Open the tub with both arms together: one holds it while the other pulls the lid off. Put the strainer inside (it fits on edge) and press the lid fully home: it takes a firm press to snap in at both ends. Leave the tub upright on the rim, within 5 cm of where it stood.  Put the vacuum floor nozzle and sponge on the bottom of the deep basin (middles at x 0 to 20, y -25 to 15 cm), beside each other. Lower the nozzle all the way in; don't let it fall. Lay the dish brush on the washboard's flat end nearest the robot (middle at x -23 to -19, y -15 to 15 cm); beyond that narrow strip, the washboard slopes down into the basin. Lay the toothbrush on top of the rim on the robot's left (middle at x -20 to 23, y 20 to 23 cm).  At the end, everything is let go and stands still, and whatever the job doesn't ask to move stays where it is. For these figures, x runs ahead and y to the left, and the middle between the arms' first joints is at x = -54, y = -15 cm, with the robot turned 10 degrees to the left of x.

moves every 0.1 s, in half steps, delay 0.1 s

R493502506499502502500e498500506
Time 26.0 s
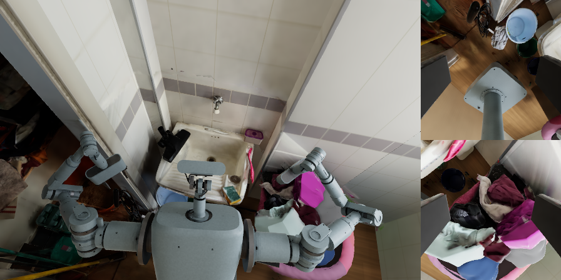C558 R603781373503596528581481555088e663758321 L389777360501600500579499561088e326755338

R470510523493504508500e486500525
R445520543486506514500e472498545
R425528559482512519500e461496560
R417536570478518517500e452488574
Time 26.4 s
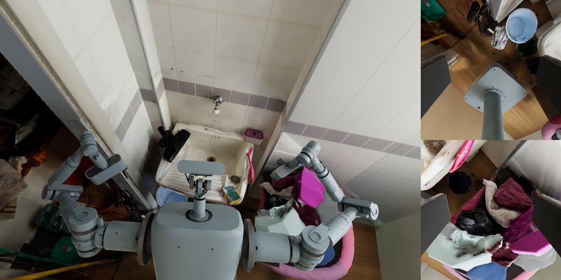C558 R596784379498598522586491551088e659757328 L389777360501600500579499561088e326755338

R413544580476520512500e445478581
R415550585476524508500e437470585
R425550587480528503500e436464582
R443550585484530496500e437458574
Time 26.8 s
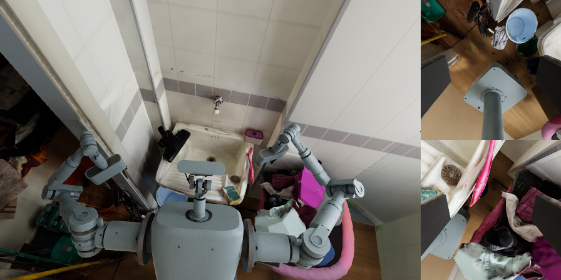C558 R579794397492600506594505534088e648752344 L389777360501600500579499561088e326755338

R460546581488530491500e440456567
R476534572494526489500e447458552
R486524557497520490500e459466538
R492512531500510496500e477480521
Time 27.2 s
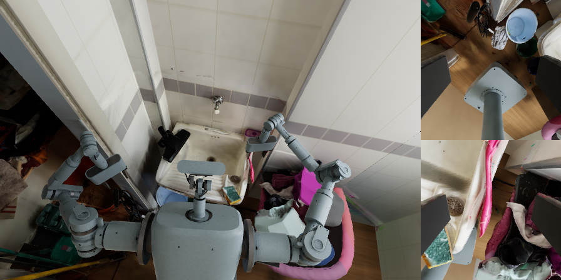C558 R573803413499600500599501512088e637744356 L389777360501600500579499561088e326755338

R494504510e491494507
R493502502
R494500500
R496500500
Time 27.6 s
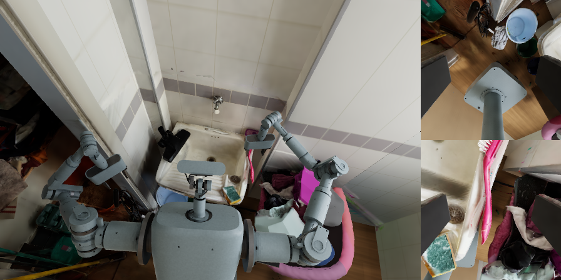C558 R572804416500600500600500509088e635742358 L389777360501600500579499561088e326755338

R494500500
R496500500
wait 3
R499558491e501534487
R497664469e503594460
R499682452e503604449
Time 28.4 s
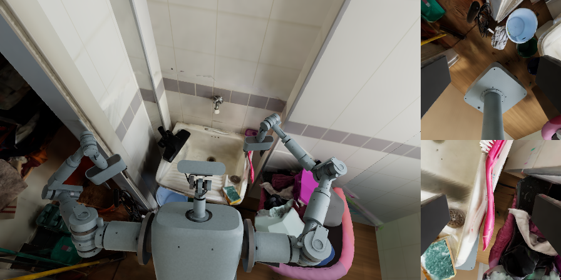C558 R571814416500600501600500509088e635746357 L389777360501600500579499561088e326755338

R500590466e500552472
R500518489
hold
hold
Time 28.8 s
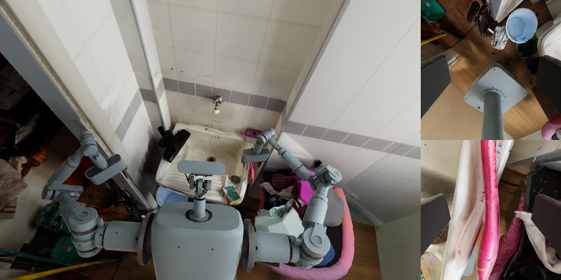C558 R572832410500600500600500509088e635757351 L389777360501600500579499561088e326755338

hold
R502502501501500498460
R502504501500500500460
R502502501500500500460e489528489
R502502501500500500460e488528491
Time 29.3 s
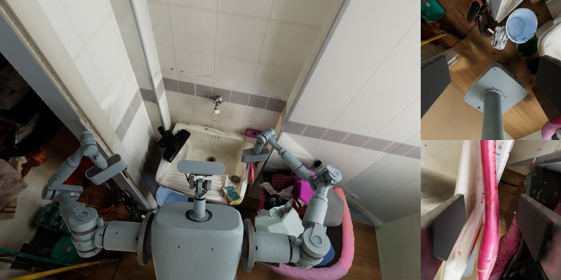C558 R572832411501600500600499509045e635758351 L389777360501600500579499561088e326755338

R497504497500500500471
R501502498500500500489
R500500500500500500495
R502500501500500500495
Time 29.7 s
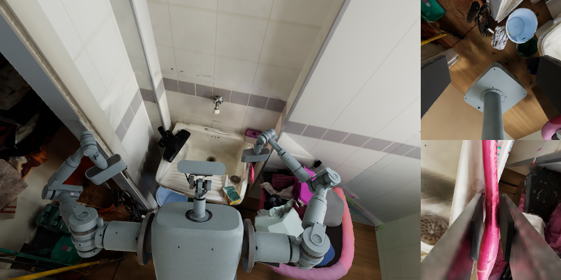C558 R572832410500600500600500509015e634761350 L389777360501600500579499561088e326755338

R500500500500500500495
R500500500500500500505
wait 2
R493456497e500484511
R482374486e502450529
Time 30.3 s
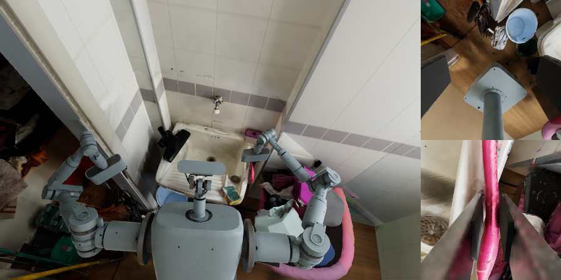C558 R572831410501600500600499509015e634760350 L389777360501600500579499561088e326755338

R484360487e502444529
R494430500e500472515
R497486503
hold
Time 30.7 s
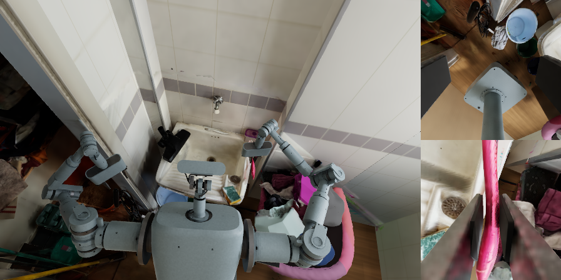C558 R569811408500600500600500510015e634753354 L389777360501600500579499561088e326755338

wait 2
R492502499500496500500e492502503
R467508498501486498500e471508512
R429516494499470497500e444514521
R396524487498456499500e418522528
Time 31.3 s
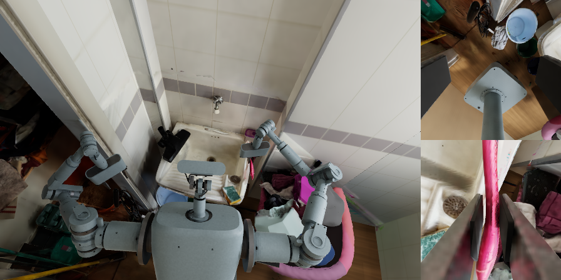C558 R564812408501600500598499517015e629754356 L389777360501600500579499561088e326755338

R371528479498446499500e399528527
R348528466498438499500e379530524
R332528452498434499500e367532517
R325526438498430499500e359532505
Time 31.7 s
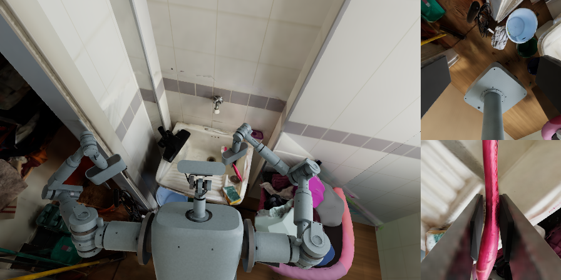C558 R535818403502600500582498557015e607759361 L389777360501600500579499561088e326755338

R325520425499430502500e357528493
R331512417499432504500e363524483
R345506414499436502500e368518474
R362502414499444502500e381514470
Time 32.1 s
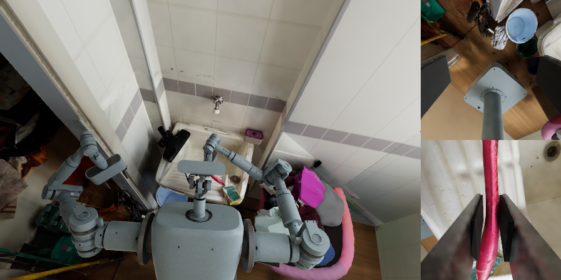C558 R499822387502600501542499591015e578765359 L389777360501600500579499561088e326755338

R387498421499454502500e405510469
R419496438499466502500e430506475
R453496462499480502500e461502485
R482498486499494502500e485500494
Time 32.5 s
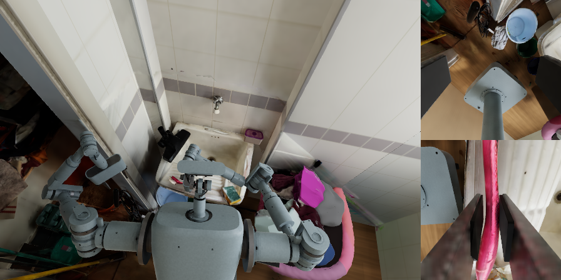C558 R478821373500600501511499599015e560767354 L389777360501600500579499561088e326755338

R496500499
hold
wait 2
R500526500e500510494
R500574500e505532481
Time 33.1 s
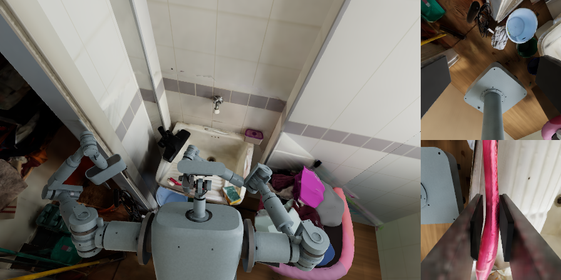C558 R477822372500600500510500599015e558768353 L389777360501600500579499561088e326755338

R501582496e505534476
R502542494e501518487
R501508498
hold
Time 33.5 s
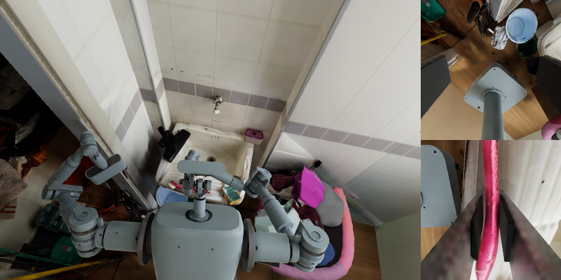C558 R477833372500600500510500600015e559772350 L389777360501600500579499561088e326755338

hold
hold
R500502500500500500540
R500502500500500500540
R500500500500500500540
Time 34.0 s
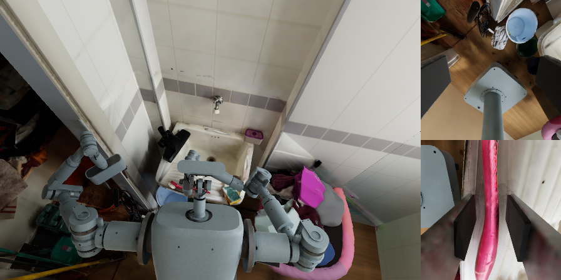C558 R477834372500600500510500599042e559772350 L389777360501600500579499561088e326755338

R500500500500500500535
R500500500500500500520
hold
hold
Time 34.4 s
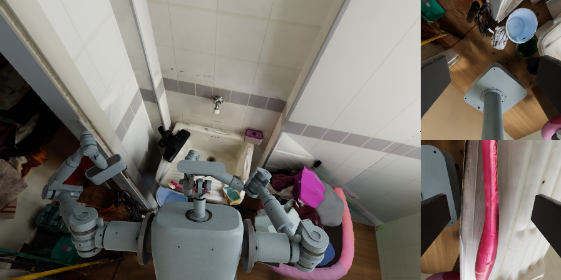C558 R477834372500600500510500599087e559772350 L389777360501600500579499561088e326755338

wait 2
R500488500
R500476500
R500472500
R499472502
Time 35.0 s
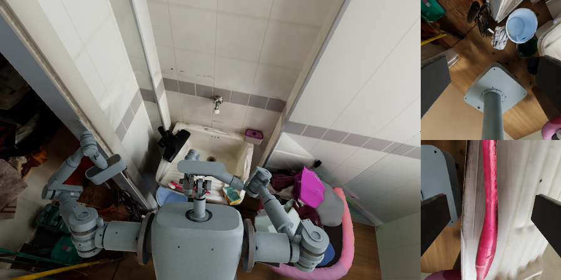C558 R477831372500600500510500599087e559772350 L389777360501600500579499561088e326755338

R499472502
R499472502
R498472499
R498484499
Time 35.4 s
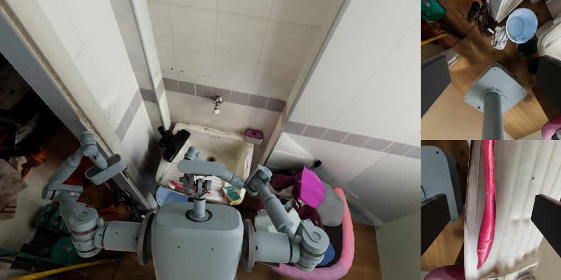C558 R477825372500600500510500599087e559769352 L389777360501600500579499561088e326755338

R499496502
hold
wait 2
R504498500500502500500e502500501
R515496500500508500500e514502503
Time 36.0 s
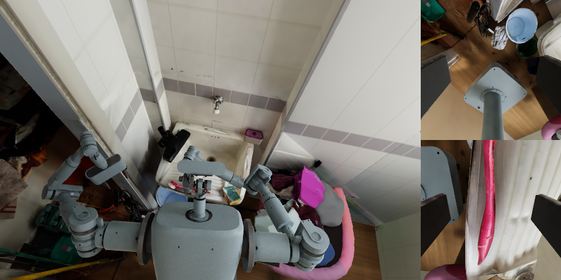C558 R477824372500600500510500599087e559769353 L389777360501600500579499561088e326755338

R528494500499518502500e528506506
R542490502497526501500e544510509
R556488500497532503500e555512508
R569486499497536503500e570514508
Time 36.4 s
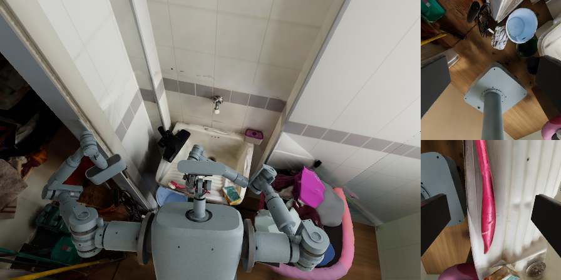C558 R484822372499600499526501597087e566770354 L389777360501600500579499561088e326755338

R581484495497540501500e577514506
R586484493497544501500e583514502
R594484491497544501500e587514497
R598484487500544500500e588512494
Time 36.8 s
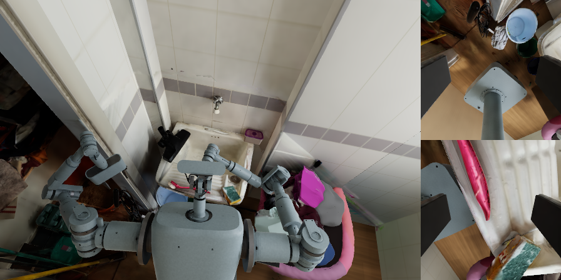C558 R501818370497600498555504583087e582773355 L389777360501600500579499561088e326755338

R600486481501544498500e589508492
R596488480499542497500e584506488
R594490479501540496500e579506484
R586490478501536496500e571504483
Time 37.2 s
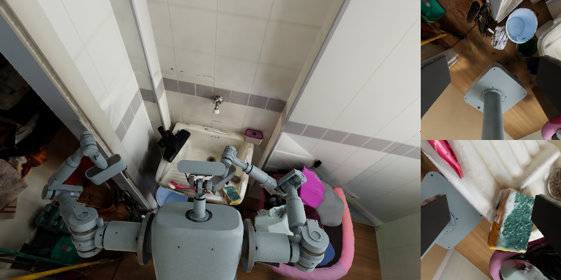C558 R522815366497600499580503560087e600774353 L389777360501600500579499561088e326755338

R573492477501532496500e562502484
R561494481501526496500e551500485
R544496485501518498500e537500489
R525498491503510499500e521500491
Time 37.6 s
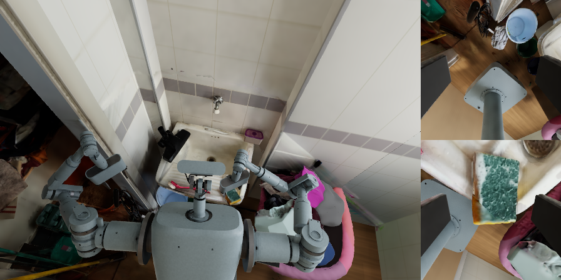C558 R537813361500600500591500541087e612775349 L389777360501600500579499561088e326755338

R510500497e508500497
hold
hold
hold
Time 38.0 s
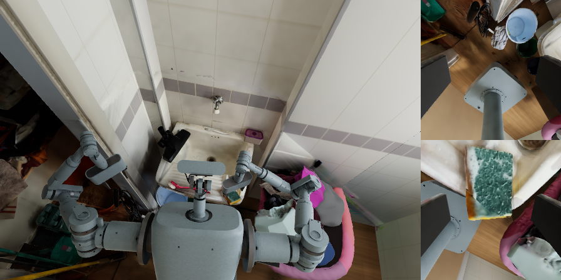C558 R539813360500600501592499538087e615775348 L389777360501600500579499561088e326755338

hold
R497540497e510512487
R496614488e531530460
R503626482e535532456
R508562486e518516477
R504512495
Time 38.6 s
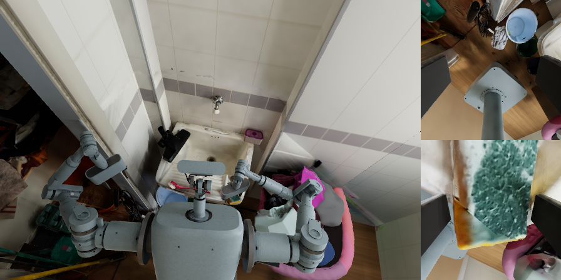C558 R539831358500600501592499538087e619780342 L389777360501600500579499561088e326755338

hold
hold
hold
R500500500500502500472
R500502500498502499472
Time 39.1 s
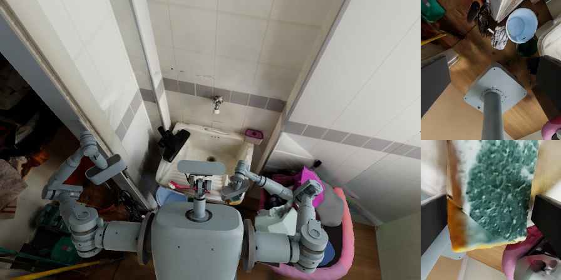C558 R539832358500600501593499538079e620780342 L389777360501600500579499561088e326755338

R500502500500500500489e506486511
R500500500500500500492e507486509
R502500501500500500492
R498500499500500500492
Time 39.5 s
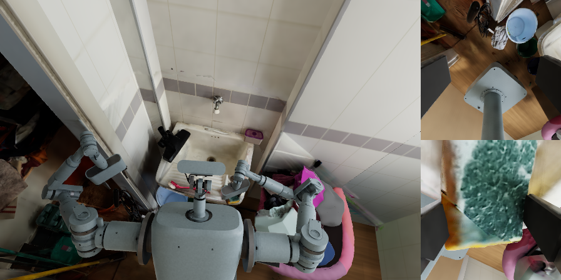C558 R539832358500600501593499538068e621779343 L389777360501600500579499561088e326755338

hold
hold
hold
hold
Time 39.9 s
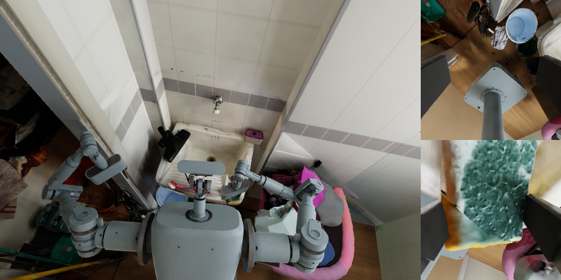C558 R539832358501600501593499538068e620778344 L389777360501600500579499561088e326755338

hold
R496474509e493488512
R492424527e478468539
R488414530e475462542
R492454516e488480521
R498490506
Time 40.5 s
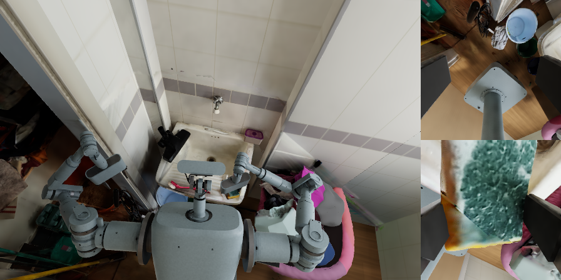C558 R538820362501600501593499538068e617773349 L389777360501600500579499561088e326755338

hold
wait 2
R496502509499502502490e497500501
R484508535501510503490e491498505
R476516568501518503490e482492512
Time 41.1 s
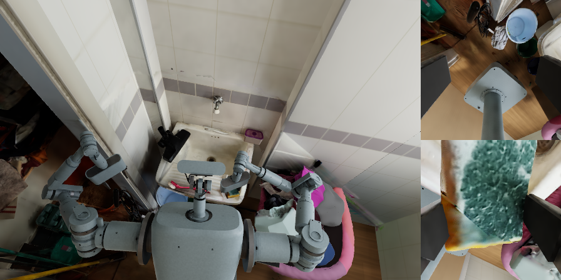C558 R537820364500600501593500536068e616772350 L389777360501600500579499561088e326755338

R471522596503526503490e476488518
R475528619506532502490e470486521
R485534632506534500490e466484521
R496536636509534499490e466484521
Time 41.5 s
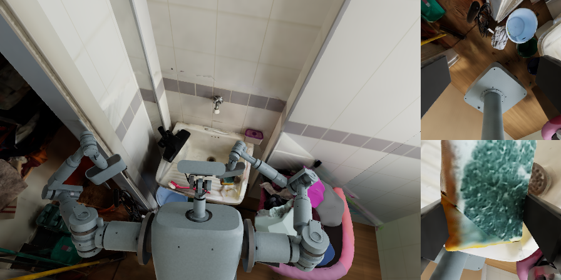C558 R531825387498600504599501515068e611770353 L389777360501600500579499561088e326755338

R508536634510532497490e466484521
R517534622508530497490e467484519
R525530602508526497490e473486515
R524522576508518497490e480488512
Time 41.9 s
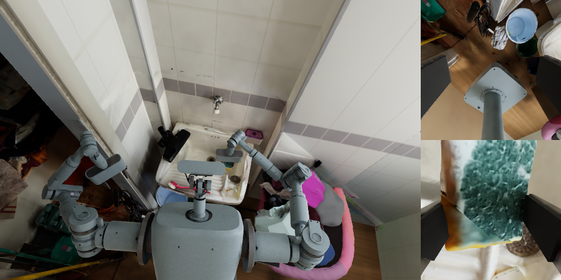C558 R534833415501599511600500491068e604767357 L389777360501600500579499561088e326755338

R515512544503510497490e486492508
R507504516e492496503
hold
hold
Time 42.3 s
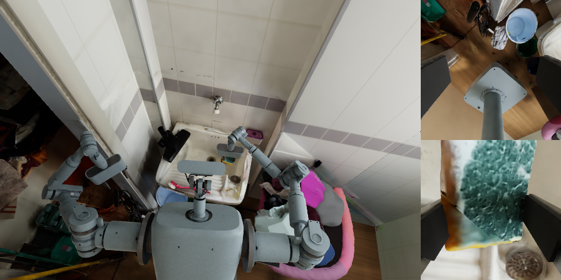C558 R537835423504599513599498484068e601766359 L389777360501600500579499561088e326755338

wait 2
R497506503e496502499
R492526510499502502490e488508497
R485550516501504503490e476514495
R481572521501506503490e465520491
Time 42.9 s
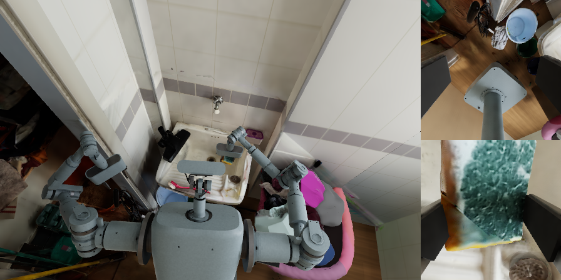C558 R535839425503599514599500483068e599767358 L389777360501600500579499561088e326755338

R480592524499506504490e451524487
R483606521499506502490e444528484
R489614517502506501490e441528481
R496620509501506498490e438528478
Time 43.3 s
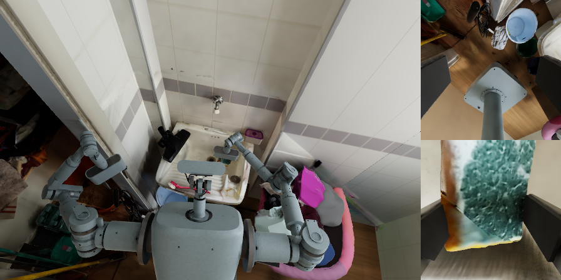C558 R532859431501599515598502479068e589772356 L389777360501600500579499561088e326755338

R507620503502506494490e434526476
R516614498505504493490e439526474
R520602488505502493490e444522472
R523586485503502493490e449518476
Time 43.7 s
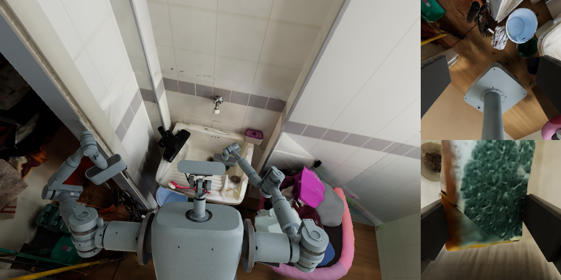C558 R534884433505598518597499476068e577777351 L389777360501600500579499561088e326755338

R523568485503500493490e454512480
R518548488502500494490e468510483
R513530490e482504491
R502510494e494502498
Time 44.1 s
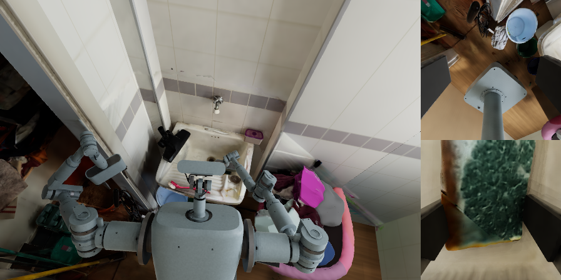C558 R539897431510597520597495475068e569780346 L389777360501600500579499561088e326755338

hold
hold
hold
hold
R500500500501500498521
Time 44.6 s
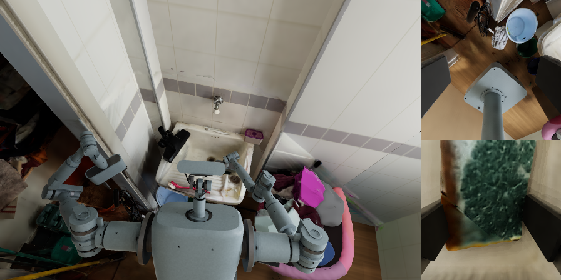C558 R539898430510597520597495475068e568780346 L389777360501600500579499561088e326755338

R500500500501500498521
R498500499500500500508
hold
hold
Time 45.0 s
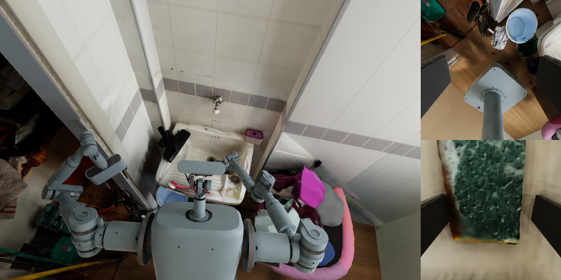C558 R538898430510597521597495475088e568780346 L389777360501600500579499561088e326755338

hold
R499494502e507500503
R494474509497494501500e520494510
R489446517495484502500e531488519
R487418527494478504500e546480526
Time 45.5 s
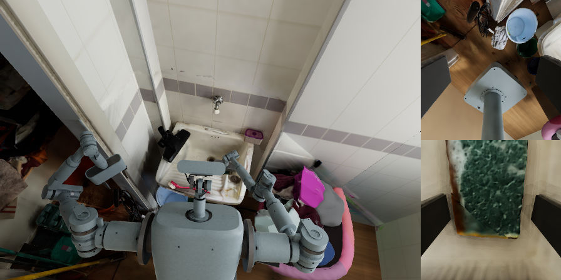C558 R537894431509598519598495480088e570779348 L389777360501600500579499561088e326755338

R486392531494474504500e556472533
R493368529495470502500e563466536
R499350525497464501500e570462536
R508338518498460499500e573456533
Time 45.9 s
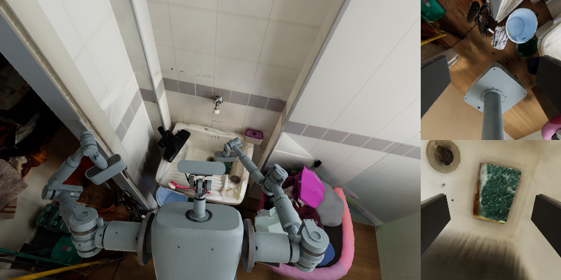C558 R534869435504599515600496502088e582773354 L389777360501600500579499561088e326755338

R520332508499460497500e572452530
R529334498501460496500e572454526
R536346490502462494500e567454520
R542362486503466493500e561458515
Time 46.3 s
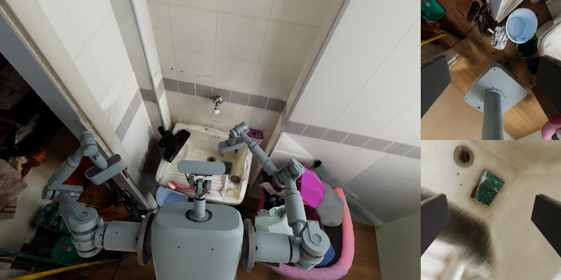C558 R539834435502599514594493533088e597764360 L389777360501600500579499561088e326755338

R538388485506472491500e548466510
R531418486505480493500e536474506
R518454492503490497500e522484504
R507484498e508494501
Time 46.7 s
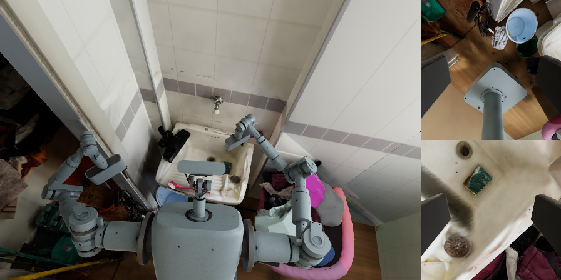C558 R546813431504598517586488550088e606757363 L389777360501600500579499561088e326755338

hold
hold
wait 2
R504500501500496500500e500498500
R512496507501490498500e506498500
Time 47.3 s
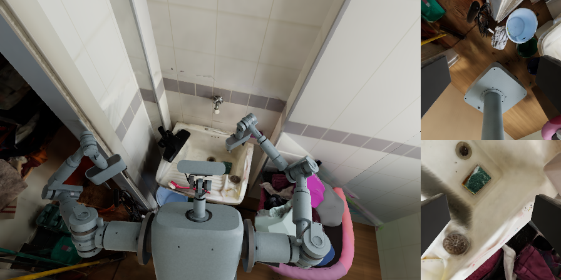C558 R547811431504598518585487551088e607756363 L389777360501600500579499561088e326755338

R521494512501484496500e511496500
R531490519502478494500e518496498
R540486524505472493500e523494496
R546486526506466491500e527494496
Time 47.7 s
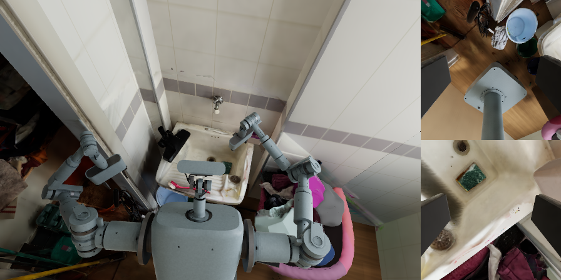C558 R552810434505598519576484563088e610755362 L389777360501600500579499561088e326755338

R551484529504464491500e530494495
R553482529504464491500e530492495
R556480528506464490500e533494493
R554482526504464489500e531494491
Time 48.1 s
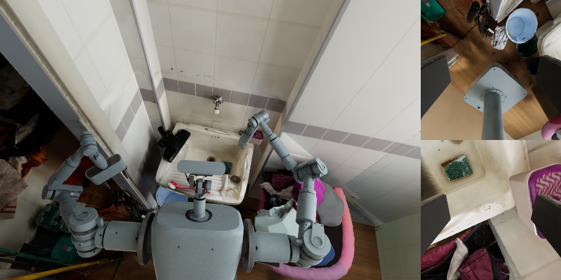C558 R563806440506597524553477581088e616754361 L389777360501600500579499561088e326755338

R551482522504466489500e528494494
R546484520504472489500e524494492
R539486515504476491500e519494495
R528490511502482494500e515496495
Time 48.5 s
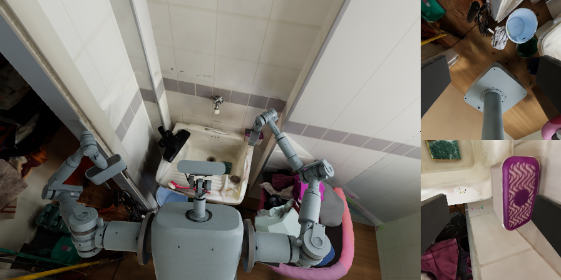C558 R573803445507596529529470591088e622753360 L389777360501600500579499561088e326755338

R517494507501490496500e507498498
R507498503e502498501
hold
hold
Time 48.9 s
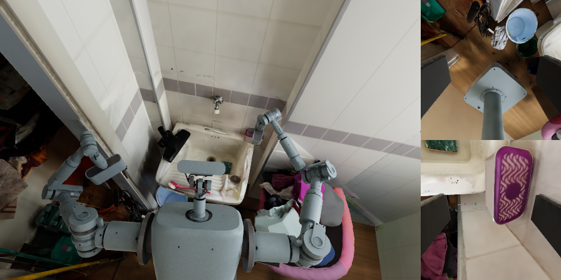C558 R576802446508595530523469592088e624752359 L389777360501600500579499561088e326755338

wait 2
L502500505e503502503
L510500519507498498500e512510509
L518500535516496498500e522518515
L527498551520494497500e534526524
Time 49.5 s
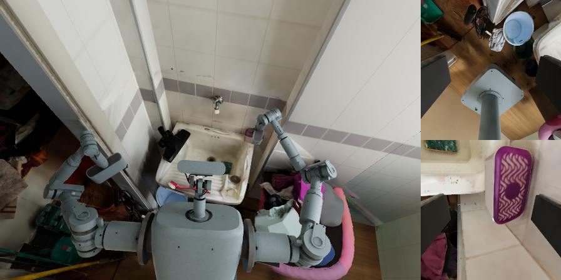C558 R576801446508595530523469592088e624752359 L390777363502600504578496562088e328756339

L537494564524492494500e547532529
L543488571529490492500e555538530
L546482576530486488500e563544531
L549476577529484486500e570546530
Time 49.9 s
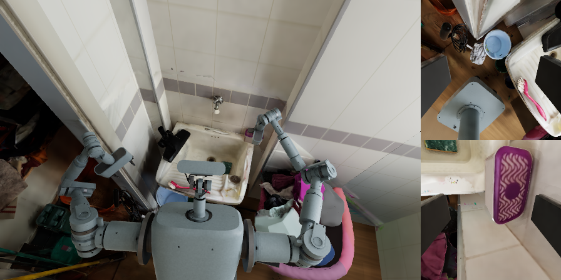C558 R576801446508595530523469592088e624752359 L398775378505597524572479566088e338764345

L550472575530480484500e577544528
L545468571529478481500e580544525
L540468563524476482500e584542520
L533470554521474480500e583538518
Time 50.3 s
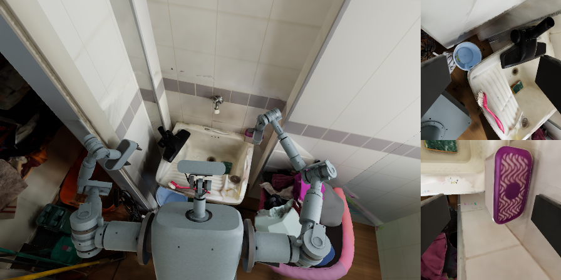C558 R576801446508595530523469592088e624752359 L407768395511588547557456569088e354773351

L529470548517476479500e581536512
L521474538514476480500e574530508
L514482529511478483500e565524504
L511488521506482485500e555518502
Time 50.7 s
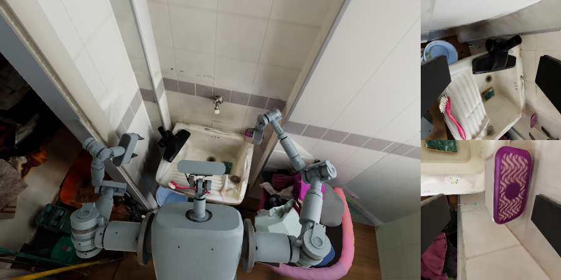C558 R576801446508595530523469592088e624752359 L411762404512579560536440572088e370780353

L508492514504488489500e540512501
L503494508502494494500e523506501
L502498501e510500502
hold
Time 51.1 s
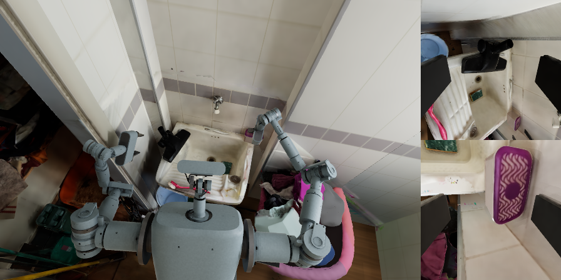C558 R576801446508595530523469592088e624752359 L412760407513577563525436573088e378783353

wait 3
L505502504e501498503
L522508515496504505500e505492509
L543516528492506510500e512484518
L559524540489508513500e520476527
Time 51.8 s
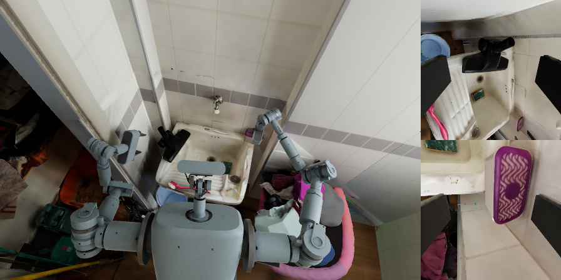C558 R576801446508595530523469592088e624752359 L415762409512579561528439574088e379781355

L574534548486510518500e524470531
L580544553486510525500e529462537
L582556554486508529500e530458538
L577564556487506534500e537454538
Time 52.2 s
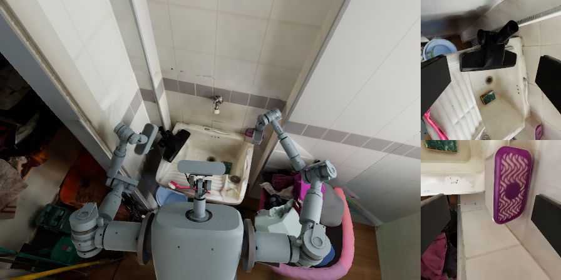C558 R576801446508595530523469592088e624752359 L432771420503586552542452577088e385775362

L564570557489504539500e539450539
L548572558495500541500e539448537
L527568558497498542500e539450532
L506562560499496540500e540450529
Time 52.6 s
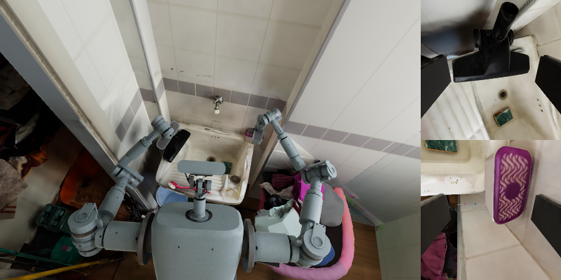C558 R576801446508595530523469592088e624752359 L444786433479586546555472579088e393764369

L490552563506494541500e537452525
L476538557507492537500e535456520
L469524552507492533500e533462515
L469510546509494527500e525470512
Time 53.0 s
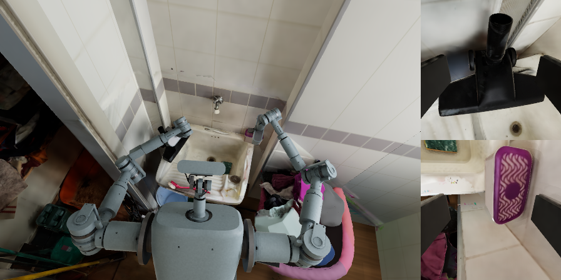C558 R576801446508595530523469592088e624752359 L441797445453575547557485581088e400755374

L474504535507496520500e519478507
L481500521504496512500e511488504
L493498508e504494501
hold
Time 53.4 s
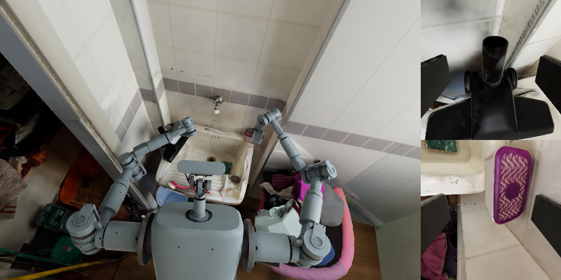C558 R576801446508595530523469592088e624752359 L436798452442566548556489582088e404751376

hold
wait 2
L483522517501500498500e486508499
L449560549502500494500e464518494
L438564549e460520493
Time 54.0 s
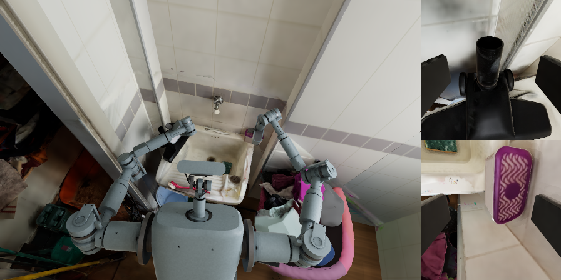C558 R576801446508595530523469592088e624752359 L434801456444567549557487582088e403751376

L464532520e480510496
L493508502
hold
hold
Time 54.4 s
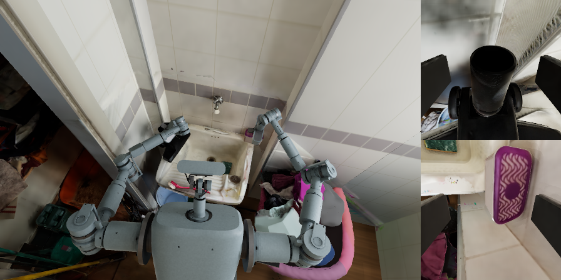C558 R576801446508595530523469592088e624752359 L427807460444567549555487582087e399753375

hold
L500500500500502500460
L500500500500500500460
L500500500500500500460e497482507
L499500502500500500460e493484506
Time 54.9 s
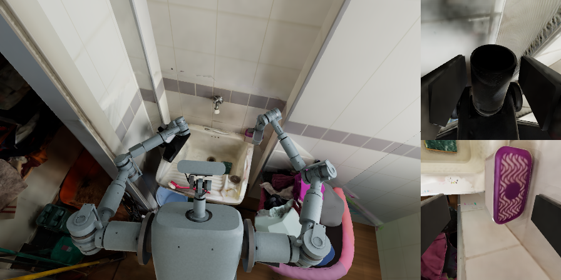C558 R576801446508595530522469592088e624752359 L428808460444567549556487582045e399753375

L499498502500500500462
L500500500501500498464
L500500500500500500464
L500500500500500500464
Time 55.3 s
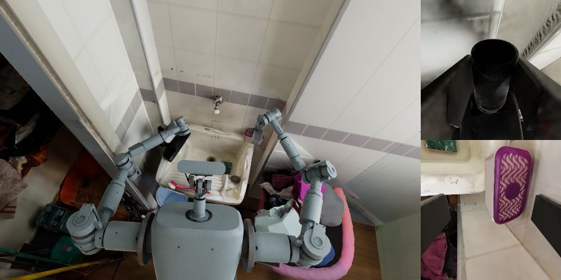C558 R576801446508595530522469592088e624752359 L428808460444567549556487582036e398752376

hold
hold
hold
hold
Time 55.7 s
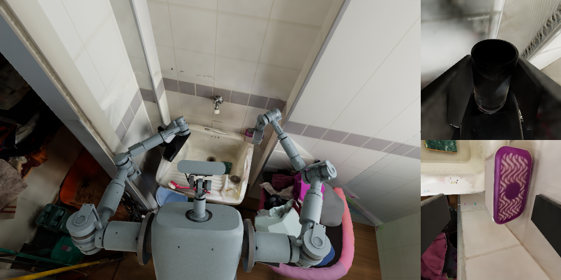C558 R576801446508595530522469592088e624752359 L428808460444567549556487582036e398751376

L511470498e507492503
L530414495e522478509
L534404494e524474509
L520452497e513486505
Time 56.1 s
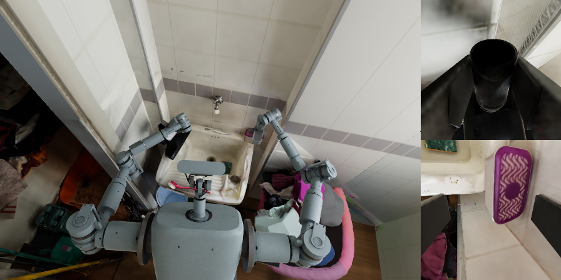C558 R576801446508595530522469592088e624752359 L431797459444567549556487582035e400749377

L506492500
hold
hold
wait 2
L504502501498502499490e500502500
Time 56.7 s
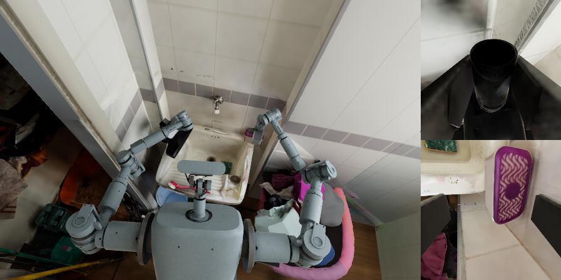C558 R576801446508595530522469592088e624752359 L433794459445567549556487582035e402748377

L516510502494510498490e499506497
L533520502490522498490e497512497
L550528504486532497490e498518493
L562532505483538495490e499522491
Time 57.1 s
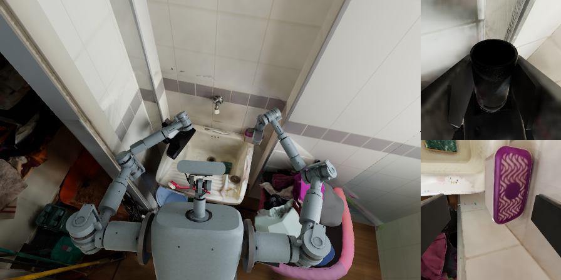C558 R576801446508595530522469592088e624752359 L438797459451571551565491575035e402749377

L577534502483546495490e498526489
L586532499485552494490e496530488
L591530497488554493490e495532485
L594522496490556492490e498534484
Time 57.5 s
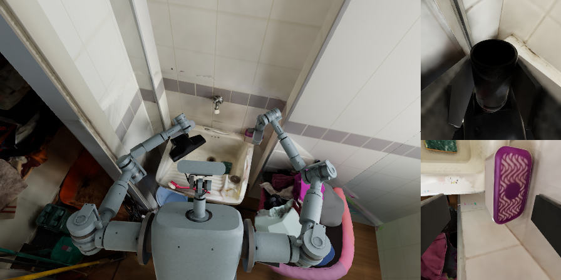C558 R576801446508595530522469592088e624752359 L456803460475579556588495547035e401755374

L595514492494556493490e498534484
L594506491498554493490e498532484
L589498492503554493490e498532484
L579490490507548494490e496530483
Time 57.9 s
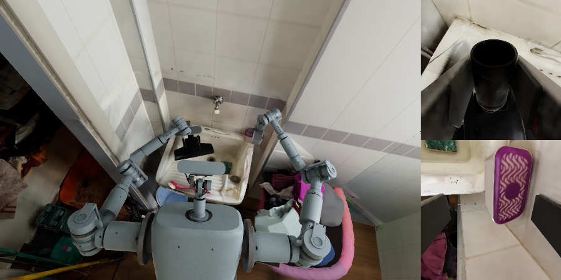C558 R576801446508595530522469592088e624752359 L477805459504581559599491505035e400762371

L568486490509540495490e500526485
L557484492509534495490e499524487
L545484494509528495490e498520489
L532486495508520497490e497514490
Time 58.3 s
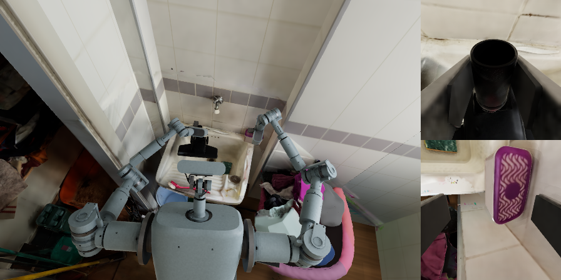C558 R576801446508595530522469592088e624752359 L491802458525576560596488475035e400767368

L517492496505510498490e498508495
L505498498e499504497
hold
hold
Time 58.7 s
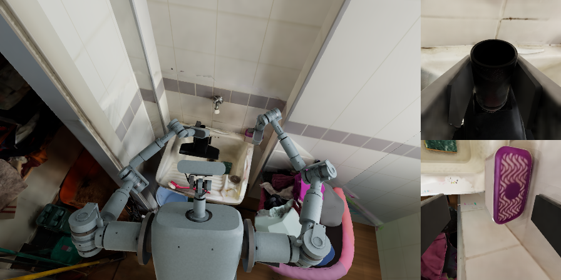C558 R576801446508595530522469592088e624752359 L495800457531574560594487467035e400769366

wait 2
L503508503e502500501
L512532509498500499490e510502497
L520564514e517508494
L525594518496500499490e525512491
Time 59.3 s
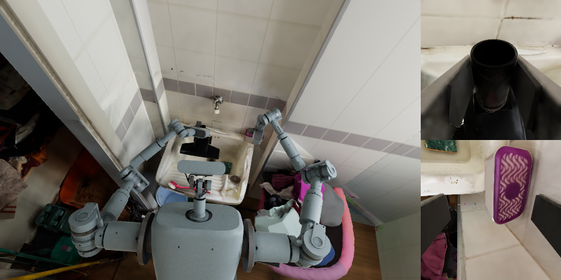C558 R576801446508595530522469592088e624752359 L496804459532573560594487467035e401769366

L525620518494498498490e531514486
L519638516e536516484
L513646511497496501490e540516481
L506650507e542516480
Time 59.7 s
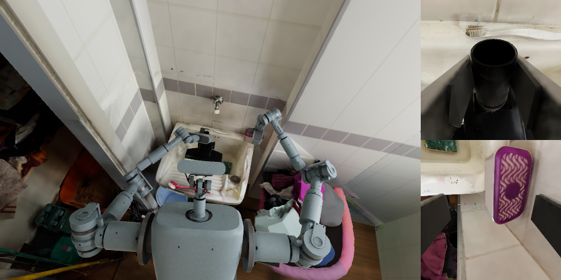C558 R576801446508595530522469592088e624752359 L501831463532574559594484469035e408773363

L497646501e541516477
L484638496501498503490e538516479
L478622491e534514479
L475602488504498501490e530512479
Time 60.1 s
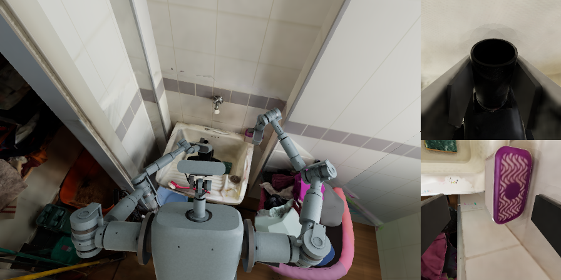C558 R576801446508595530522469592088e624752359 L499861464531574560594485470035e416776359

L475582488505498504490e524510482
L478560489e522506487
L488532493e509504493
L495512496e501504496
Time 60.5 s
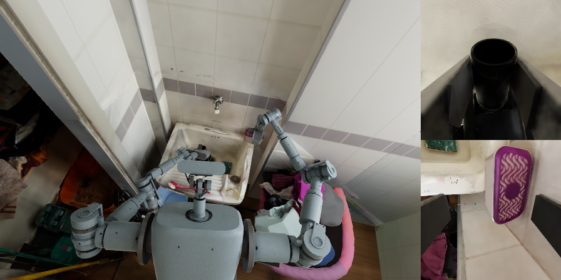C558 R576801446508595530522469592088e624752359 L496875462530572562594488469035e422777356

L498504499
hold
hold
hold
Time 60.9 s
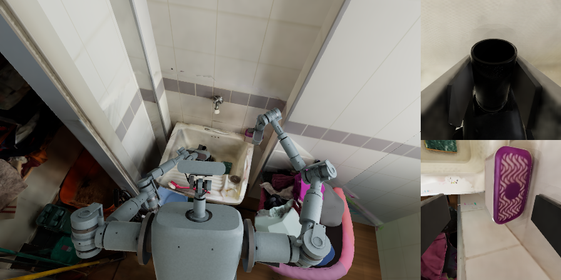C558 R576801446508595530522469592088e624752359 L496875462530572562594488468035e422777355

hold
L498502499501498498540
L498500499501500498540
L501500498499502502540
L502500501500500500522
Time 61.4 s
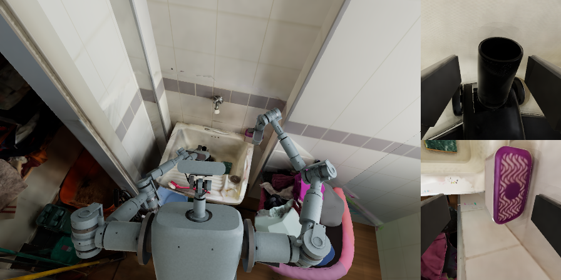C558 R576801446508595530522469592088e624752359 L495877462530573562595487470074e422778355

L502498501502502501506
hold
hold
hold
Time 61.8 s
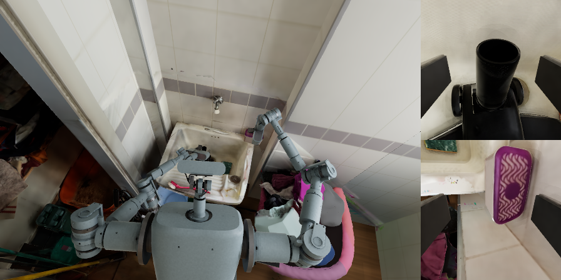C558 R576801446508595530522469592088e624752359 L496876462530572562594487470087e422778355

hold
L500498500499498497500e496502500
L501492503497494492500e491502501
L507482505495490485500e483502504
L510472506492484477500e476502506
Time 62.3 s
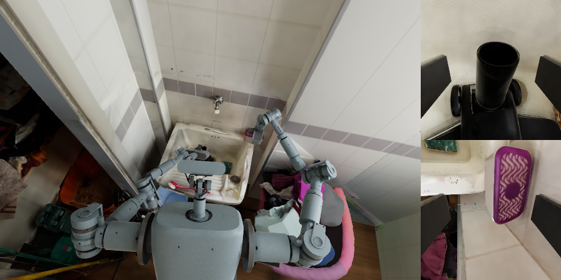C558 R576801446508595530522469592088e624752359 L496875462531572562595483473087e420778355

L509464506489478472500e467504507
L511456504487476467500e460504508
L516446504485474462500e456502509
L513440501482472459500e452502507
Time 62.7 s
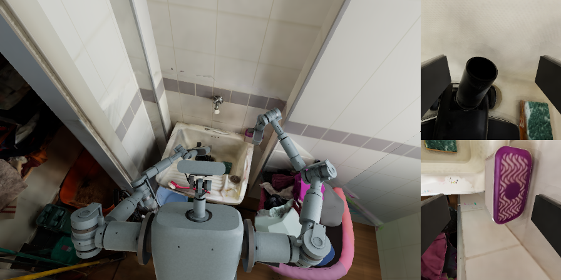C558 R576801446508595530522469592088e624752359 L499866463537570561591459492087e414779357

L514430497479472455500e446502507
L513426490476470452500e444500506
L510420485474470451500e440500505
L511414478471472452500e440498505
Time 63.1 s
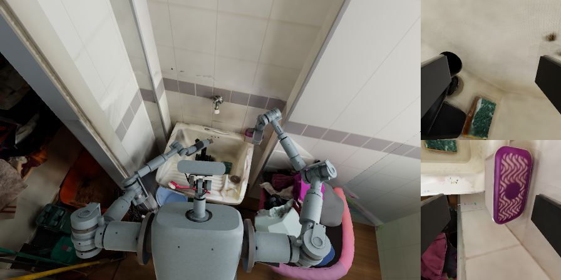C558 R576801446508595530522469592088e624752359 L503851461548565559569431521087e402779358

L509410471469474453500e438496504
L508408464467476453500e439494502
L506408457466478455500e438494499
L503412449467482459500e441494498
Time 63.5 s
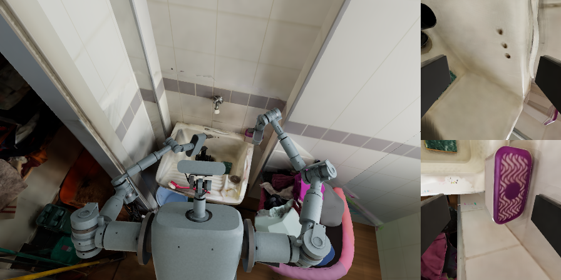C558 R576801446508595530522469592088e624752359 L505832454560560553534421551087e389778359

L500416444465484463500e444492495
L497420443466486465500e446492496
L497424441469488469500e448490495
L495434442470490473500e455492493
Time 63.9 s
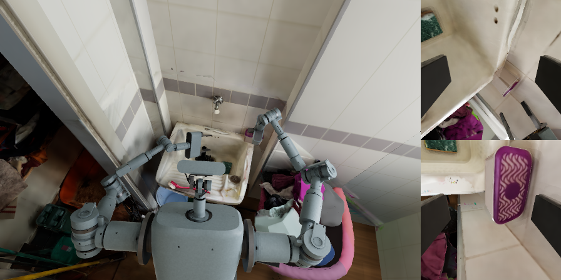C558 R576801446508595530522469592088e624752359 L506814442570555546505432573087e378776358

L496442445472492478500e462492494
L496450451477494482500e467492496
L494460459482496486500e472494495
L495472470487498490500e480496496
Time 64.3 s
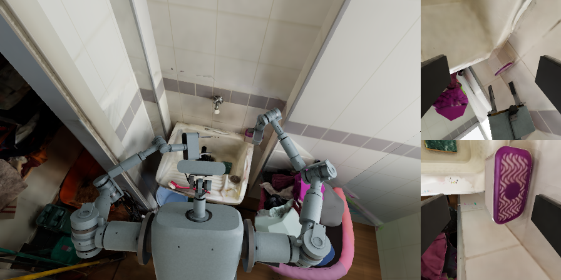C558 R576801446508595530522469592088e624752359 L505802430576552539491449585087e370775357

L498484484493498495500e488498497
L498494495e496500499
hold
hold
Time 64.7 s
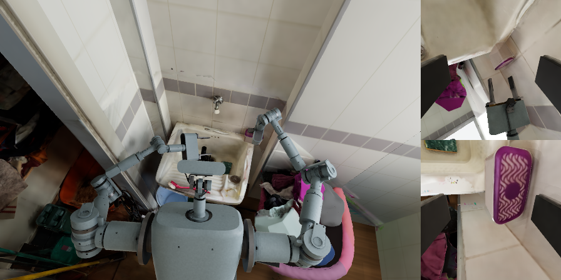C558 R576801446508595530522469592088e624752359 L505799427578551537489453588087e368774356

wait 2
L499500497497500497500e499502497
L500504489490496494500e497508492
L502508479479492488500e497514486
L501508470467490481500e494522478
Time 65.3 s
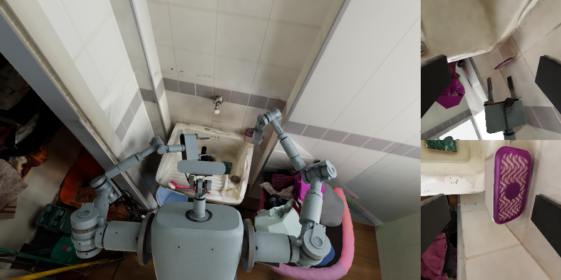C558 R576801446508595530522469592088e624752359 L504799425578550536485459590087e367775355

L499512463457486477500e491528469
L499510459451482472500e489532461
L496512451441480469500e486536454
L491510451434478466500e484540447
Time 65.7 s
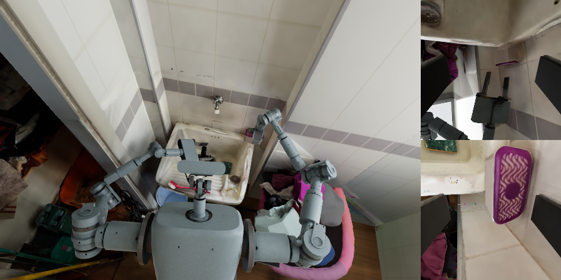C558 R576801446508595530522469592088e624752359 L504801417584546529470496595087e366781348

L489508451428474463500e485540440
L485506451423472461500e482540435
L480502453419474460500e483540429
L473502459415472458500e482536424
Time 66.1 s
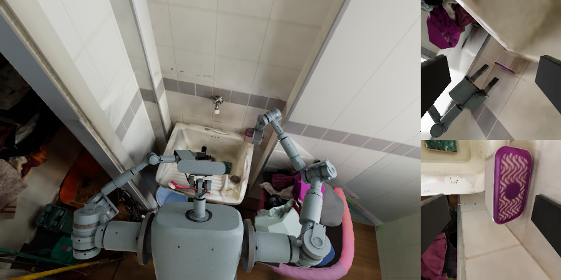C558 R576801446508595530522469592088e624752359 L502802407591535523460556572087e362789335

L466500465411472459500e481532422
L459502467409474458500e481530417
L451500477412472457500e480526415
L447504481411474459500e480520415
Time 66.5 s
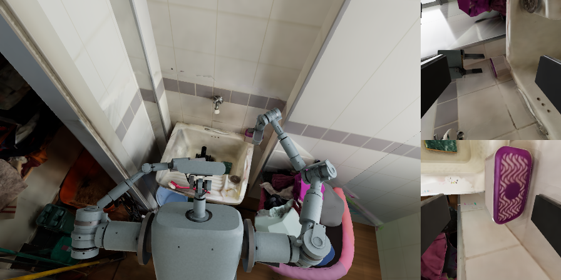C558 R576801446508595530522469592088e624752359 L494801399595520523477597510087e359796319

L444506484411476459500e482516415
L438508489415474458500e482512415
L435512492419476460500e481506417
L434514493425480462500e484502425
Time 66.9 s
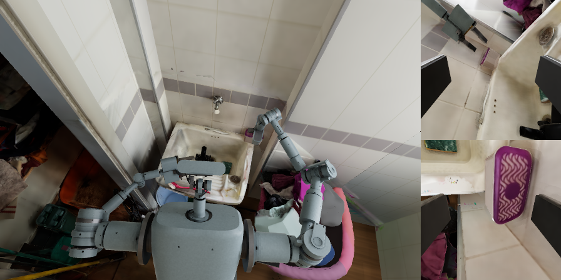C558 R576801446508595530522469592088e624752359 L482802396594508532512583445087e355799301

L435516496431480462500e485498428
L437518497435480464500e486496432
L440520494441484469500e487494439
L445518498451486472500e488492448
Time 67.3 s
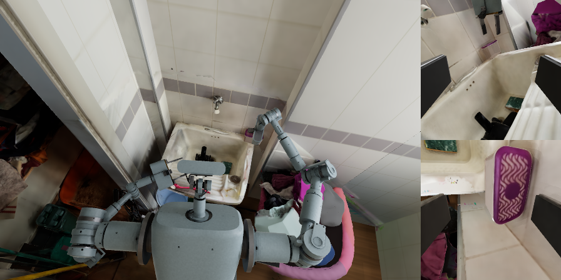C558 R576801446508595530522469592088e624752359 L468805395590501543540537416087e352799287

L451516498458486475500e491492456
L460514497467490481500e493492463
L471510497477492487500e494494476
L483508500488494493500e495496485
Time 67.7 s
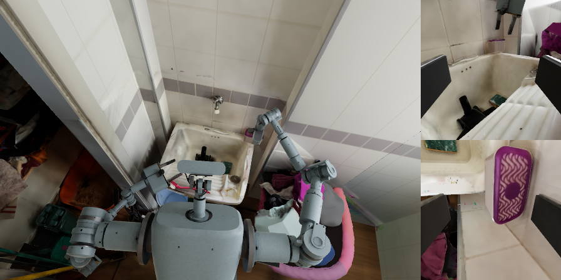C558 R576801446508595530522469592088e624752359 L459807395586500551551505414087e350798278

L494504500e500498496
L497502501
hold
L497500503
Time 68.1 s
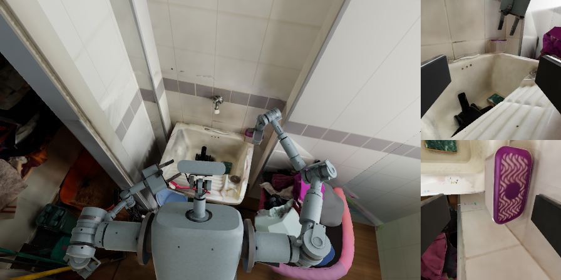C558 R576801446508595530522469592088e624753359 L458808395585500552552500415087e349797277

L497500503
hold
R500534515e489510500
R504596538e475530497
R506608534e472534494
R504556512e484518496
R502510501
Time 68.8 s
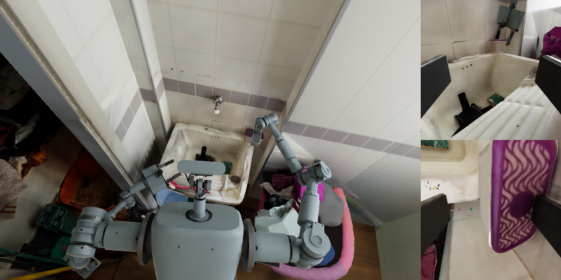C558 R578816452508595531523468592088e621757358 L458808395585500552552500415087e349797277

R491524505e489506502
R496508499
hold
hold
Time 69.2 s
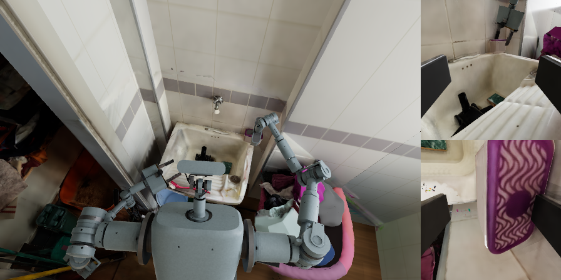C558 R578816454508595532523467592088e621757358 L458808395585500552552500415087e349797277

R493502480e507506494
R482504437e528518479
R478506403e543526467
R483504418e534520473
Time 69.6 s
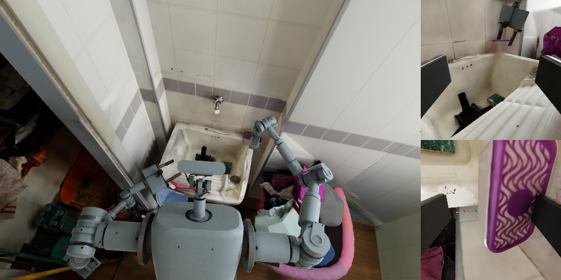C558 R574816445507595532522467592088e624759356 L458808395585500552552500415087e349797277

R494502466e513508488
R501502492
hold
hold
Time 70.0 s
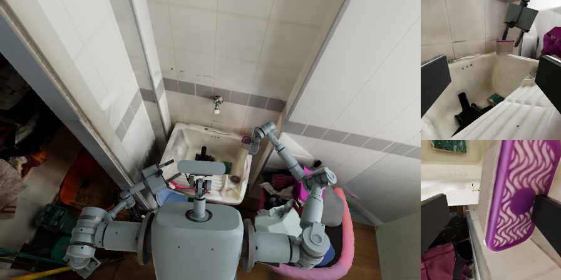C558 R573816437507594532522467592088e627761353 L458808395585500552552500415087e349797277

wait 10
R501500503497502501500e494496504
R506492513491506501500e483486517
R508480523487510501500e469474531
R507468531483512504500e459462538
R503458531478514506500e451452543
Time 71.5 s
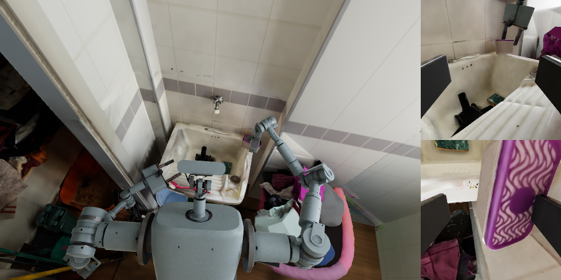C558 R575815440508597523528476593088e623757357 L458808395585500552552500415087e349797277

R498452527478514506500e446446543
R490450520479512509500e448446540
R487454512481510510500e453450531
R489462506486506508500e463460522
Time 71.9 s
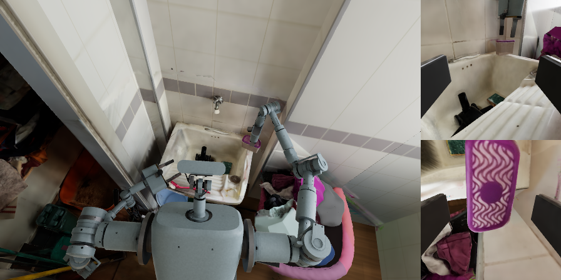C558 R575806444504600506538494592088e613747365 L458808395585500552552500415087e349797277

R490476503491504505500e478476513
R495490502e490490505
hold
hold
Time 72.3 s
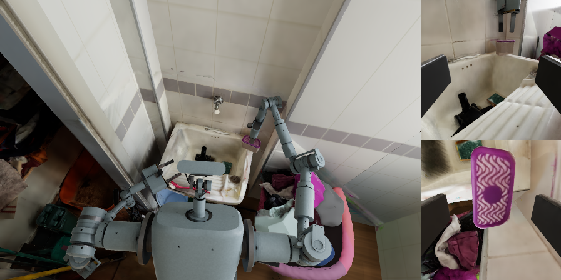C558 R573801445500600500540500591088e608743368 L458808395585500552552500415087e349797277

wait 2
R499528502e497512497
R500578504500506500500e493536491
R502588501500508500500e492540488
R500544496e497520492
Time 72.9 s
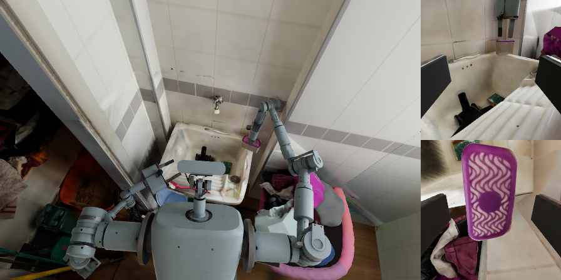C558 R573811446500600500542500591088e608746367 L458808395585500552552500415087e349797277

R499508497
hold
hold
hold
R500500500500500500460
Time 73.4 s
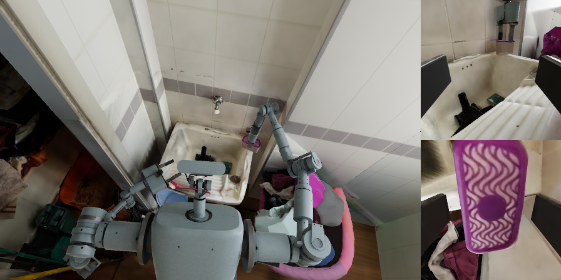C558 R574815445500600500543500590088e607748366 L458808395585500552552500415087e349797277

R500500500500500500460
R500500500500500500460
R502500501500500500460
R500500500500500500460
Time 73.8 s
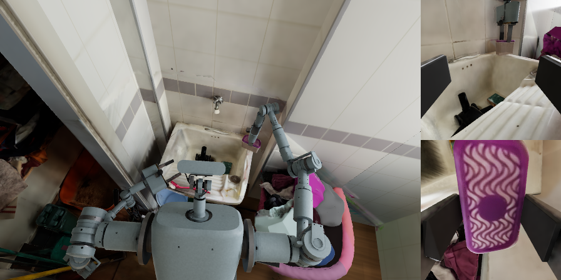C558 R574815445500600500543500590061e607748366 L458808395585500552552500415087e349797277

R500500500500500500460
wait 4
R495494491500494500490e504500500
R483476472500482500490e519504495
R473458449499470502490e532508489
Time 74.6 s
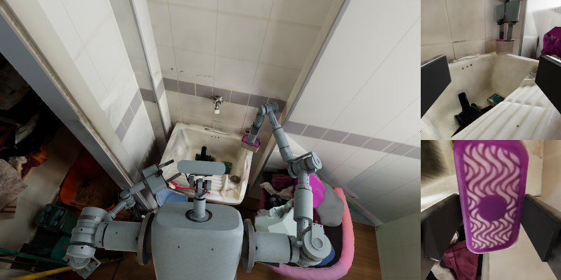C558 R572813444500600500539500592061e609749366 L458808395585500552552500415087e349797277

R477452433500466500490e540510486
R484458436503468499490e540510486
R493474457503478499490e528506489
R500490483500492500490e510502495
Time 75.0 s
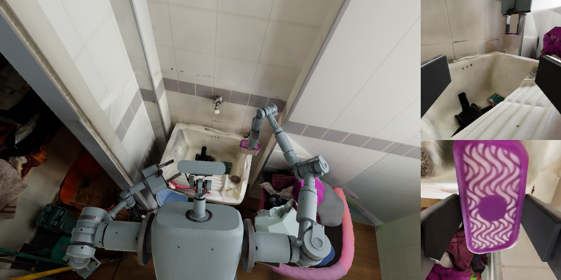C558 R567804431500600500517499599061e615750363 L458808395585500552552500415087e349797277

hold
hold
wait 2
R480500501500496500490e485498505
R423498504500484500490e446494518
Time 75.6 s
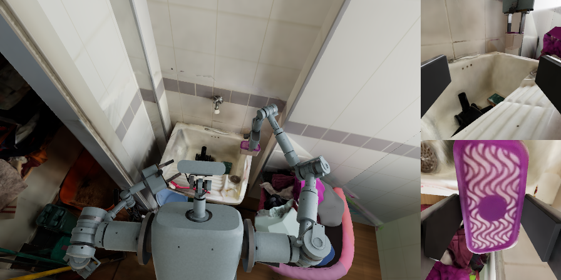C558 R567803429500600500515500599061e614750363 L458808395585500552552500415087e349797277

R354494501499470502490e396488530
R298488490500458504490e357482530
R267486469501448503490e331476520
R259488447500446500490e318472504
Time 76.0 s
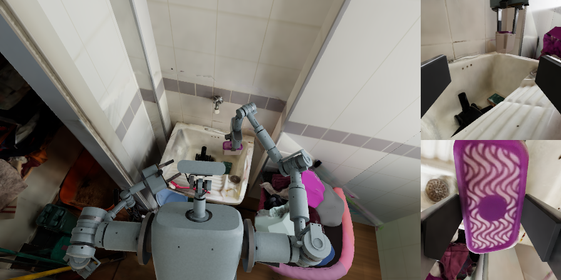C558 R534802428498600500489500599061e593748367 L458808395585500552552500415087e349797277

R271490427501448498490e323472487
R300492418501454498490e345474474
R348496423501464498490e381480470
R410498450501478498490e429488479
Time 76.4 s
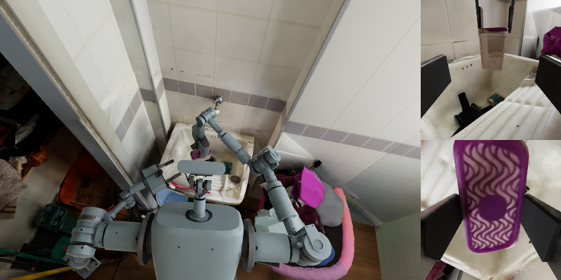C558 R488800413499600500454500589061e559743366 L458808395585500552552500415087e349797277

R467500481501492498490e471496491
R495500496
hold
hold
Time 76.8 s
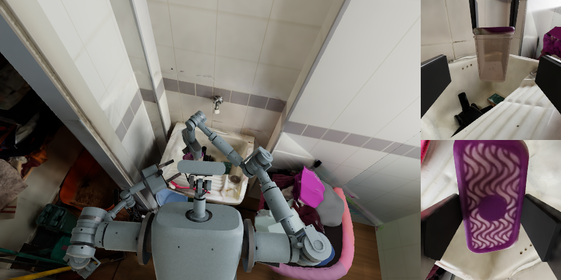C558 R481800409500600500448500586061e551741363 L458808395585500552552500415087e351798278

hold
L525506518e520512521
L587510558e561536569
L637500584e594546605
L621486569e580532591
L554486527e533510541
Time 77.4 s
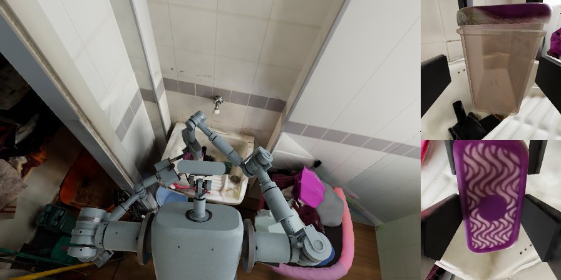C558 R481800409500600500448500586061e551741363 L476809407585500553553500415087e361803290

L511494504
hold
hold
hold
L500500500500500500460
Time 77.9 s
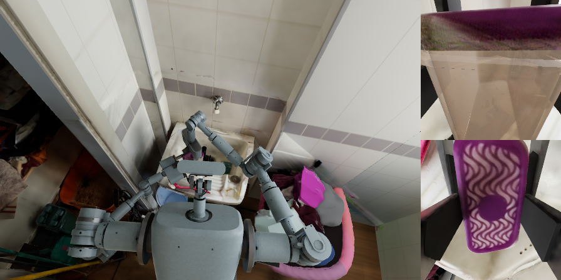C558 R481800409500600500448500586061e551741363 L481808409585500552552500415087e365805295

L499500502500500500460
L500500500500500500460
L500500500500500500460
L500500500500500500460
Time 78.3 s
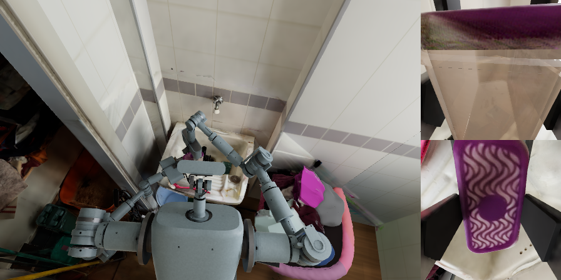C558 R481800409500600500448500586061e551741363 L481808409585500552552500415058e365805295

L500500500500500500460
R499480502e499488504
R499442502e497466507
R500434500e496462509
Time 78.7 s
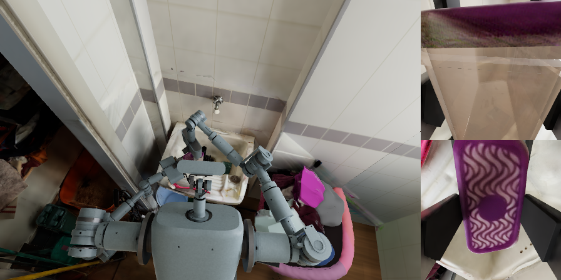C558 R481797409501600500449500586061e551740363 L481806409586498552552501414058e365805295

R499462502e500480504 L497508501
R499492502
hold
hold
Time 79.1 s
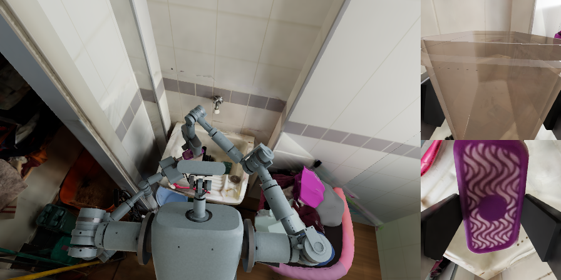C558 R481790409500600501448500586061e552735365 L480809410585501553553500415058e365805294

hold
R510500506500502500490e511502504
R540500529501512503490e539504515
R580502553505524504490e578506526
R620506566506532502490e612510531
R654512567506538502490e640510527
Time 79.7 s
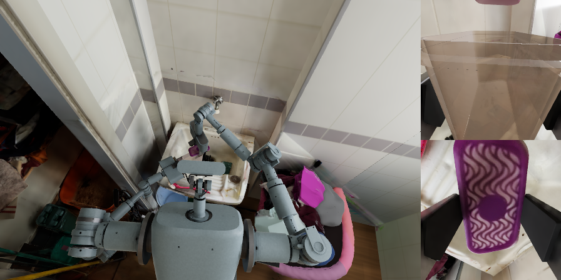C558 R493790417499600503460497591061e564736368 L480809410585500553553500415058e365805295

R679520559504544501490e662512518
R694530542500546500490e671514502
R698536520498546499490e673514486
R693540496498544499490e669514469
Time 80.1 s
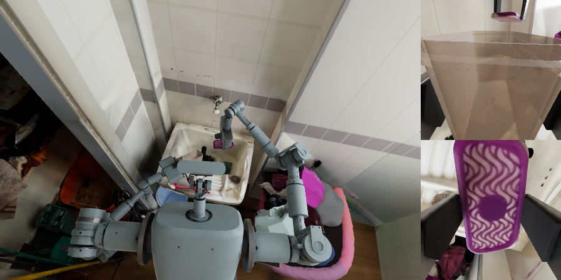C558 R531794427499600505492495600061e596739370 L480809410585500553553500415058e365805295

R672542477496540500490e651512460
R646538467494534500490e624508456
R607530467494526498490e587504463
R562518479496514499490e550502477
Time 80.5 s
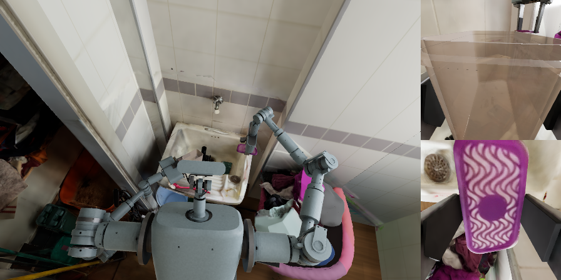C558 R564803422500600502520499598061e625741363 L480809410585500553553500415058e365805295

R523506492e518502492
R504500500
hold
hold
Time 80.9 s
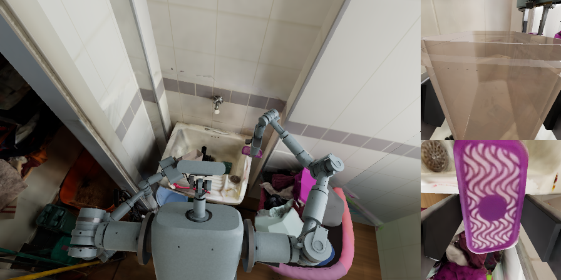C558 R569804420501600500524500597061e630743360 L480809410585500553553500415058e365805295

hold
R499560504e495534491
R499674504e481596471
R502696490e480606464
R503602482e489554479
R500520494
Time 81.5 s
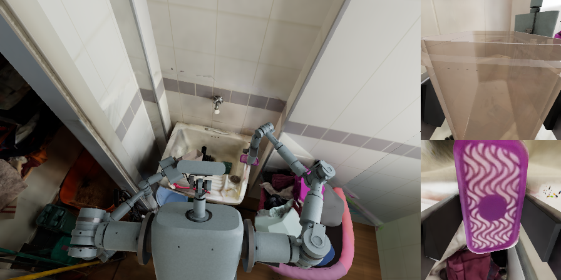C558 R570833420501600500524500597061e628756355 L480809410585500553553500415058e365805295

R499500502
hold
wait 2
R500500500500500500522
R500500500500500500522
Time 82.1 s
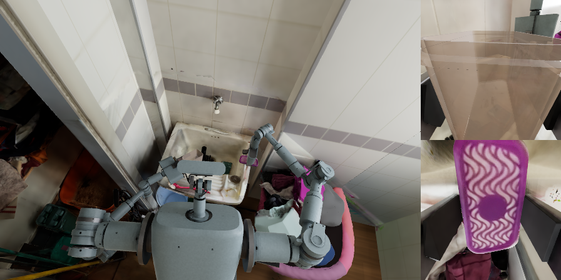C558 R570834420500600500524500597064e628757355 L480809410585500553553500415058e365805295

R500500500500500500514
hold
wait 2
R500488500
R499476497
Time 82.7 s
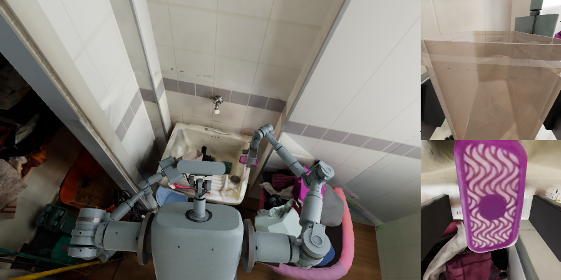C558 R570834420500600500524500597082e628757355 L480809410585500553553500415058e365805295

R498472499e491514494
R500472500e488522493
R497484501
R498486499
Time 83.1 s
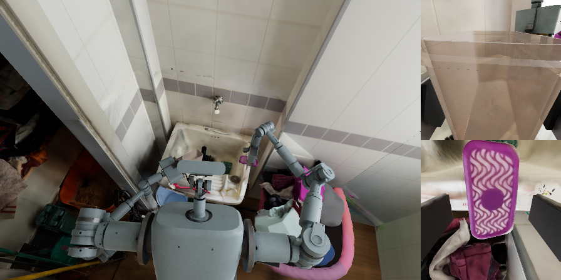C558 R570828420500600500524500597082e626759355 L480809410585500553553500415058e365805295

R499476497e489516496
R501472498e484520496
R496474499
R498486499
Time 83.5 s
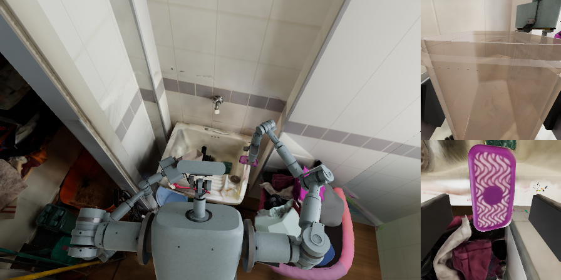C558 R570823419501600500524500597082e625761354 L480809410585500553553500415058e365805295

hold
hold
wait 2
R494504498497500497500e487502506
R475514492492500488500e450504519
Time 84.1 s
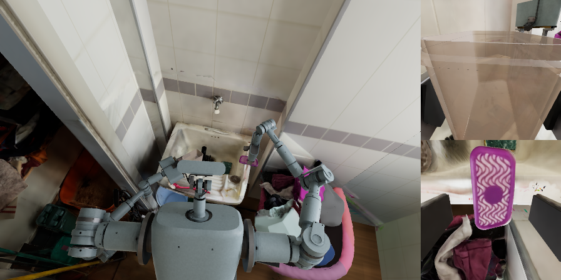C558 R569822419501600500524500597082e622761355 L480809410585500553553500415058e365805295

R450524485485498479500e406504532
R430526470479494472500e366502536
R416518452473492464500e340500530
R410506435473492459500e326496518
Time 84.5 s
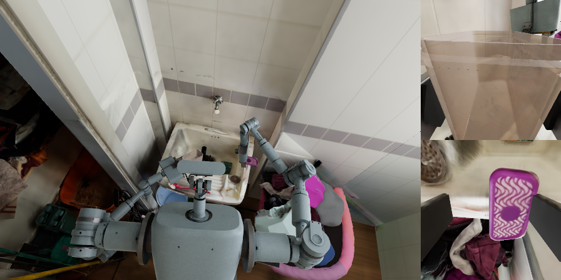C558 R559827414519597486523509597082e602761360 L480809410585500553553500415058e365805295

R410492424477494461500e332494501
R422482424480494464500e352490487
R439480435484494470500e382490482
R461486461492496482500e429492485
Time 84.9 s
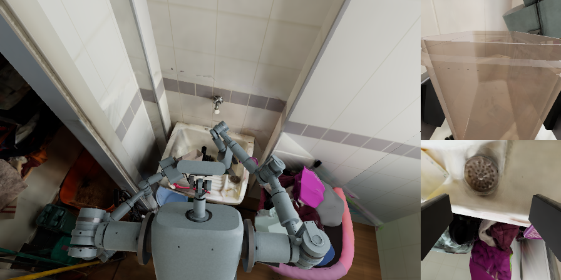C558 R543825398547584472523519595082e570760361 L480809410585500553553500415058e365805295

R482494485498498495500e474498494
R497498497
hold
hold
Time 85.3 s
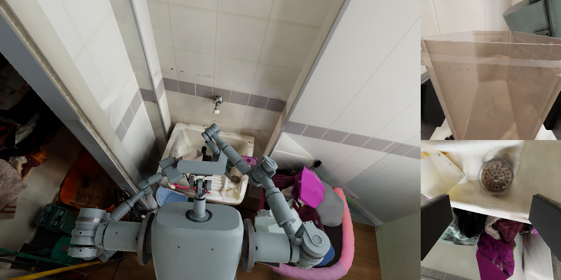C558 R539823395552580470523520595082e563761359 L480809410585500553553500415058e365805295

hold
R516544493e512524492
R548622476e537566471
R554634465e542574465
R528566477e519536479
R507514494
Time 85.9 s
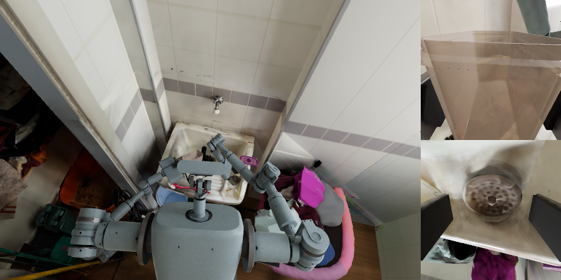C558 R547842391552580470523520595082e569770355 L480809410585500553553500415058e365805295

hold
hold
hold
R498500499500502500468
R500500500501502498468
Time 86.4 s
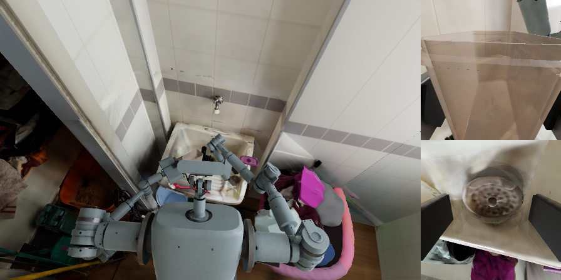C558 R547843391552580470523521595073e569770355 L480809410585500553553500415058e365805295

R500500500501500498485
R500500500500500500488
R500500500500500500488
R500500500500500500488
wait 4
R497494501501502503490e506500502
R489480506506506507490e519496507
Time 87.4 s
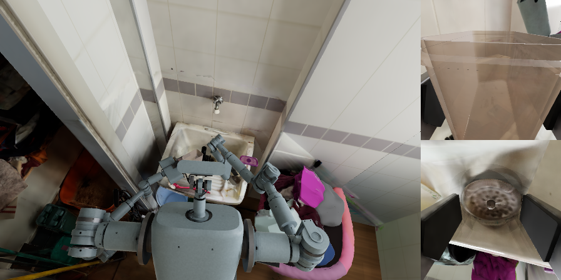C558 R547843391552580470523520595062e570770355 L480809410585500553553500415057e365805295

R482460512512512513490e535490514
R479436520516518519490e552484520
R483414521518522520490e562478522
R486396518521524523490e570474523
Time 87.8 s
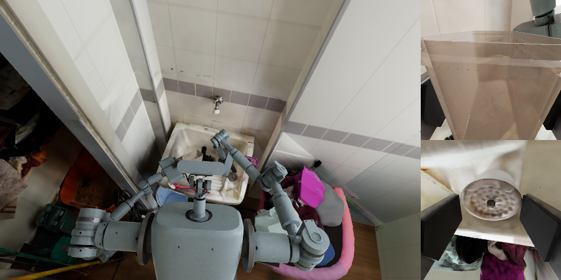C558 R543833393539588473532514594062e578768357 L480809410585500553553500415057e365805295

R495386513523524524490e578474520
R509382506522522521490e578472515
R518386498522518520490e575472512
R524394492521516517490e570472508
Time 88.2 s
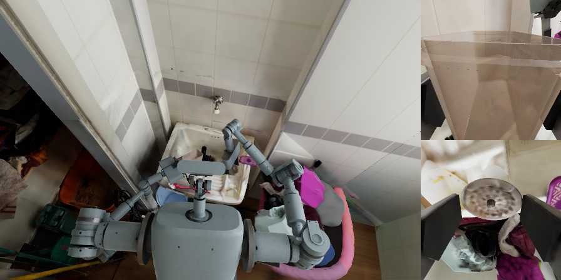C558 R542808394519597483547506588062e593762361 L480809410585500553553500415057e365805295

R527412487517514511490e558474505
R524436488514510508490e542480503
R516462493509506506490e526490499
R507486498e509496499
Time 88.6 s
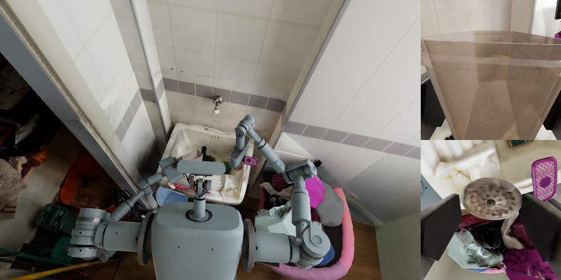C558 R547792392511599493555500584062e604758362 L480809410585500553553500415057e365805295

hold
hold
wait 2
R490502505502502501490e495500502
R462506515509508504490e483498504
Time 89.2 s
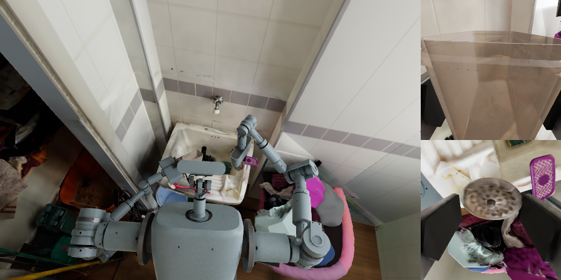C558 R547791392510599494555500583062e605758362 L480809410585500553553500415057e365805295

R429510528519516507490e471496508
R399512538525522512490e458496509
R376508542528524517490e449494510
R360504540530524522490e443492510
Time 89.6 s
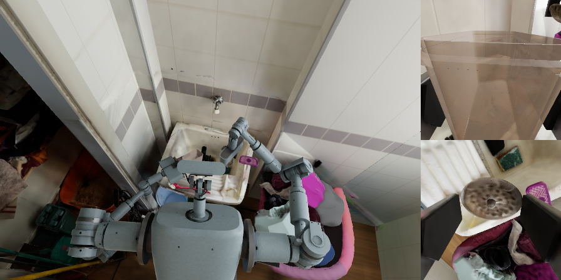C558 R530793399502600509567492573062e598757364 L480809410585500553553500415057e365805295

R353496535529524524490e441492507
R354490529526524527490e440492505
R362486517523520528490e447492503
R383484508518514526490e456494502
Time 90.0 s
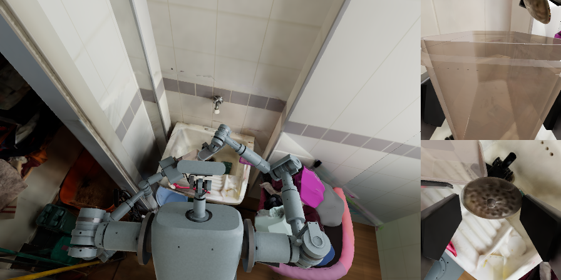C558 R498791407486594531582493557062e586755365 L480809410585500553553500415057e365805295

R411486502514508520490e466496500
R449490499508504512490e478498500
R481496499e491498501
R496500500
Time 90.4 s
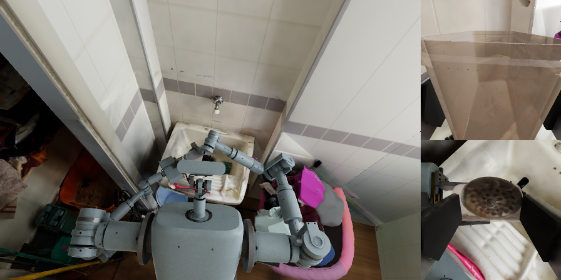C558 R482789408476588540586500552062e580754365 L480809410585500553553500415057e365805295

hold
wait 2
R494536509e499518491
R488608521e501552475
R489622517e501556470
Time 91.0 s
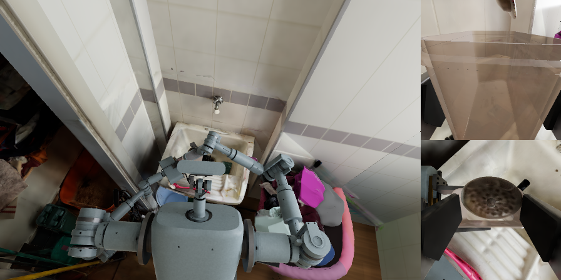C558 R480795410475588542586500552062e580756364 L480809410585500553553500415057e365805295

R497562503e500528485
R501514498
hold
hold
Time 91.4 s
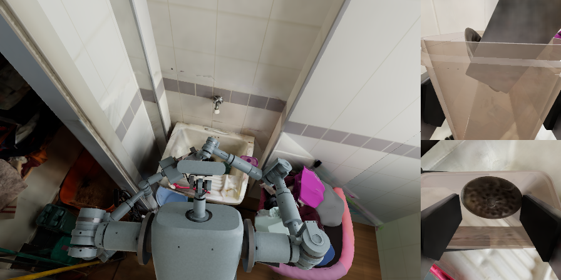C558 R480807411476588541586499551062e580763361 L480809410585500553553500415057e365805295

hold
R500500500500500500514
R500500500500500500512
hold
Re496508494
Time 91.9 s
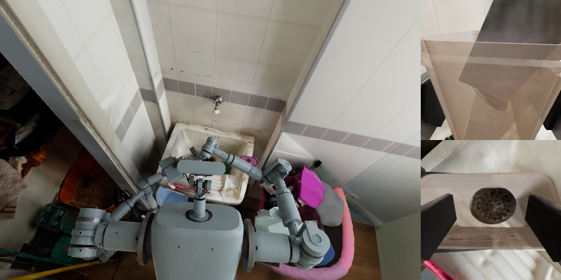C558 R479807411476588541586500552074e580763361 L480809409585500553553500415057e365805295

Re495508496
hold
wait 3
R500452500e493476512
R505364493e486428535
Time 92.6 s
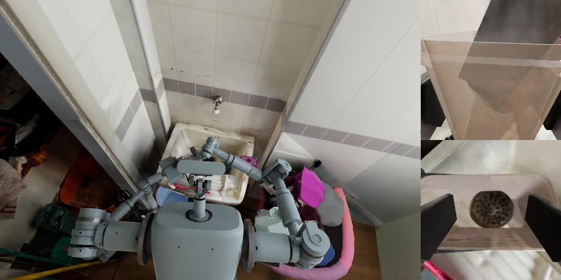C558 R480805411476588541586499552074e580762361 L480808409585500553553500415057e365805295

R504346491e485418537
R499420497e491458518
R500484500
hold
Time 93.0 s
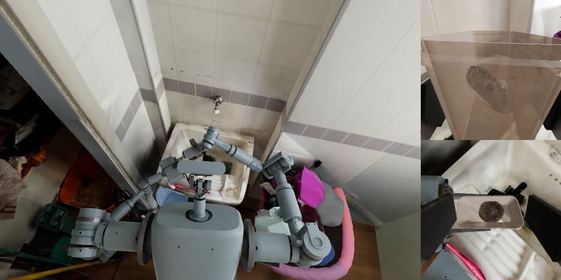C558 R480783410476588541586499552074e578751366 L480808409585500552552500415057e365805295

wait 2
R504502501e502500501
R517510507498496495500e510498502
R535518514498490489500e520498504
R552524520497488486500e533498504
R567530526496486483500e543496504
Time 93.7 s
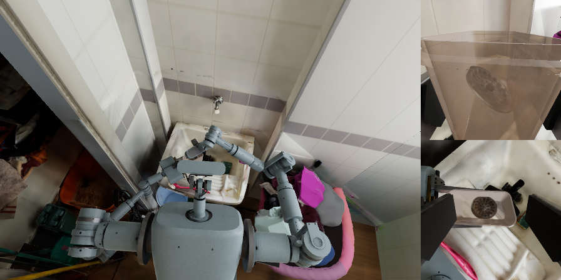C558 R485787412478590538582496556074e581751367 L480808409585500552552500415057e365805295

R583536530495482481500e552496505
R596538529493480480500e559496502
R605540528491478479500e564494501
R610540526491476479500e567492498
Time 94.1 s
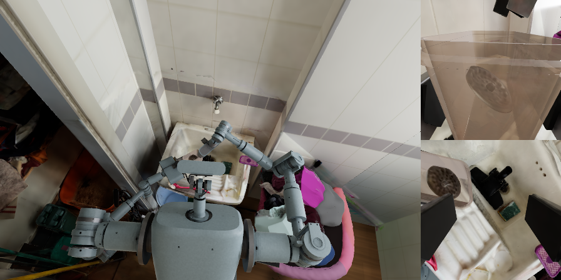C558 R503795417487594531571487569074e592750367 L480808409585500552552500415057e365805295

R617538524488474480500e570492497
R621534519486474482500e569490493
R621532515487476484500e570490491
R619530510485476488500e570490486
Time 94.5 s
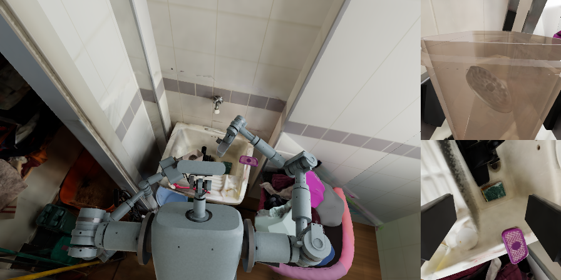C558 R528803421496598520553485584074e606748366 L480808409585500552552500415057e365805295

R614526504485476490500e566490485
R609522502486478492500e562492484
R599518500487480495500e556492483
R587514497488482497500e551492484
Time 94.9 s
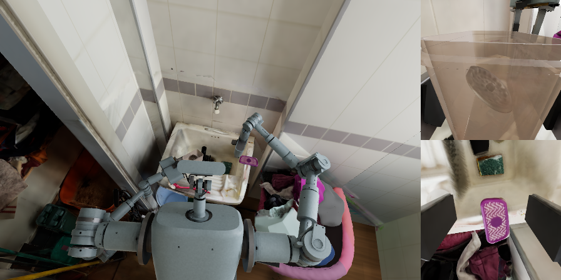C558 R552808422500600509535492593074e620746363 L480808409585500552552500415057e365805295

R575512495490486498500e544494485
R558510495492488499500e536494486
R543506495494492500500e525496491
R527502498497496501500e516498493
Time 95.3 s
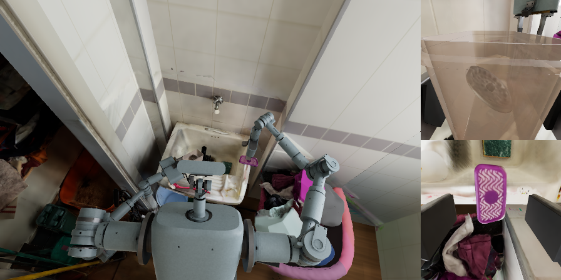C558 R567811420501600501524499597074e628745360 L480808409585500552552500415057e365805295

R509500499e508500497
hold
hold
hold
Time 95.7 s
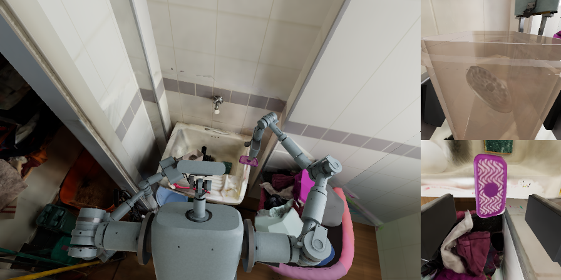C558 R569811420500600500523500597074e630746359 L480808409585500552552500415057e365805295

hold
R499550504e491526494
R494642504e476576478
R497660492e474586473
R499580487e487544484
R498516493
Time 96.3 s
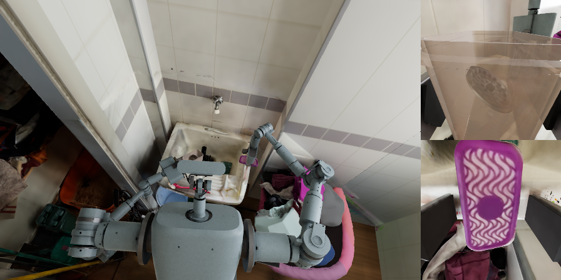C558 R569834420500600500523500597074e627757356 L480808409585500552552500415057e365805295

hold
hold
hold
R500500500500500500460
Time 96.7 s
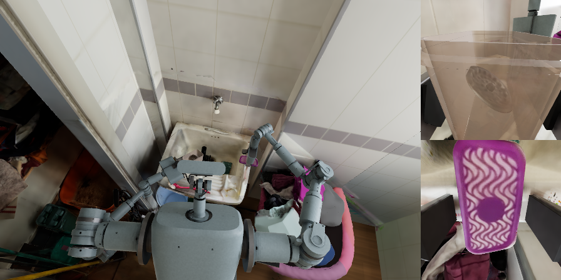C558 R569834420500600500523500597074e627758355 L480808409585500552552500415057e365805295

R499500502500500500460
R499500502500500500460
R500500500500500500460
R500500500500500500460
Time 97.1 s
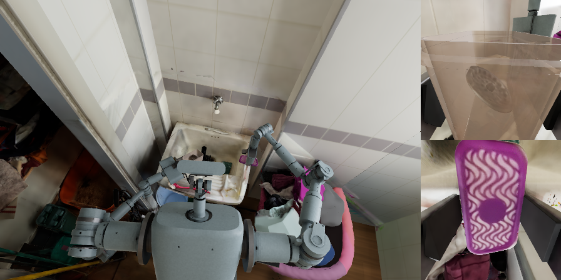C558 R569834420500600500523500597061e627757356 L480808409585500552552500415057e365805295

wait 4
R497462501e501484509
R491378501500492500490e504448523
R490320498500486500490e507422531
R494352500502488501490e506434524
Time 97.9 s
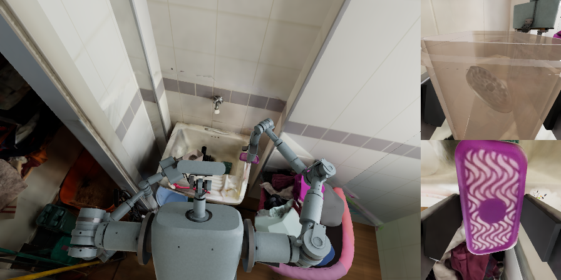C558 R567818419501600499519501598061e627752358 L480808409585500552552500415057e365805295

R497436501e503472510
R500488500
hold
hold
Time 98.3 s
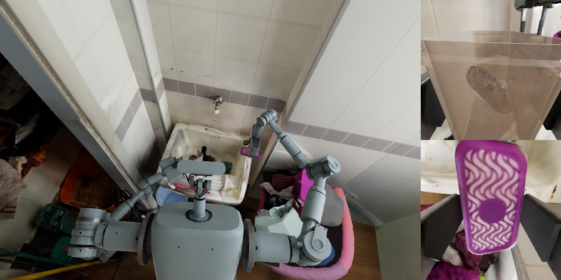C558 R567804419500600500515500599061e627745361 L480808409585500552552500415057e365805295

hold
R487496506500498500490e489498506
R450488517502490501490e458496520
R399476527506478502490e416494534
R354466529506468502490e379490541
R319462517504462501490e347484541
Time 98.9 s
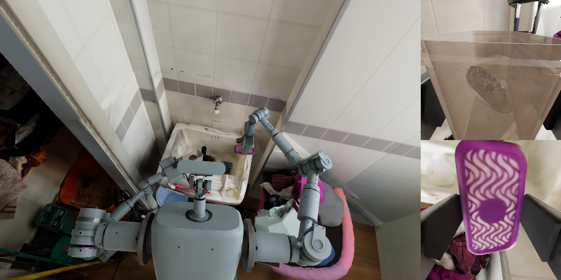C558 R552801424500600502504498600061e614744365 L480808409585500552552500415057e365805295

R299460499504458501490e330480528
R292464477502454501490e321480512
R299472454501456498490e324480494
R316482437499458497490e339482478
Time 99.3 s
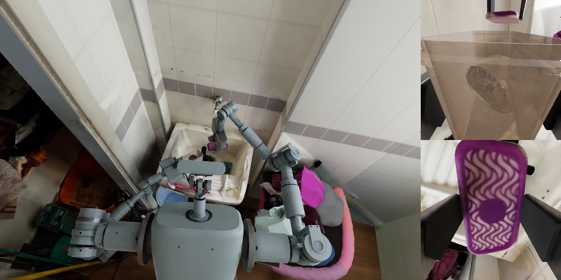C558 R511793423498600504472496596061e580740370 L480808409585500552552500415057e365805295

R347488430497464497490e363484470
R387494437497474497490e400488471
R432496459498482499490e439492480
R476498484500494500490e480498492
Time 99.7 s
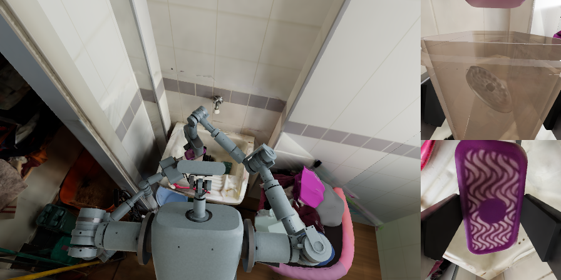C558 R482791410500600502449498586061e554737365 L480808409585500552552500415057e365805295

R497500497
hold
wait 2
R498518499e497508497
R499554502e501528492
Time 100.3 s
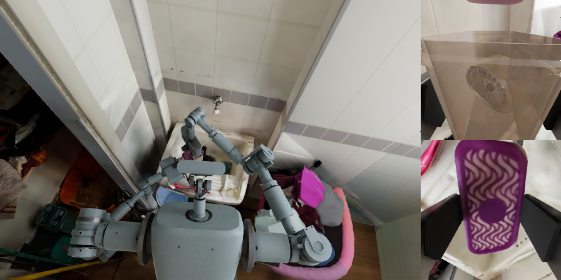C558 R480791409500600502448498585061e552738364 L480808409585500552552500415057e365805295

R500560500e501532492
R501530496e500516496
R500504500
hold
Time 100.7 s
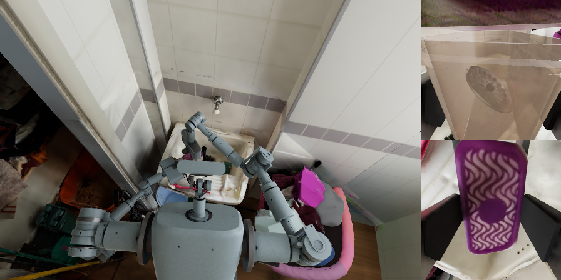C558 R479799409499600503448497585061e552742363 L480809409585501553553500415057e365805295

hold
hold
R500508500e501504498
R500520500e500510496
R501522498e500512496
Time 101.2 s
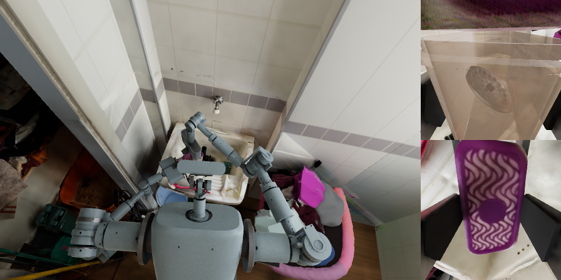C558 R479800409499600503448497585061e552742363 L480810409585501553553500415057e365805294

R501512498e501506498
hold
hold
hold
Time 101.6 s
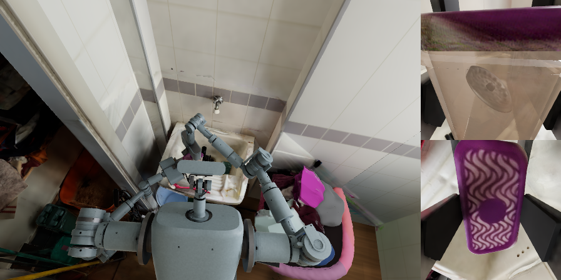C558 R479802409499600503447497585061e552743363 L480811409585502553553501415057e365805294

hold
R502494501e499496502
R502480501e499488504
R500476500e499486504
R500488500e499492502
L500504500
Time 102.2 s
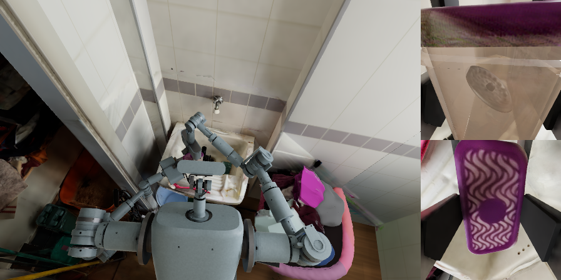C558 R480800409499600502447498585061e552742363 L481808409585500552552500415057e365805295

hold
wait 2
L500502500500500500531
L500502500500500500531
L500500500500500500522
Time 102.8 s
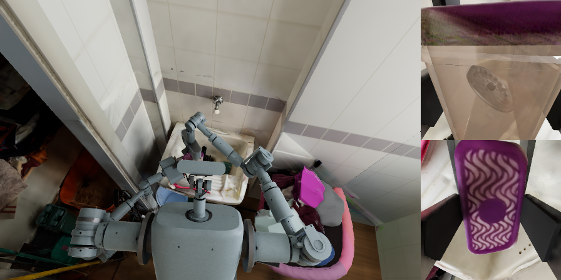C558 R480800409500600502449498586061e552742363 L481808409585500552552500415076e365805295

hold
hold
hold
R507500505500498500490e504498501
R521500517500494500490e515500506
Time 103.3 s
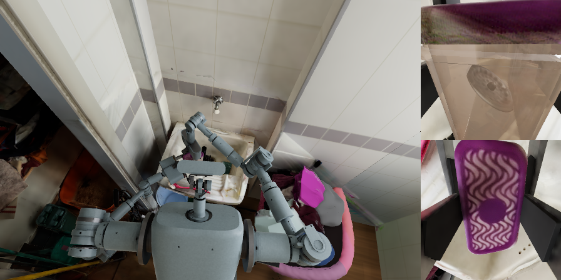C558 R480800409500600502448498586061e553742364 L480808409585500552552500415088e365805295

R543500532500488500490e532504511
R565502543500484500490e550506515
R585504552502482501490e566510517
R603504560502480501490e577512517
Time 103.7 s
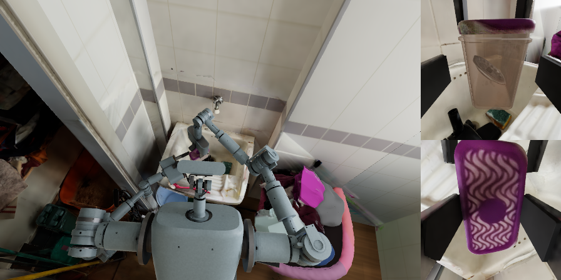C558 R491800416499600503439497579061e561742366 L480808409585500552552500415088e365805295

R620504562502476501490e587512515
R631506560503474499490e594512511
R639508556503474499490e598510508
R646506550503474499490e601512501
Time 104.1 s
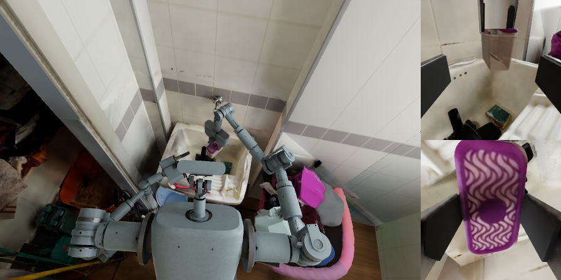C558 R517801429499600504424497565061e579745369 L480808409585500552552500415088e365805295

R649506543503474497490e600512496
R643506535503474497490e596510490
R639508524501476496490e589508486
R626506517501478496490e581508485
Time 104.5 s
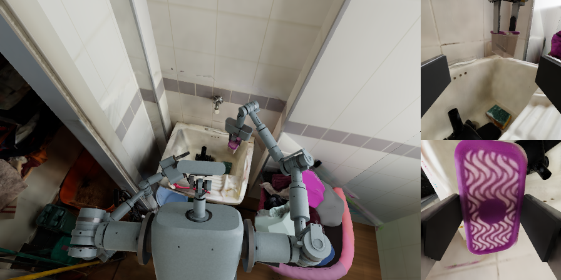C558 R548802438500600506412497547061e600747368 L480808409585500552552500415088e365805295

R612504511501482496490e569506482
R590504505501484496490e556504483
R566504502501488498490e541504488
R538502502e523502492
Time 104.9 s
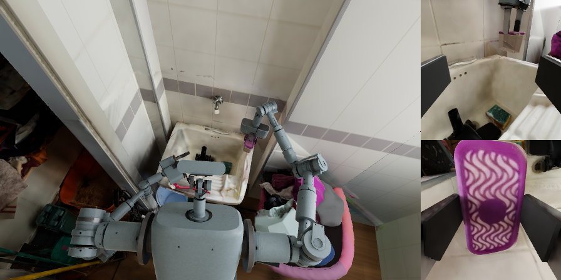C558 R570803440502600507406500534061e614748364 L480808409585500552552500415088e365805295

R514500501e507500498
hold
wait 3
R502510516500496500490e488502504
R508534546500490500490e460506508
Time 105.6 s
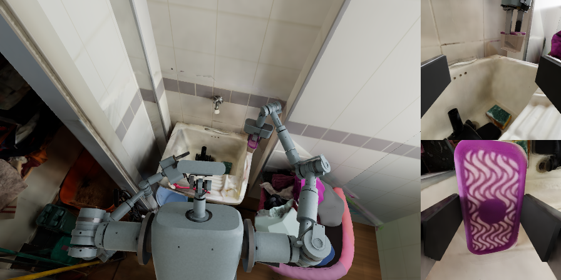C558 R574803441502600507405500532061e615749364 L480808409585500552552500415088e365805295

R513556554498486499490e442510512
R508550533496488500490e451508509
R501524509e477502504
R500506500
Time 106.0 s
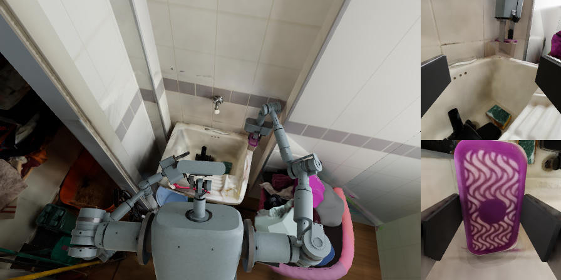C558 R576813449502600506403500524061e607750365 L480808409585500552552500415088e365805295

hold
hold
hold
R500500500500502500516
R500500500500502500516
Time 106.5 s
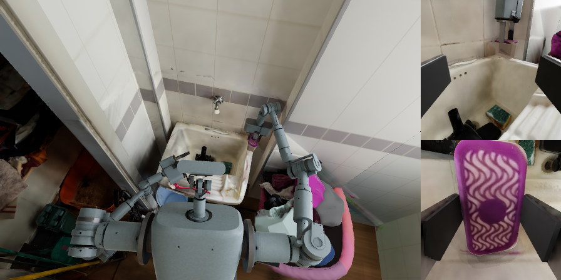C558 R576813449502600505403500524063e607750365 L480808409585500552552500415088e365805295

R500500500500500500510
hold
hold
hold
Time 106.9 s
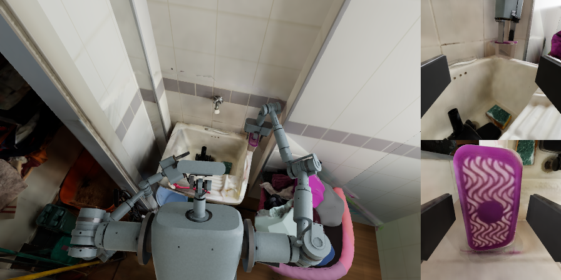C558 R576813449502600505403500524076e607750365 L480808409585500552552500415088e365805295

R499488497
R498476493500502500500
R498472493503504499500
R498474493
R498474493500504500500
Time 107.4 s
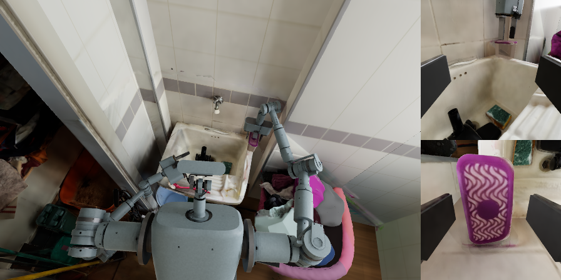C558 R575808448502600506403500526076e608750365 L480808409585500552552500415088e365805295

R500474494
R498474495502504501500
R498474495
R501486496e512488503
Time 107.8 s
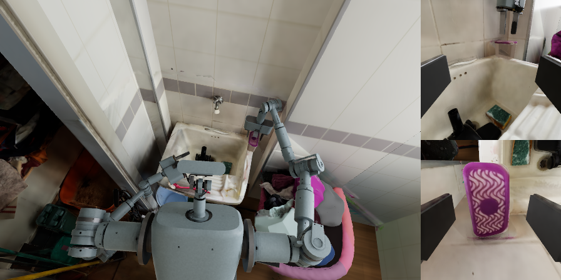C558 R575803446502600507404500528076e609748365 L480808409585500552552500415088e365805295

Re510490502
hold
hold
hold
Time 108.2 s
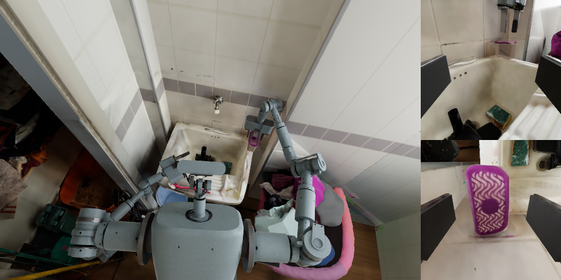C558 R575802445502600506404500529076e611747366 L480808409585500552552500415088e364804294

L499498480501506498500e494498493
L497490432504520495500e475492475
L489480380507532492500e457486457
L477472345506540490500e446478445
L468468335507542488500e446474445
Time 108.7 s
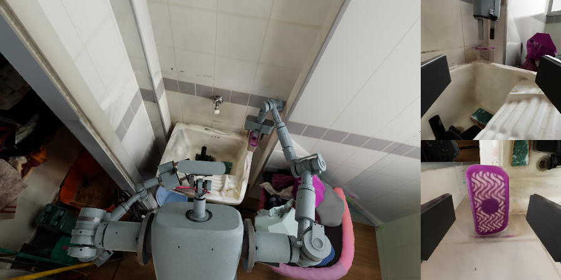C558 R575802445502600506404500529076e611747366 L479804390593494535535501406088e359802289

L465470358507536488500e454474454
L473482410503522493500e469482471
L488494470501506498500e487492489
L498500495
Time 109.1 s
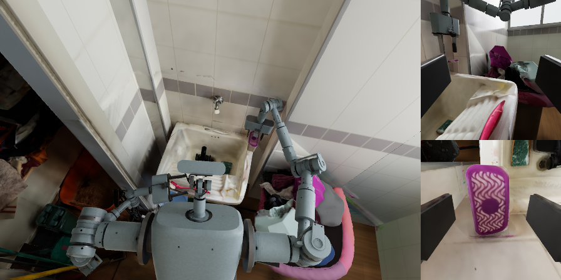C558 R575802445502600506404500529076e611747366 L474798365598486514514503401088e351798281

hold
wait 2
R496500500500504500500e497500501
R488504497499510502500e493502502
R479506494498518506500e489504500
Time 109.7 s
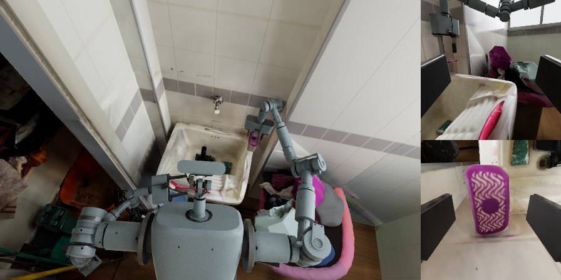C558 R575802445502600506405500531076e610747366 L473798365598485514514503401088e350798280

R469510492495526507500e485506500
R461512489494532509500e480508501
R452514486494536510500e478510500
R448516484492540510500e476510501
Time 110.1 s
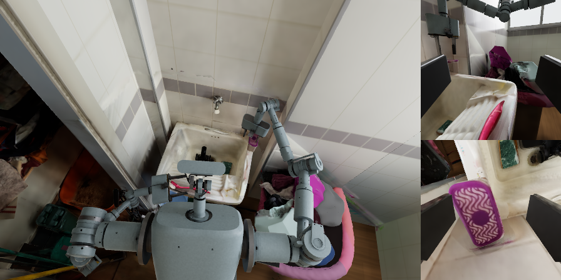C558 R568803444497600504415496552076e607748366 L473798365598485514514503401088e350798280

R446516483490542509500e472510500
R445514483490542509500e472512500
R445514481490542509500e475512499
R448514480488542508500e475512499
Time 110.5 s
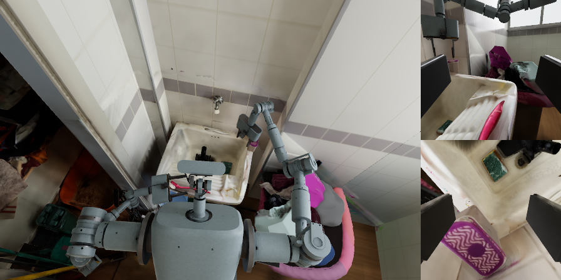C558 R556807440491600499437495578076e601750366 L473798365598485514514503401088e350798280

R453514482486538508500e475510499
R457510483489532506500e479508498
R463508485491526505500e484508498
R474508490492520503500e487506499
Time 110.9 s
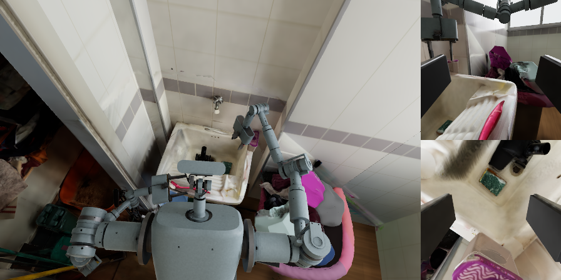C558 R546809436484599494462500592076e597752366 L473798365598485514514503401088e350798280

R485504494496512500500e492502499
R494500498e498502499
hold
hold
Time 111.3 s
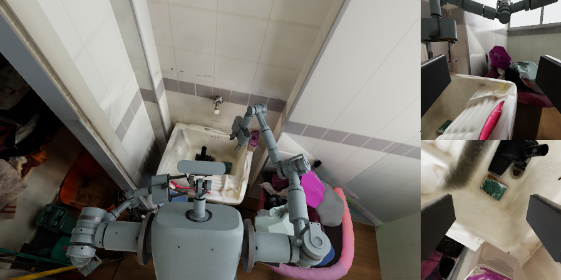C558 R544810435483598492469502595076e595753366 L473798365598485514514503401088e350798280

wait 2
R497506503503502499500e498502499
R491518518507510494500e490506498
R482534534513522488500e475508499
R473544547518528486500e467512496
R465548557525532486500e459514495
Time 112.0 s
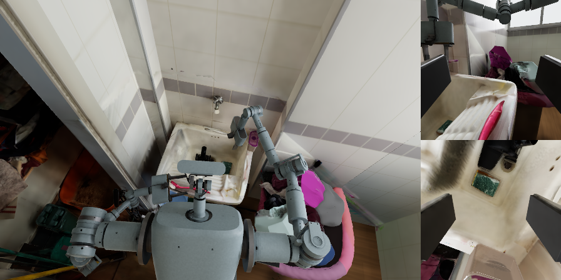C558 R541815442488599502481495598076e592754365 L473798365598485514514503401088e350798280

R456544564531534486500e454516493
R450538566535532488500e450516491
R443526564539530494500e451516489
R437516557537524499500e456518487
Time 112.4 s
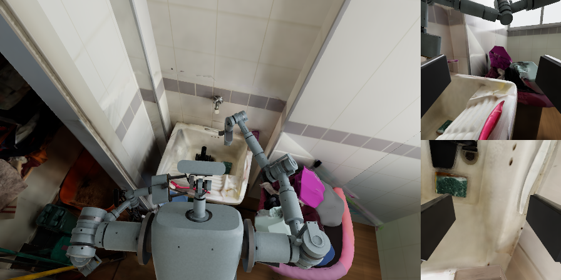C558 R532823457501596529506471595076e582757364 L473798365598485514514503401088e350798280

R439506551533518502500e458512488
R440498539531514503500e464512488
R451496526524508505500e473510492
R471498514514504503500e485506494
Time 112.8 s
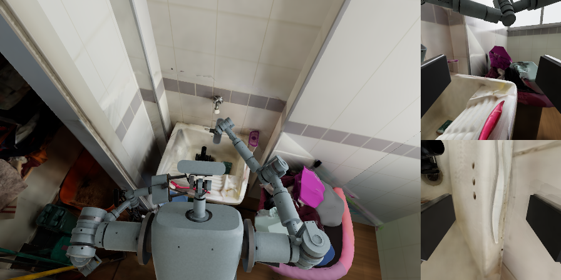C558 R519824467505585552519448583076e574760362 L473798365598485514514503401088e350798280

R490500505e492500499
hold
hold
hold
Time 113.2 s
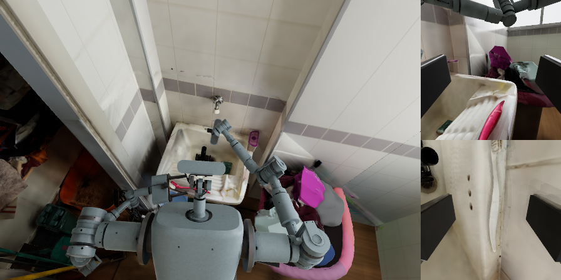C558 R517824469505583555520445581076e572761361 L473798365598485514514503401088e350798280

hold
R500500500500500500476
R500500500500500500476
R500502500498500499492
hold
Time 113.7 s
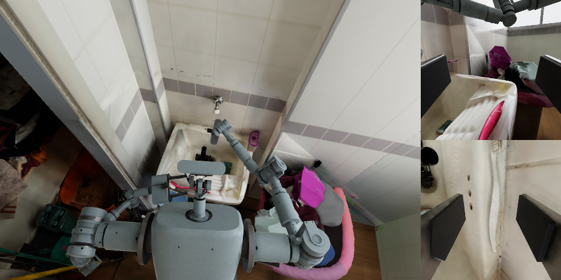C558 R517824469505583555520445581054e572761361 L473798365598485514514503401088e350798280

hold
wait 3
R498512506e494500498
R497536518e476498495
R501554526e462498492
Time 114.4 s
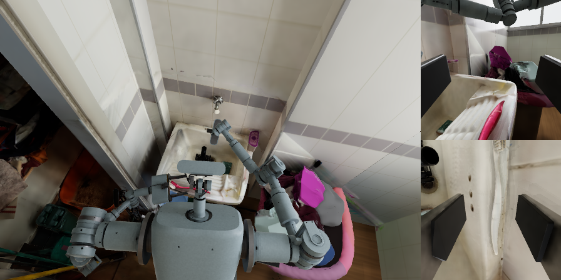C558 R516827470505584555520445581053e570760361 L473798365598485514514503401088e350798280

R503546519e471498493
R501520503e491502496
hold
hold
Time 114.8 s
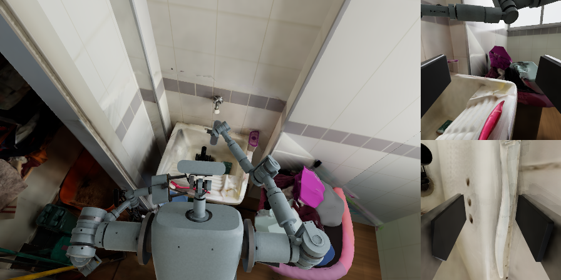C558 R516834473505584555520445581053e565760360 L473798365598485514514503401088e350798280

hold
hold
R500494500500500500460
R500490500500500500460
R499494502502500501464
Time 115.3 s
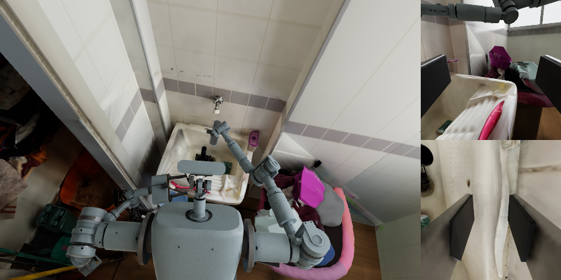C558 R516833473505583555520445581027e565760360 L473798365598485514514503401088e350798280

R500498500500500500482
R499502497500500500493
R500502500500500500493
R501502498500500500493
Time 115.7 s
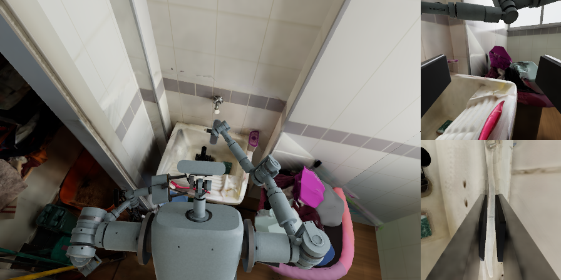C558 R516831473505583556520445581007e565759360 L473798365598485514514503401088e350798280

hold
hold
R497492492e508502501
R491470473e527510502
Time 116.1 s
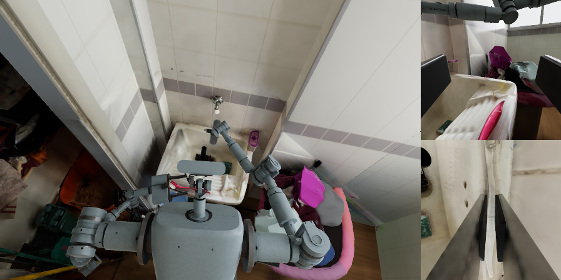C558 R515831473505583556520445581007e566760360 L473798365598485514514503401088e350798280

R490456460e540516501
R493464467e534512500
R499484487e515506500
R501496498
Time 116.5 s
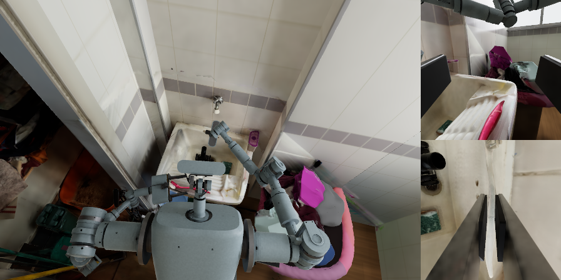C558 R514825466505583555520445581007e572762360 L473798365598485514514503401088e350798280

hold
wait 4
R496500499498498499493e500500500
R486504492497492501493e498500499
R474508485496486500493e497504497
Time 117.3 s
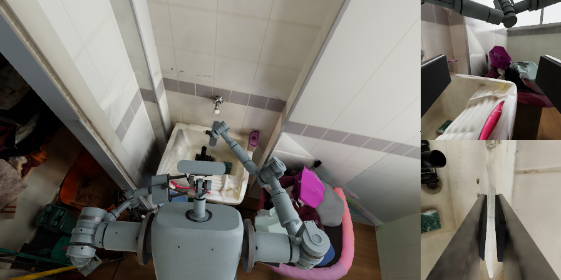C558 R514825465504583555518445582007e572762360 L473798365598485514514503401088e350798280

R461512478494480498493e491502496
R450514474494474500493e491502496
R438516465492468499493e487504495
R432516460492464499493e483504493
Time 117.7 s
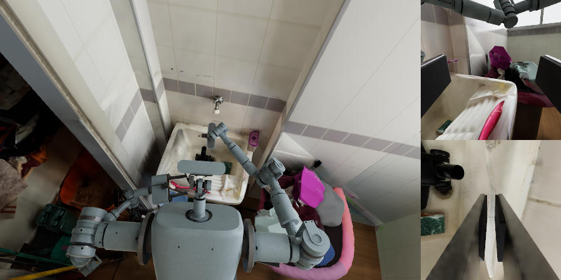C558 R504828460495586551503449586007e571763359 L473798365598485514514503401088e350798280

R421514454493460502493e483506493
R417514448493458502493e484508492
R413512442495454502493e480506490
R407506440497452503493e482508491
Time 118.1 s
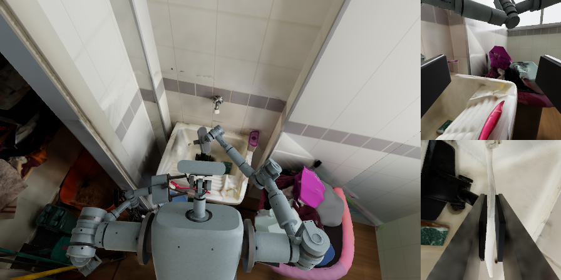C558 R487831450480589542475454585007e567764358 L473798365598485514514503401088e350798280

R408504438499452504493e480506490
R409500436502450507493e483510489
R413496436503452510493e483510489
R416492435503454510493e481508488
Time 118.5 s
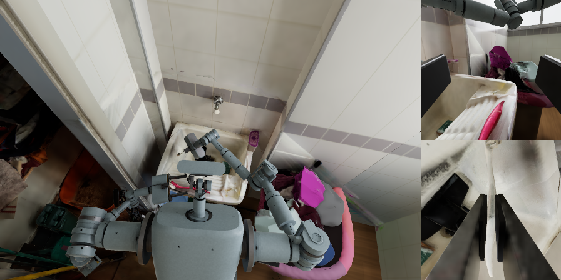C558 R467831436462587531446453570007e563766356 L473798365598485514514503401088e350798280

R418488436505456509493e478506489
R423486440506458511493e482506491
R428484444508460512493e485506490
R437482447508466512493e485506490
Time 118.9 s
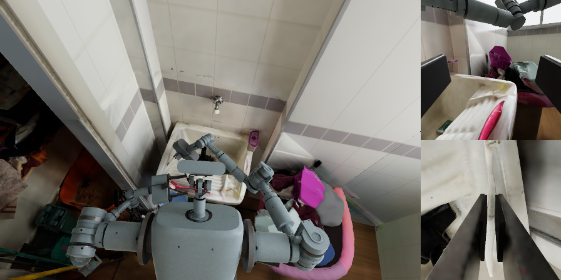C558 R449828423447583519430445545007e559767354 L473798365598485514514503401088e350798280

R444480452508470512493e487506490
R451482460509474510493e488504493
R460484465507478509493e488502493
R469488471505482509493e490502494
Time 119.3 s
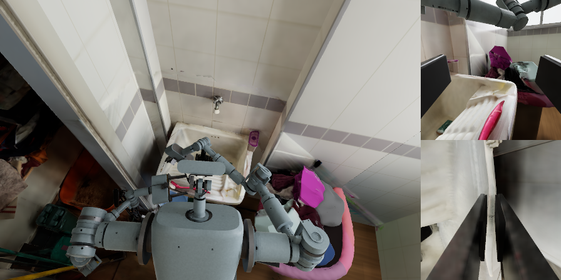C558 R437824413437577511427437525007e557768352 L473798365598485514514503401088e350798280

R476490480504488506493e493500497
R487494489501494503493e494498500
R495498496e496498499
hold
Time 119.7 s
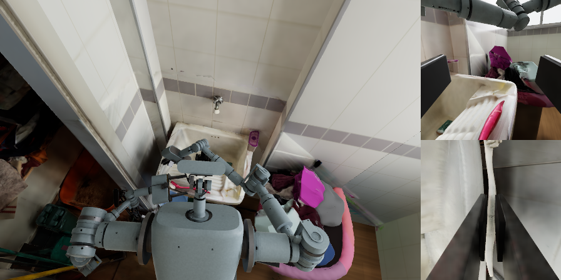C558 R433823409434574508428433518007e555769351 L473798365598485514514503401088e350798280

hold
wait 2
R496522500502498501493e491504494
R487558501501496503493e475508482
R487566501e471508480
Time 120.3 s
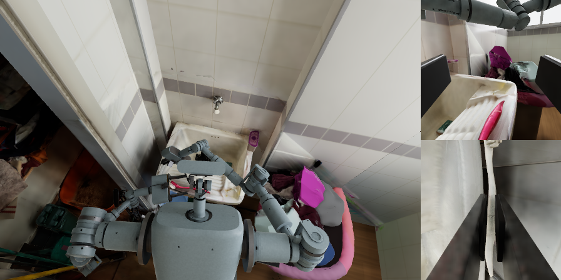C558 R432826410433574508428433516007e554769350 L473798365598485514514503401088e350798280

R494534498e485504490
R499508497
hold
hold
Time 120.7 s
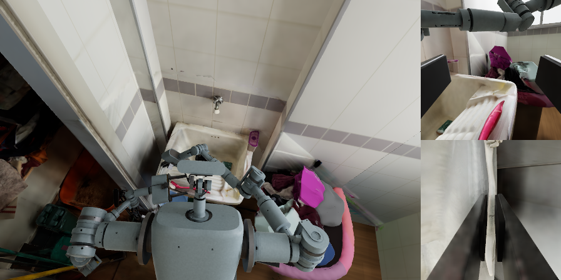C558 R431833410433574507428433517007e550770348 L473798365598485514514503401088e350798280

hold
R500500500502500501514
R500498500502500501514
R501500498500500500506
hold
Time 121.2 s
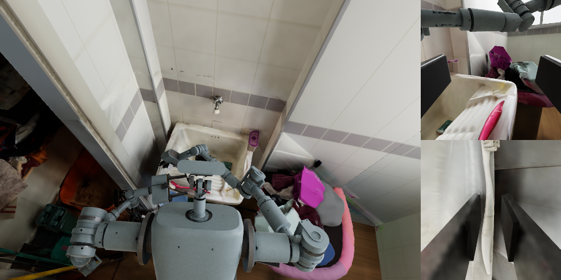C558 R430832409432573507428432516020e551770348 L473798365598485514514503401088e350798280

hold
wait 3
R508490501
R515482500
R518480498
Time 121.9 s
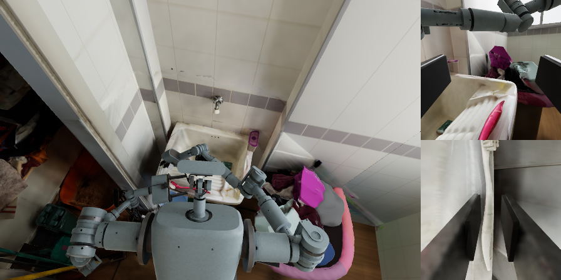C558 R431831409432573507429432516020e552770348 L473798365598485514514503401088e350798280

R517478500
R513488501
R513488501
R515480500e514506501
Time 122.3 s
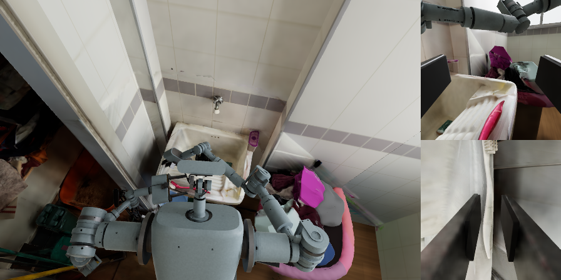C558 R435827409432573507428432516020e557771350 L473798365598485514514503401088e350798280

R517480500e517508500
R517478500
R511488500
R504496501
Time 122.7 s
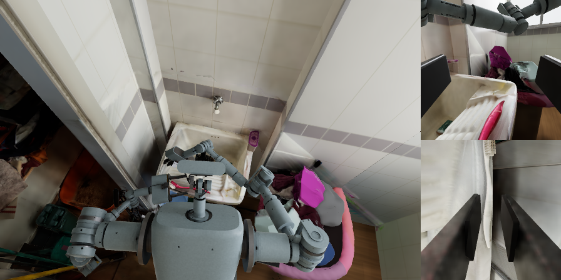C558 R438823409432573507428432516020e561772351 L473798365598485514514503401088e350798280

hold
hold
hold
hold
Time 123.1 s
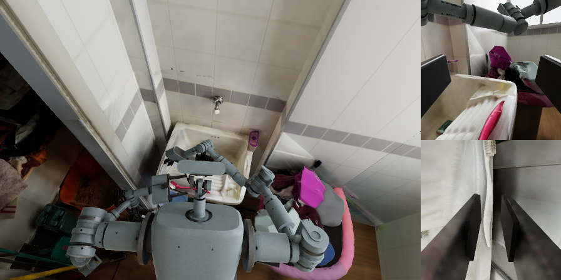C558 R438823409432573507428432516020e561772351 L473798365598485514514503401088e350798280

hold
hold
hold
hold
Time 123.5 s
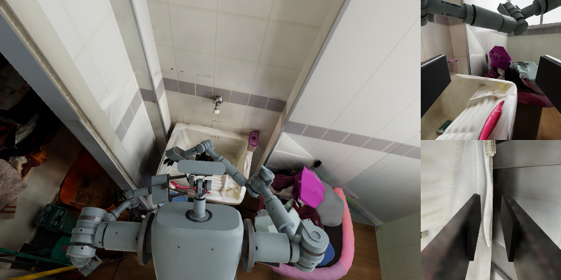C558 R438823409432573507428432516020e561772351 L473798365598485514514503401088e350798280

hold
hold
hold
hold
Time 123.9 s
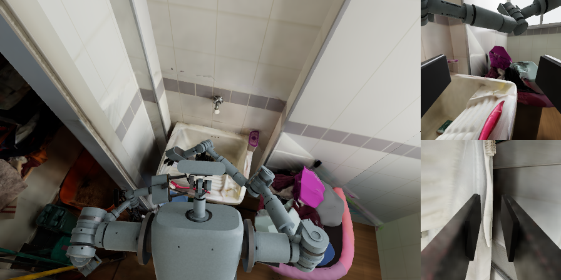C558 R438823409432573507428432516020e561772351 L473798365598485514514503401088e350798280

done
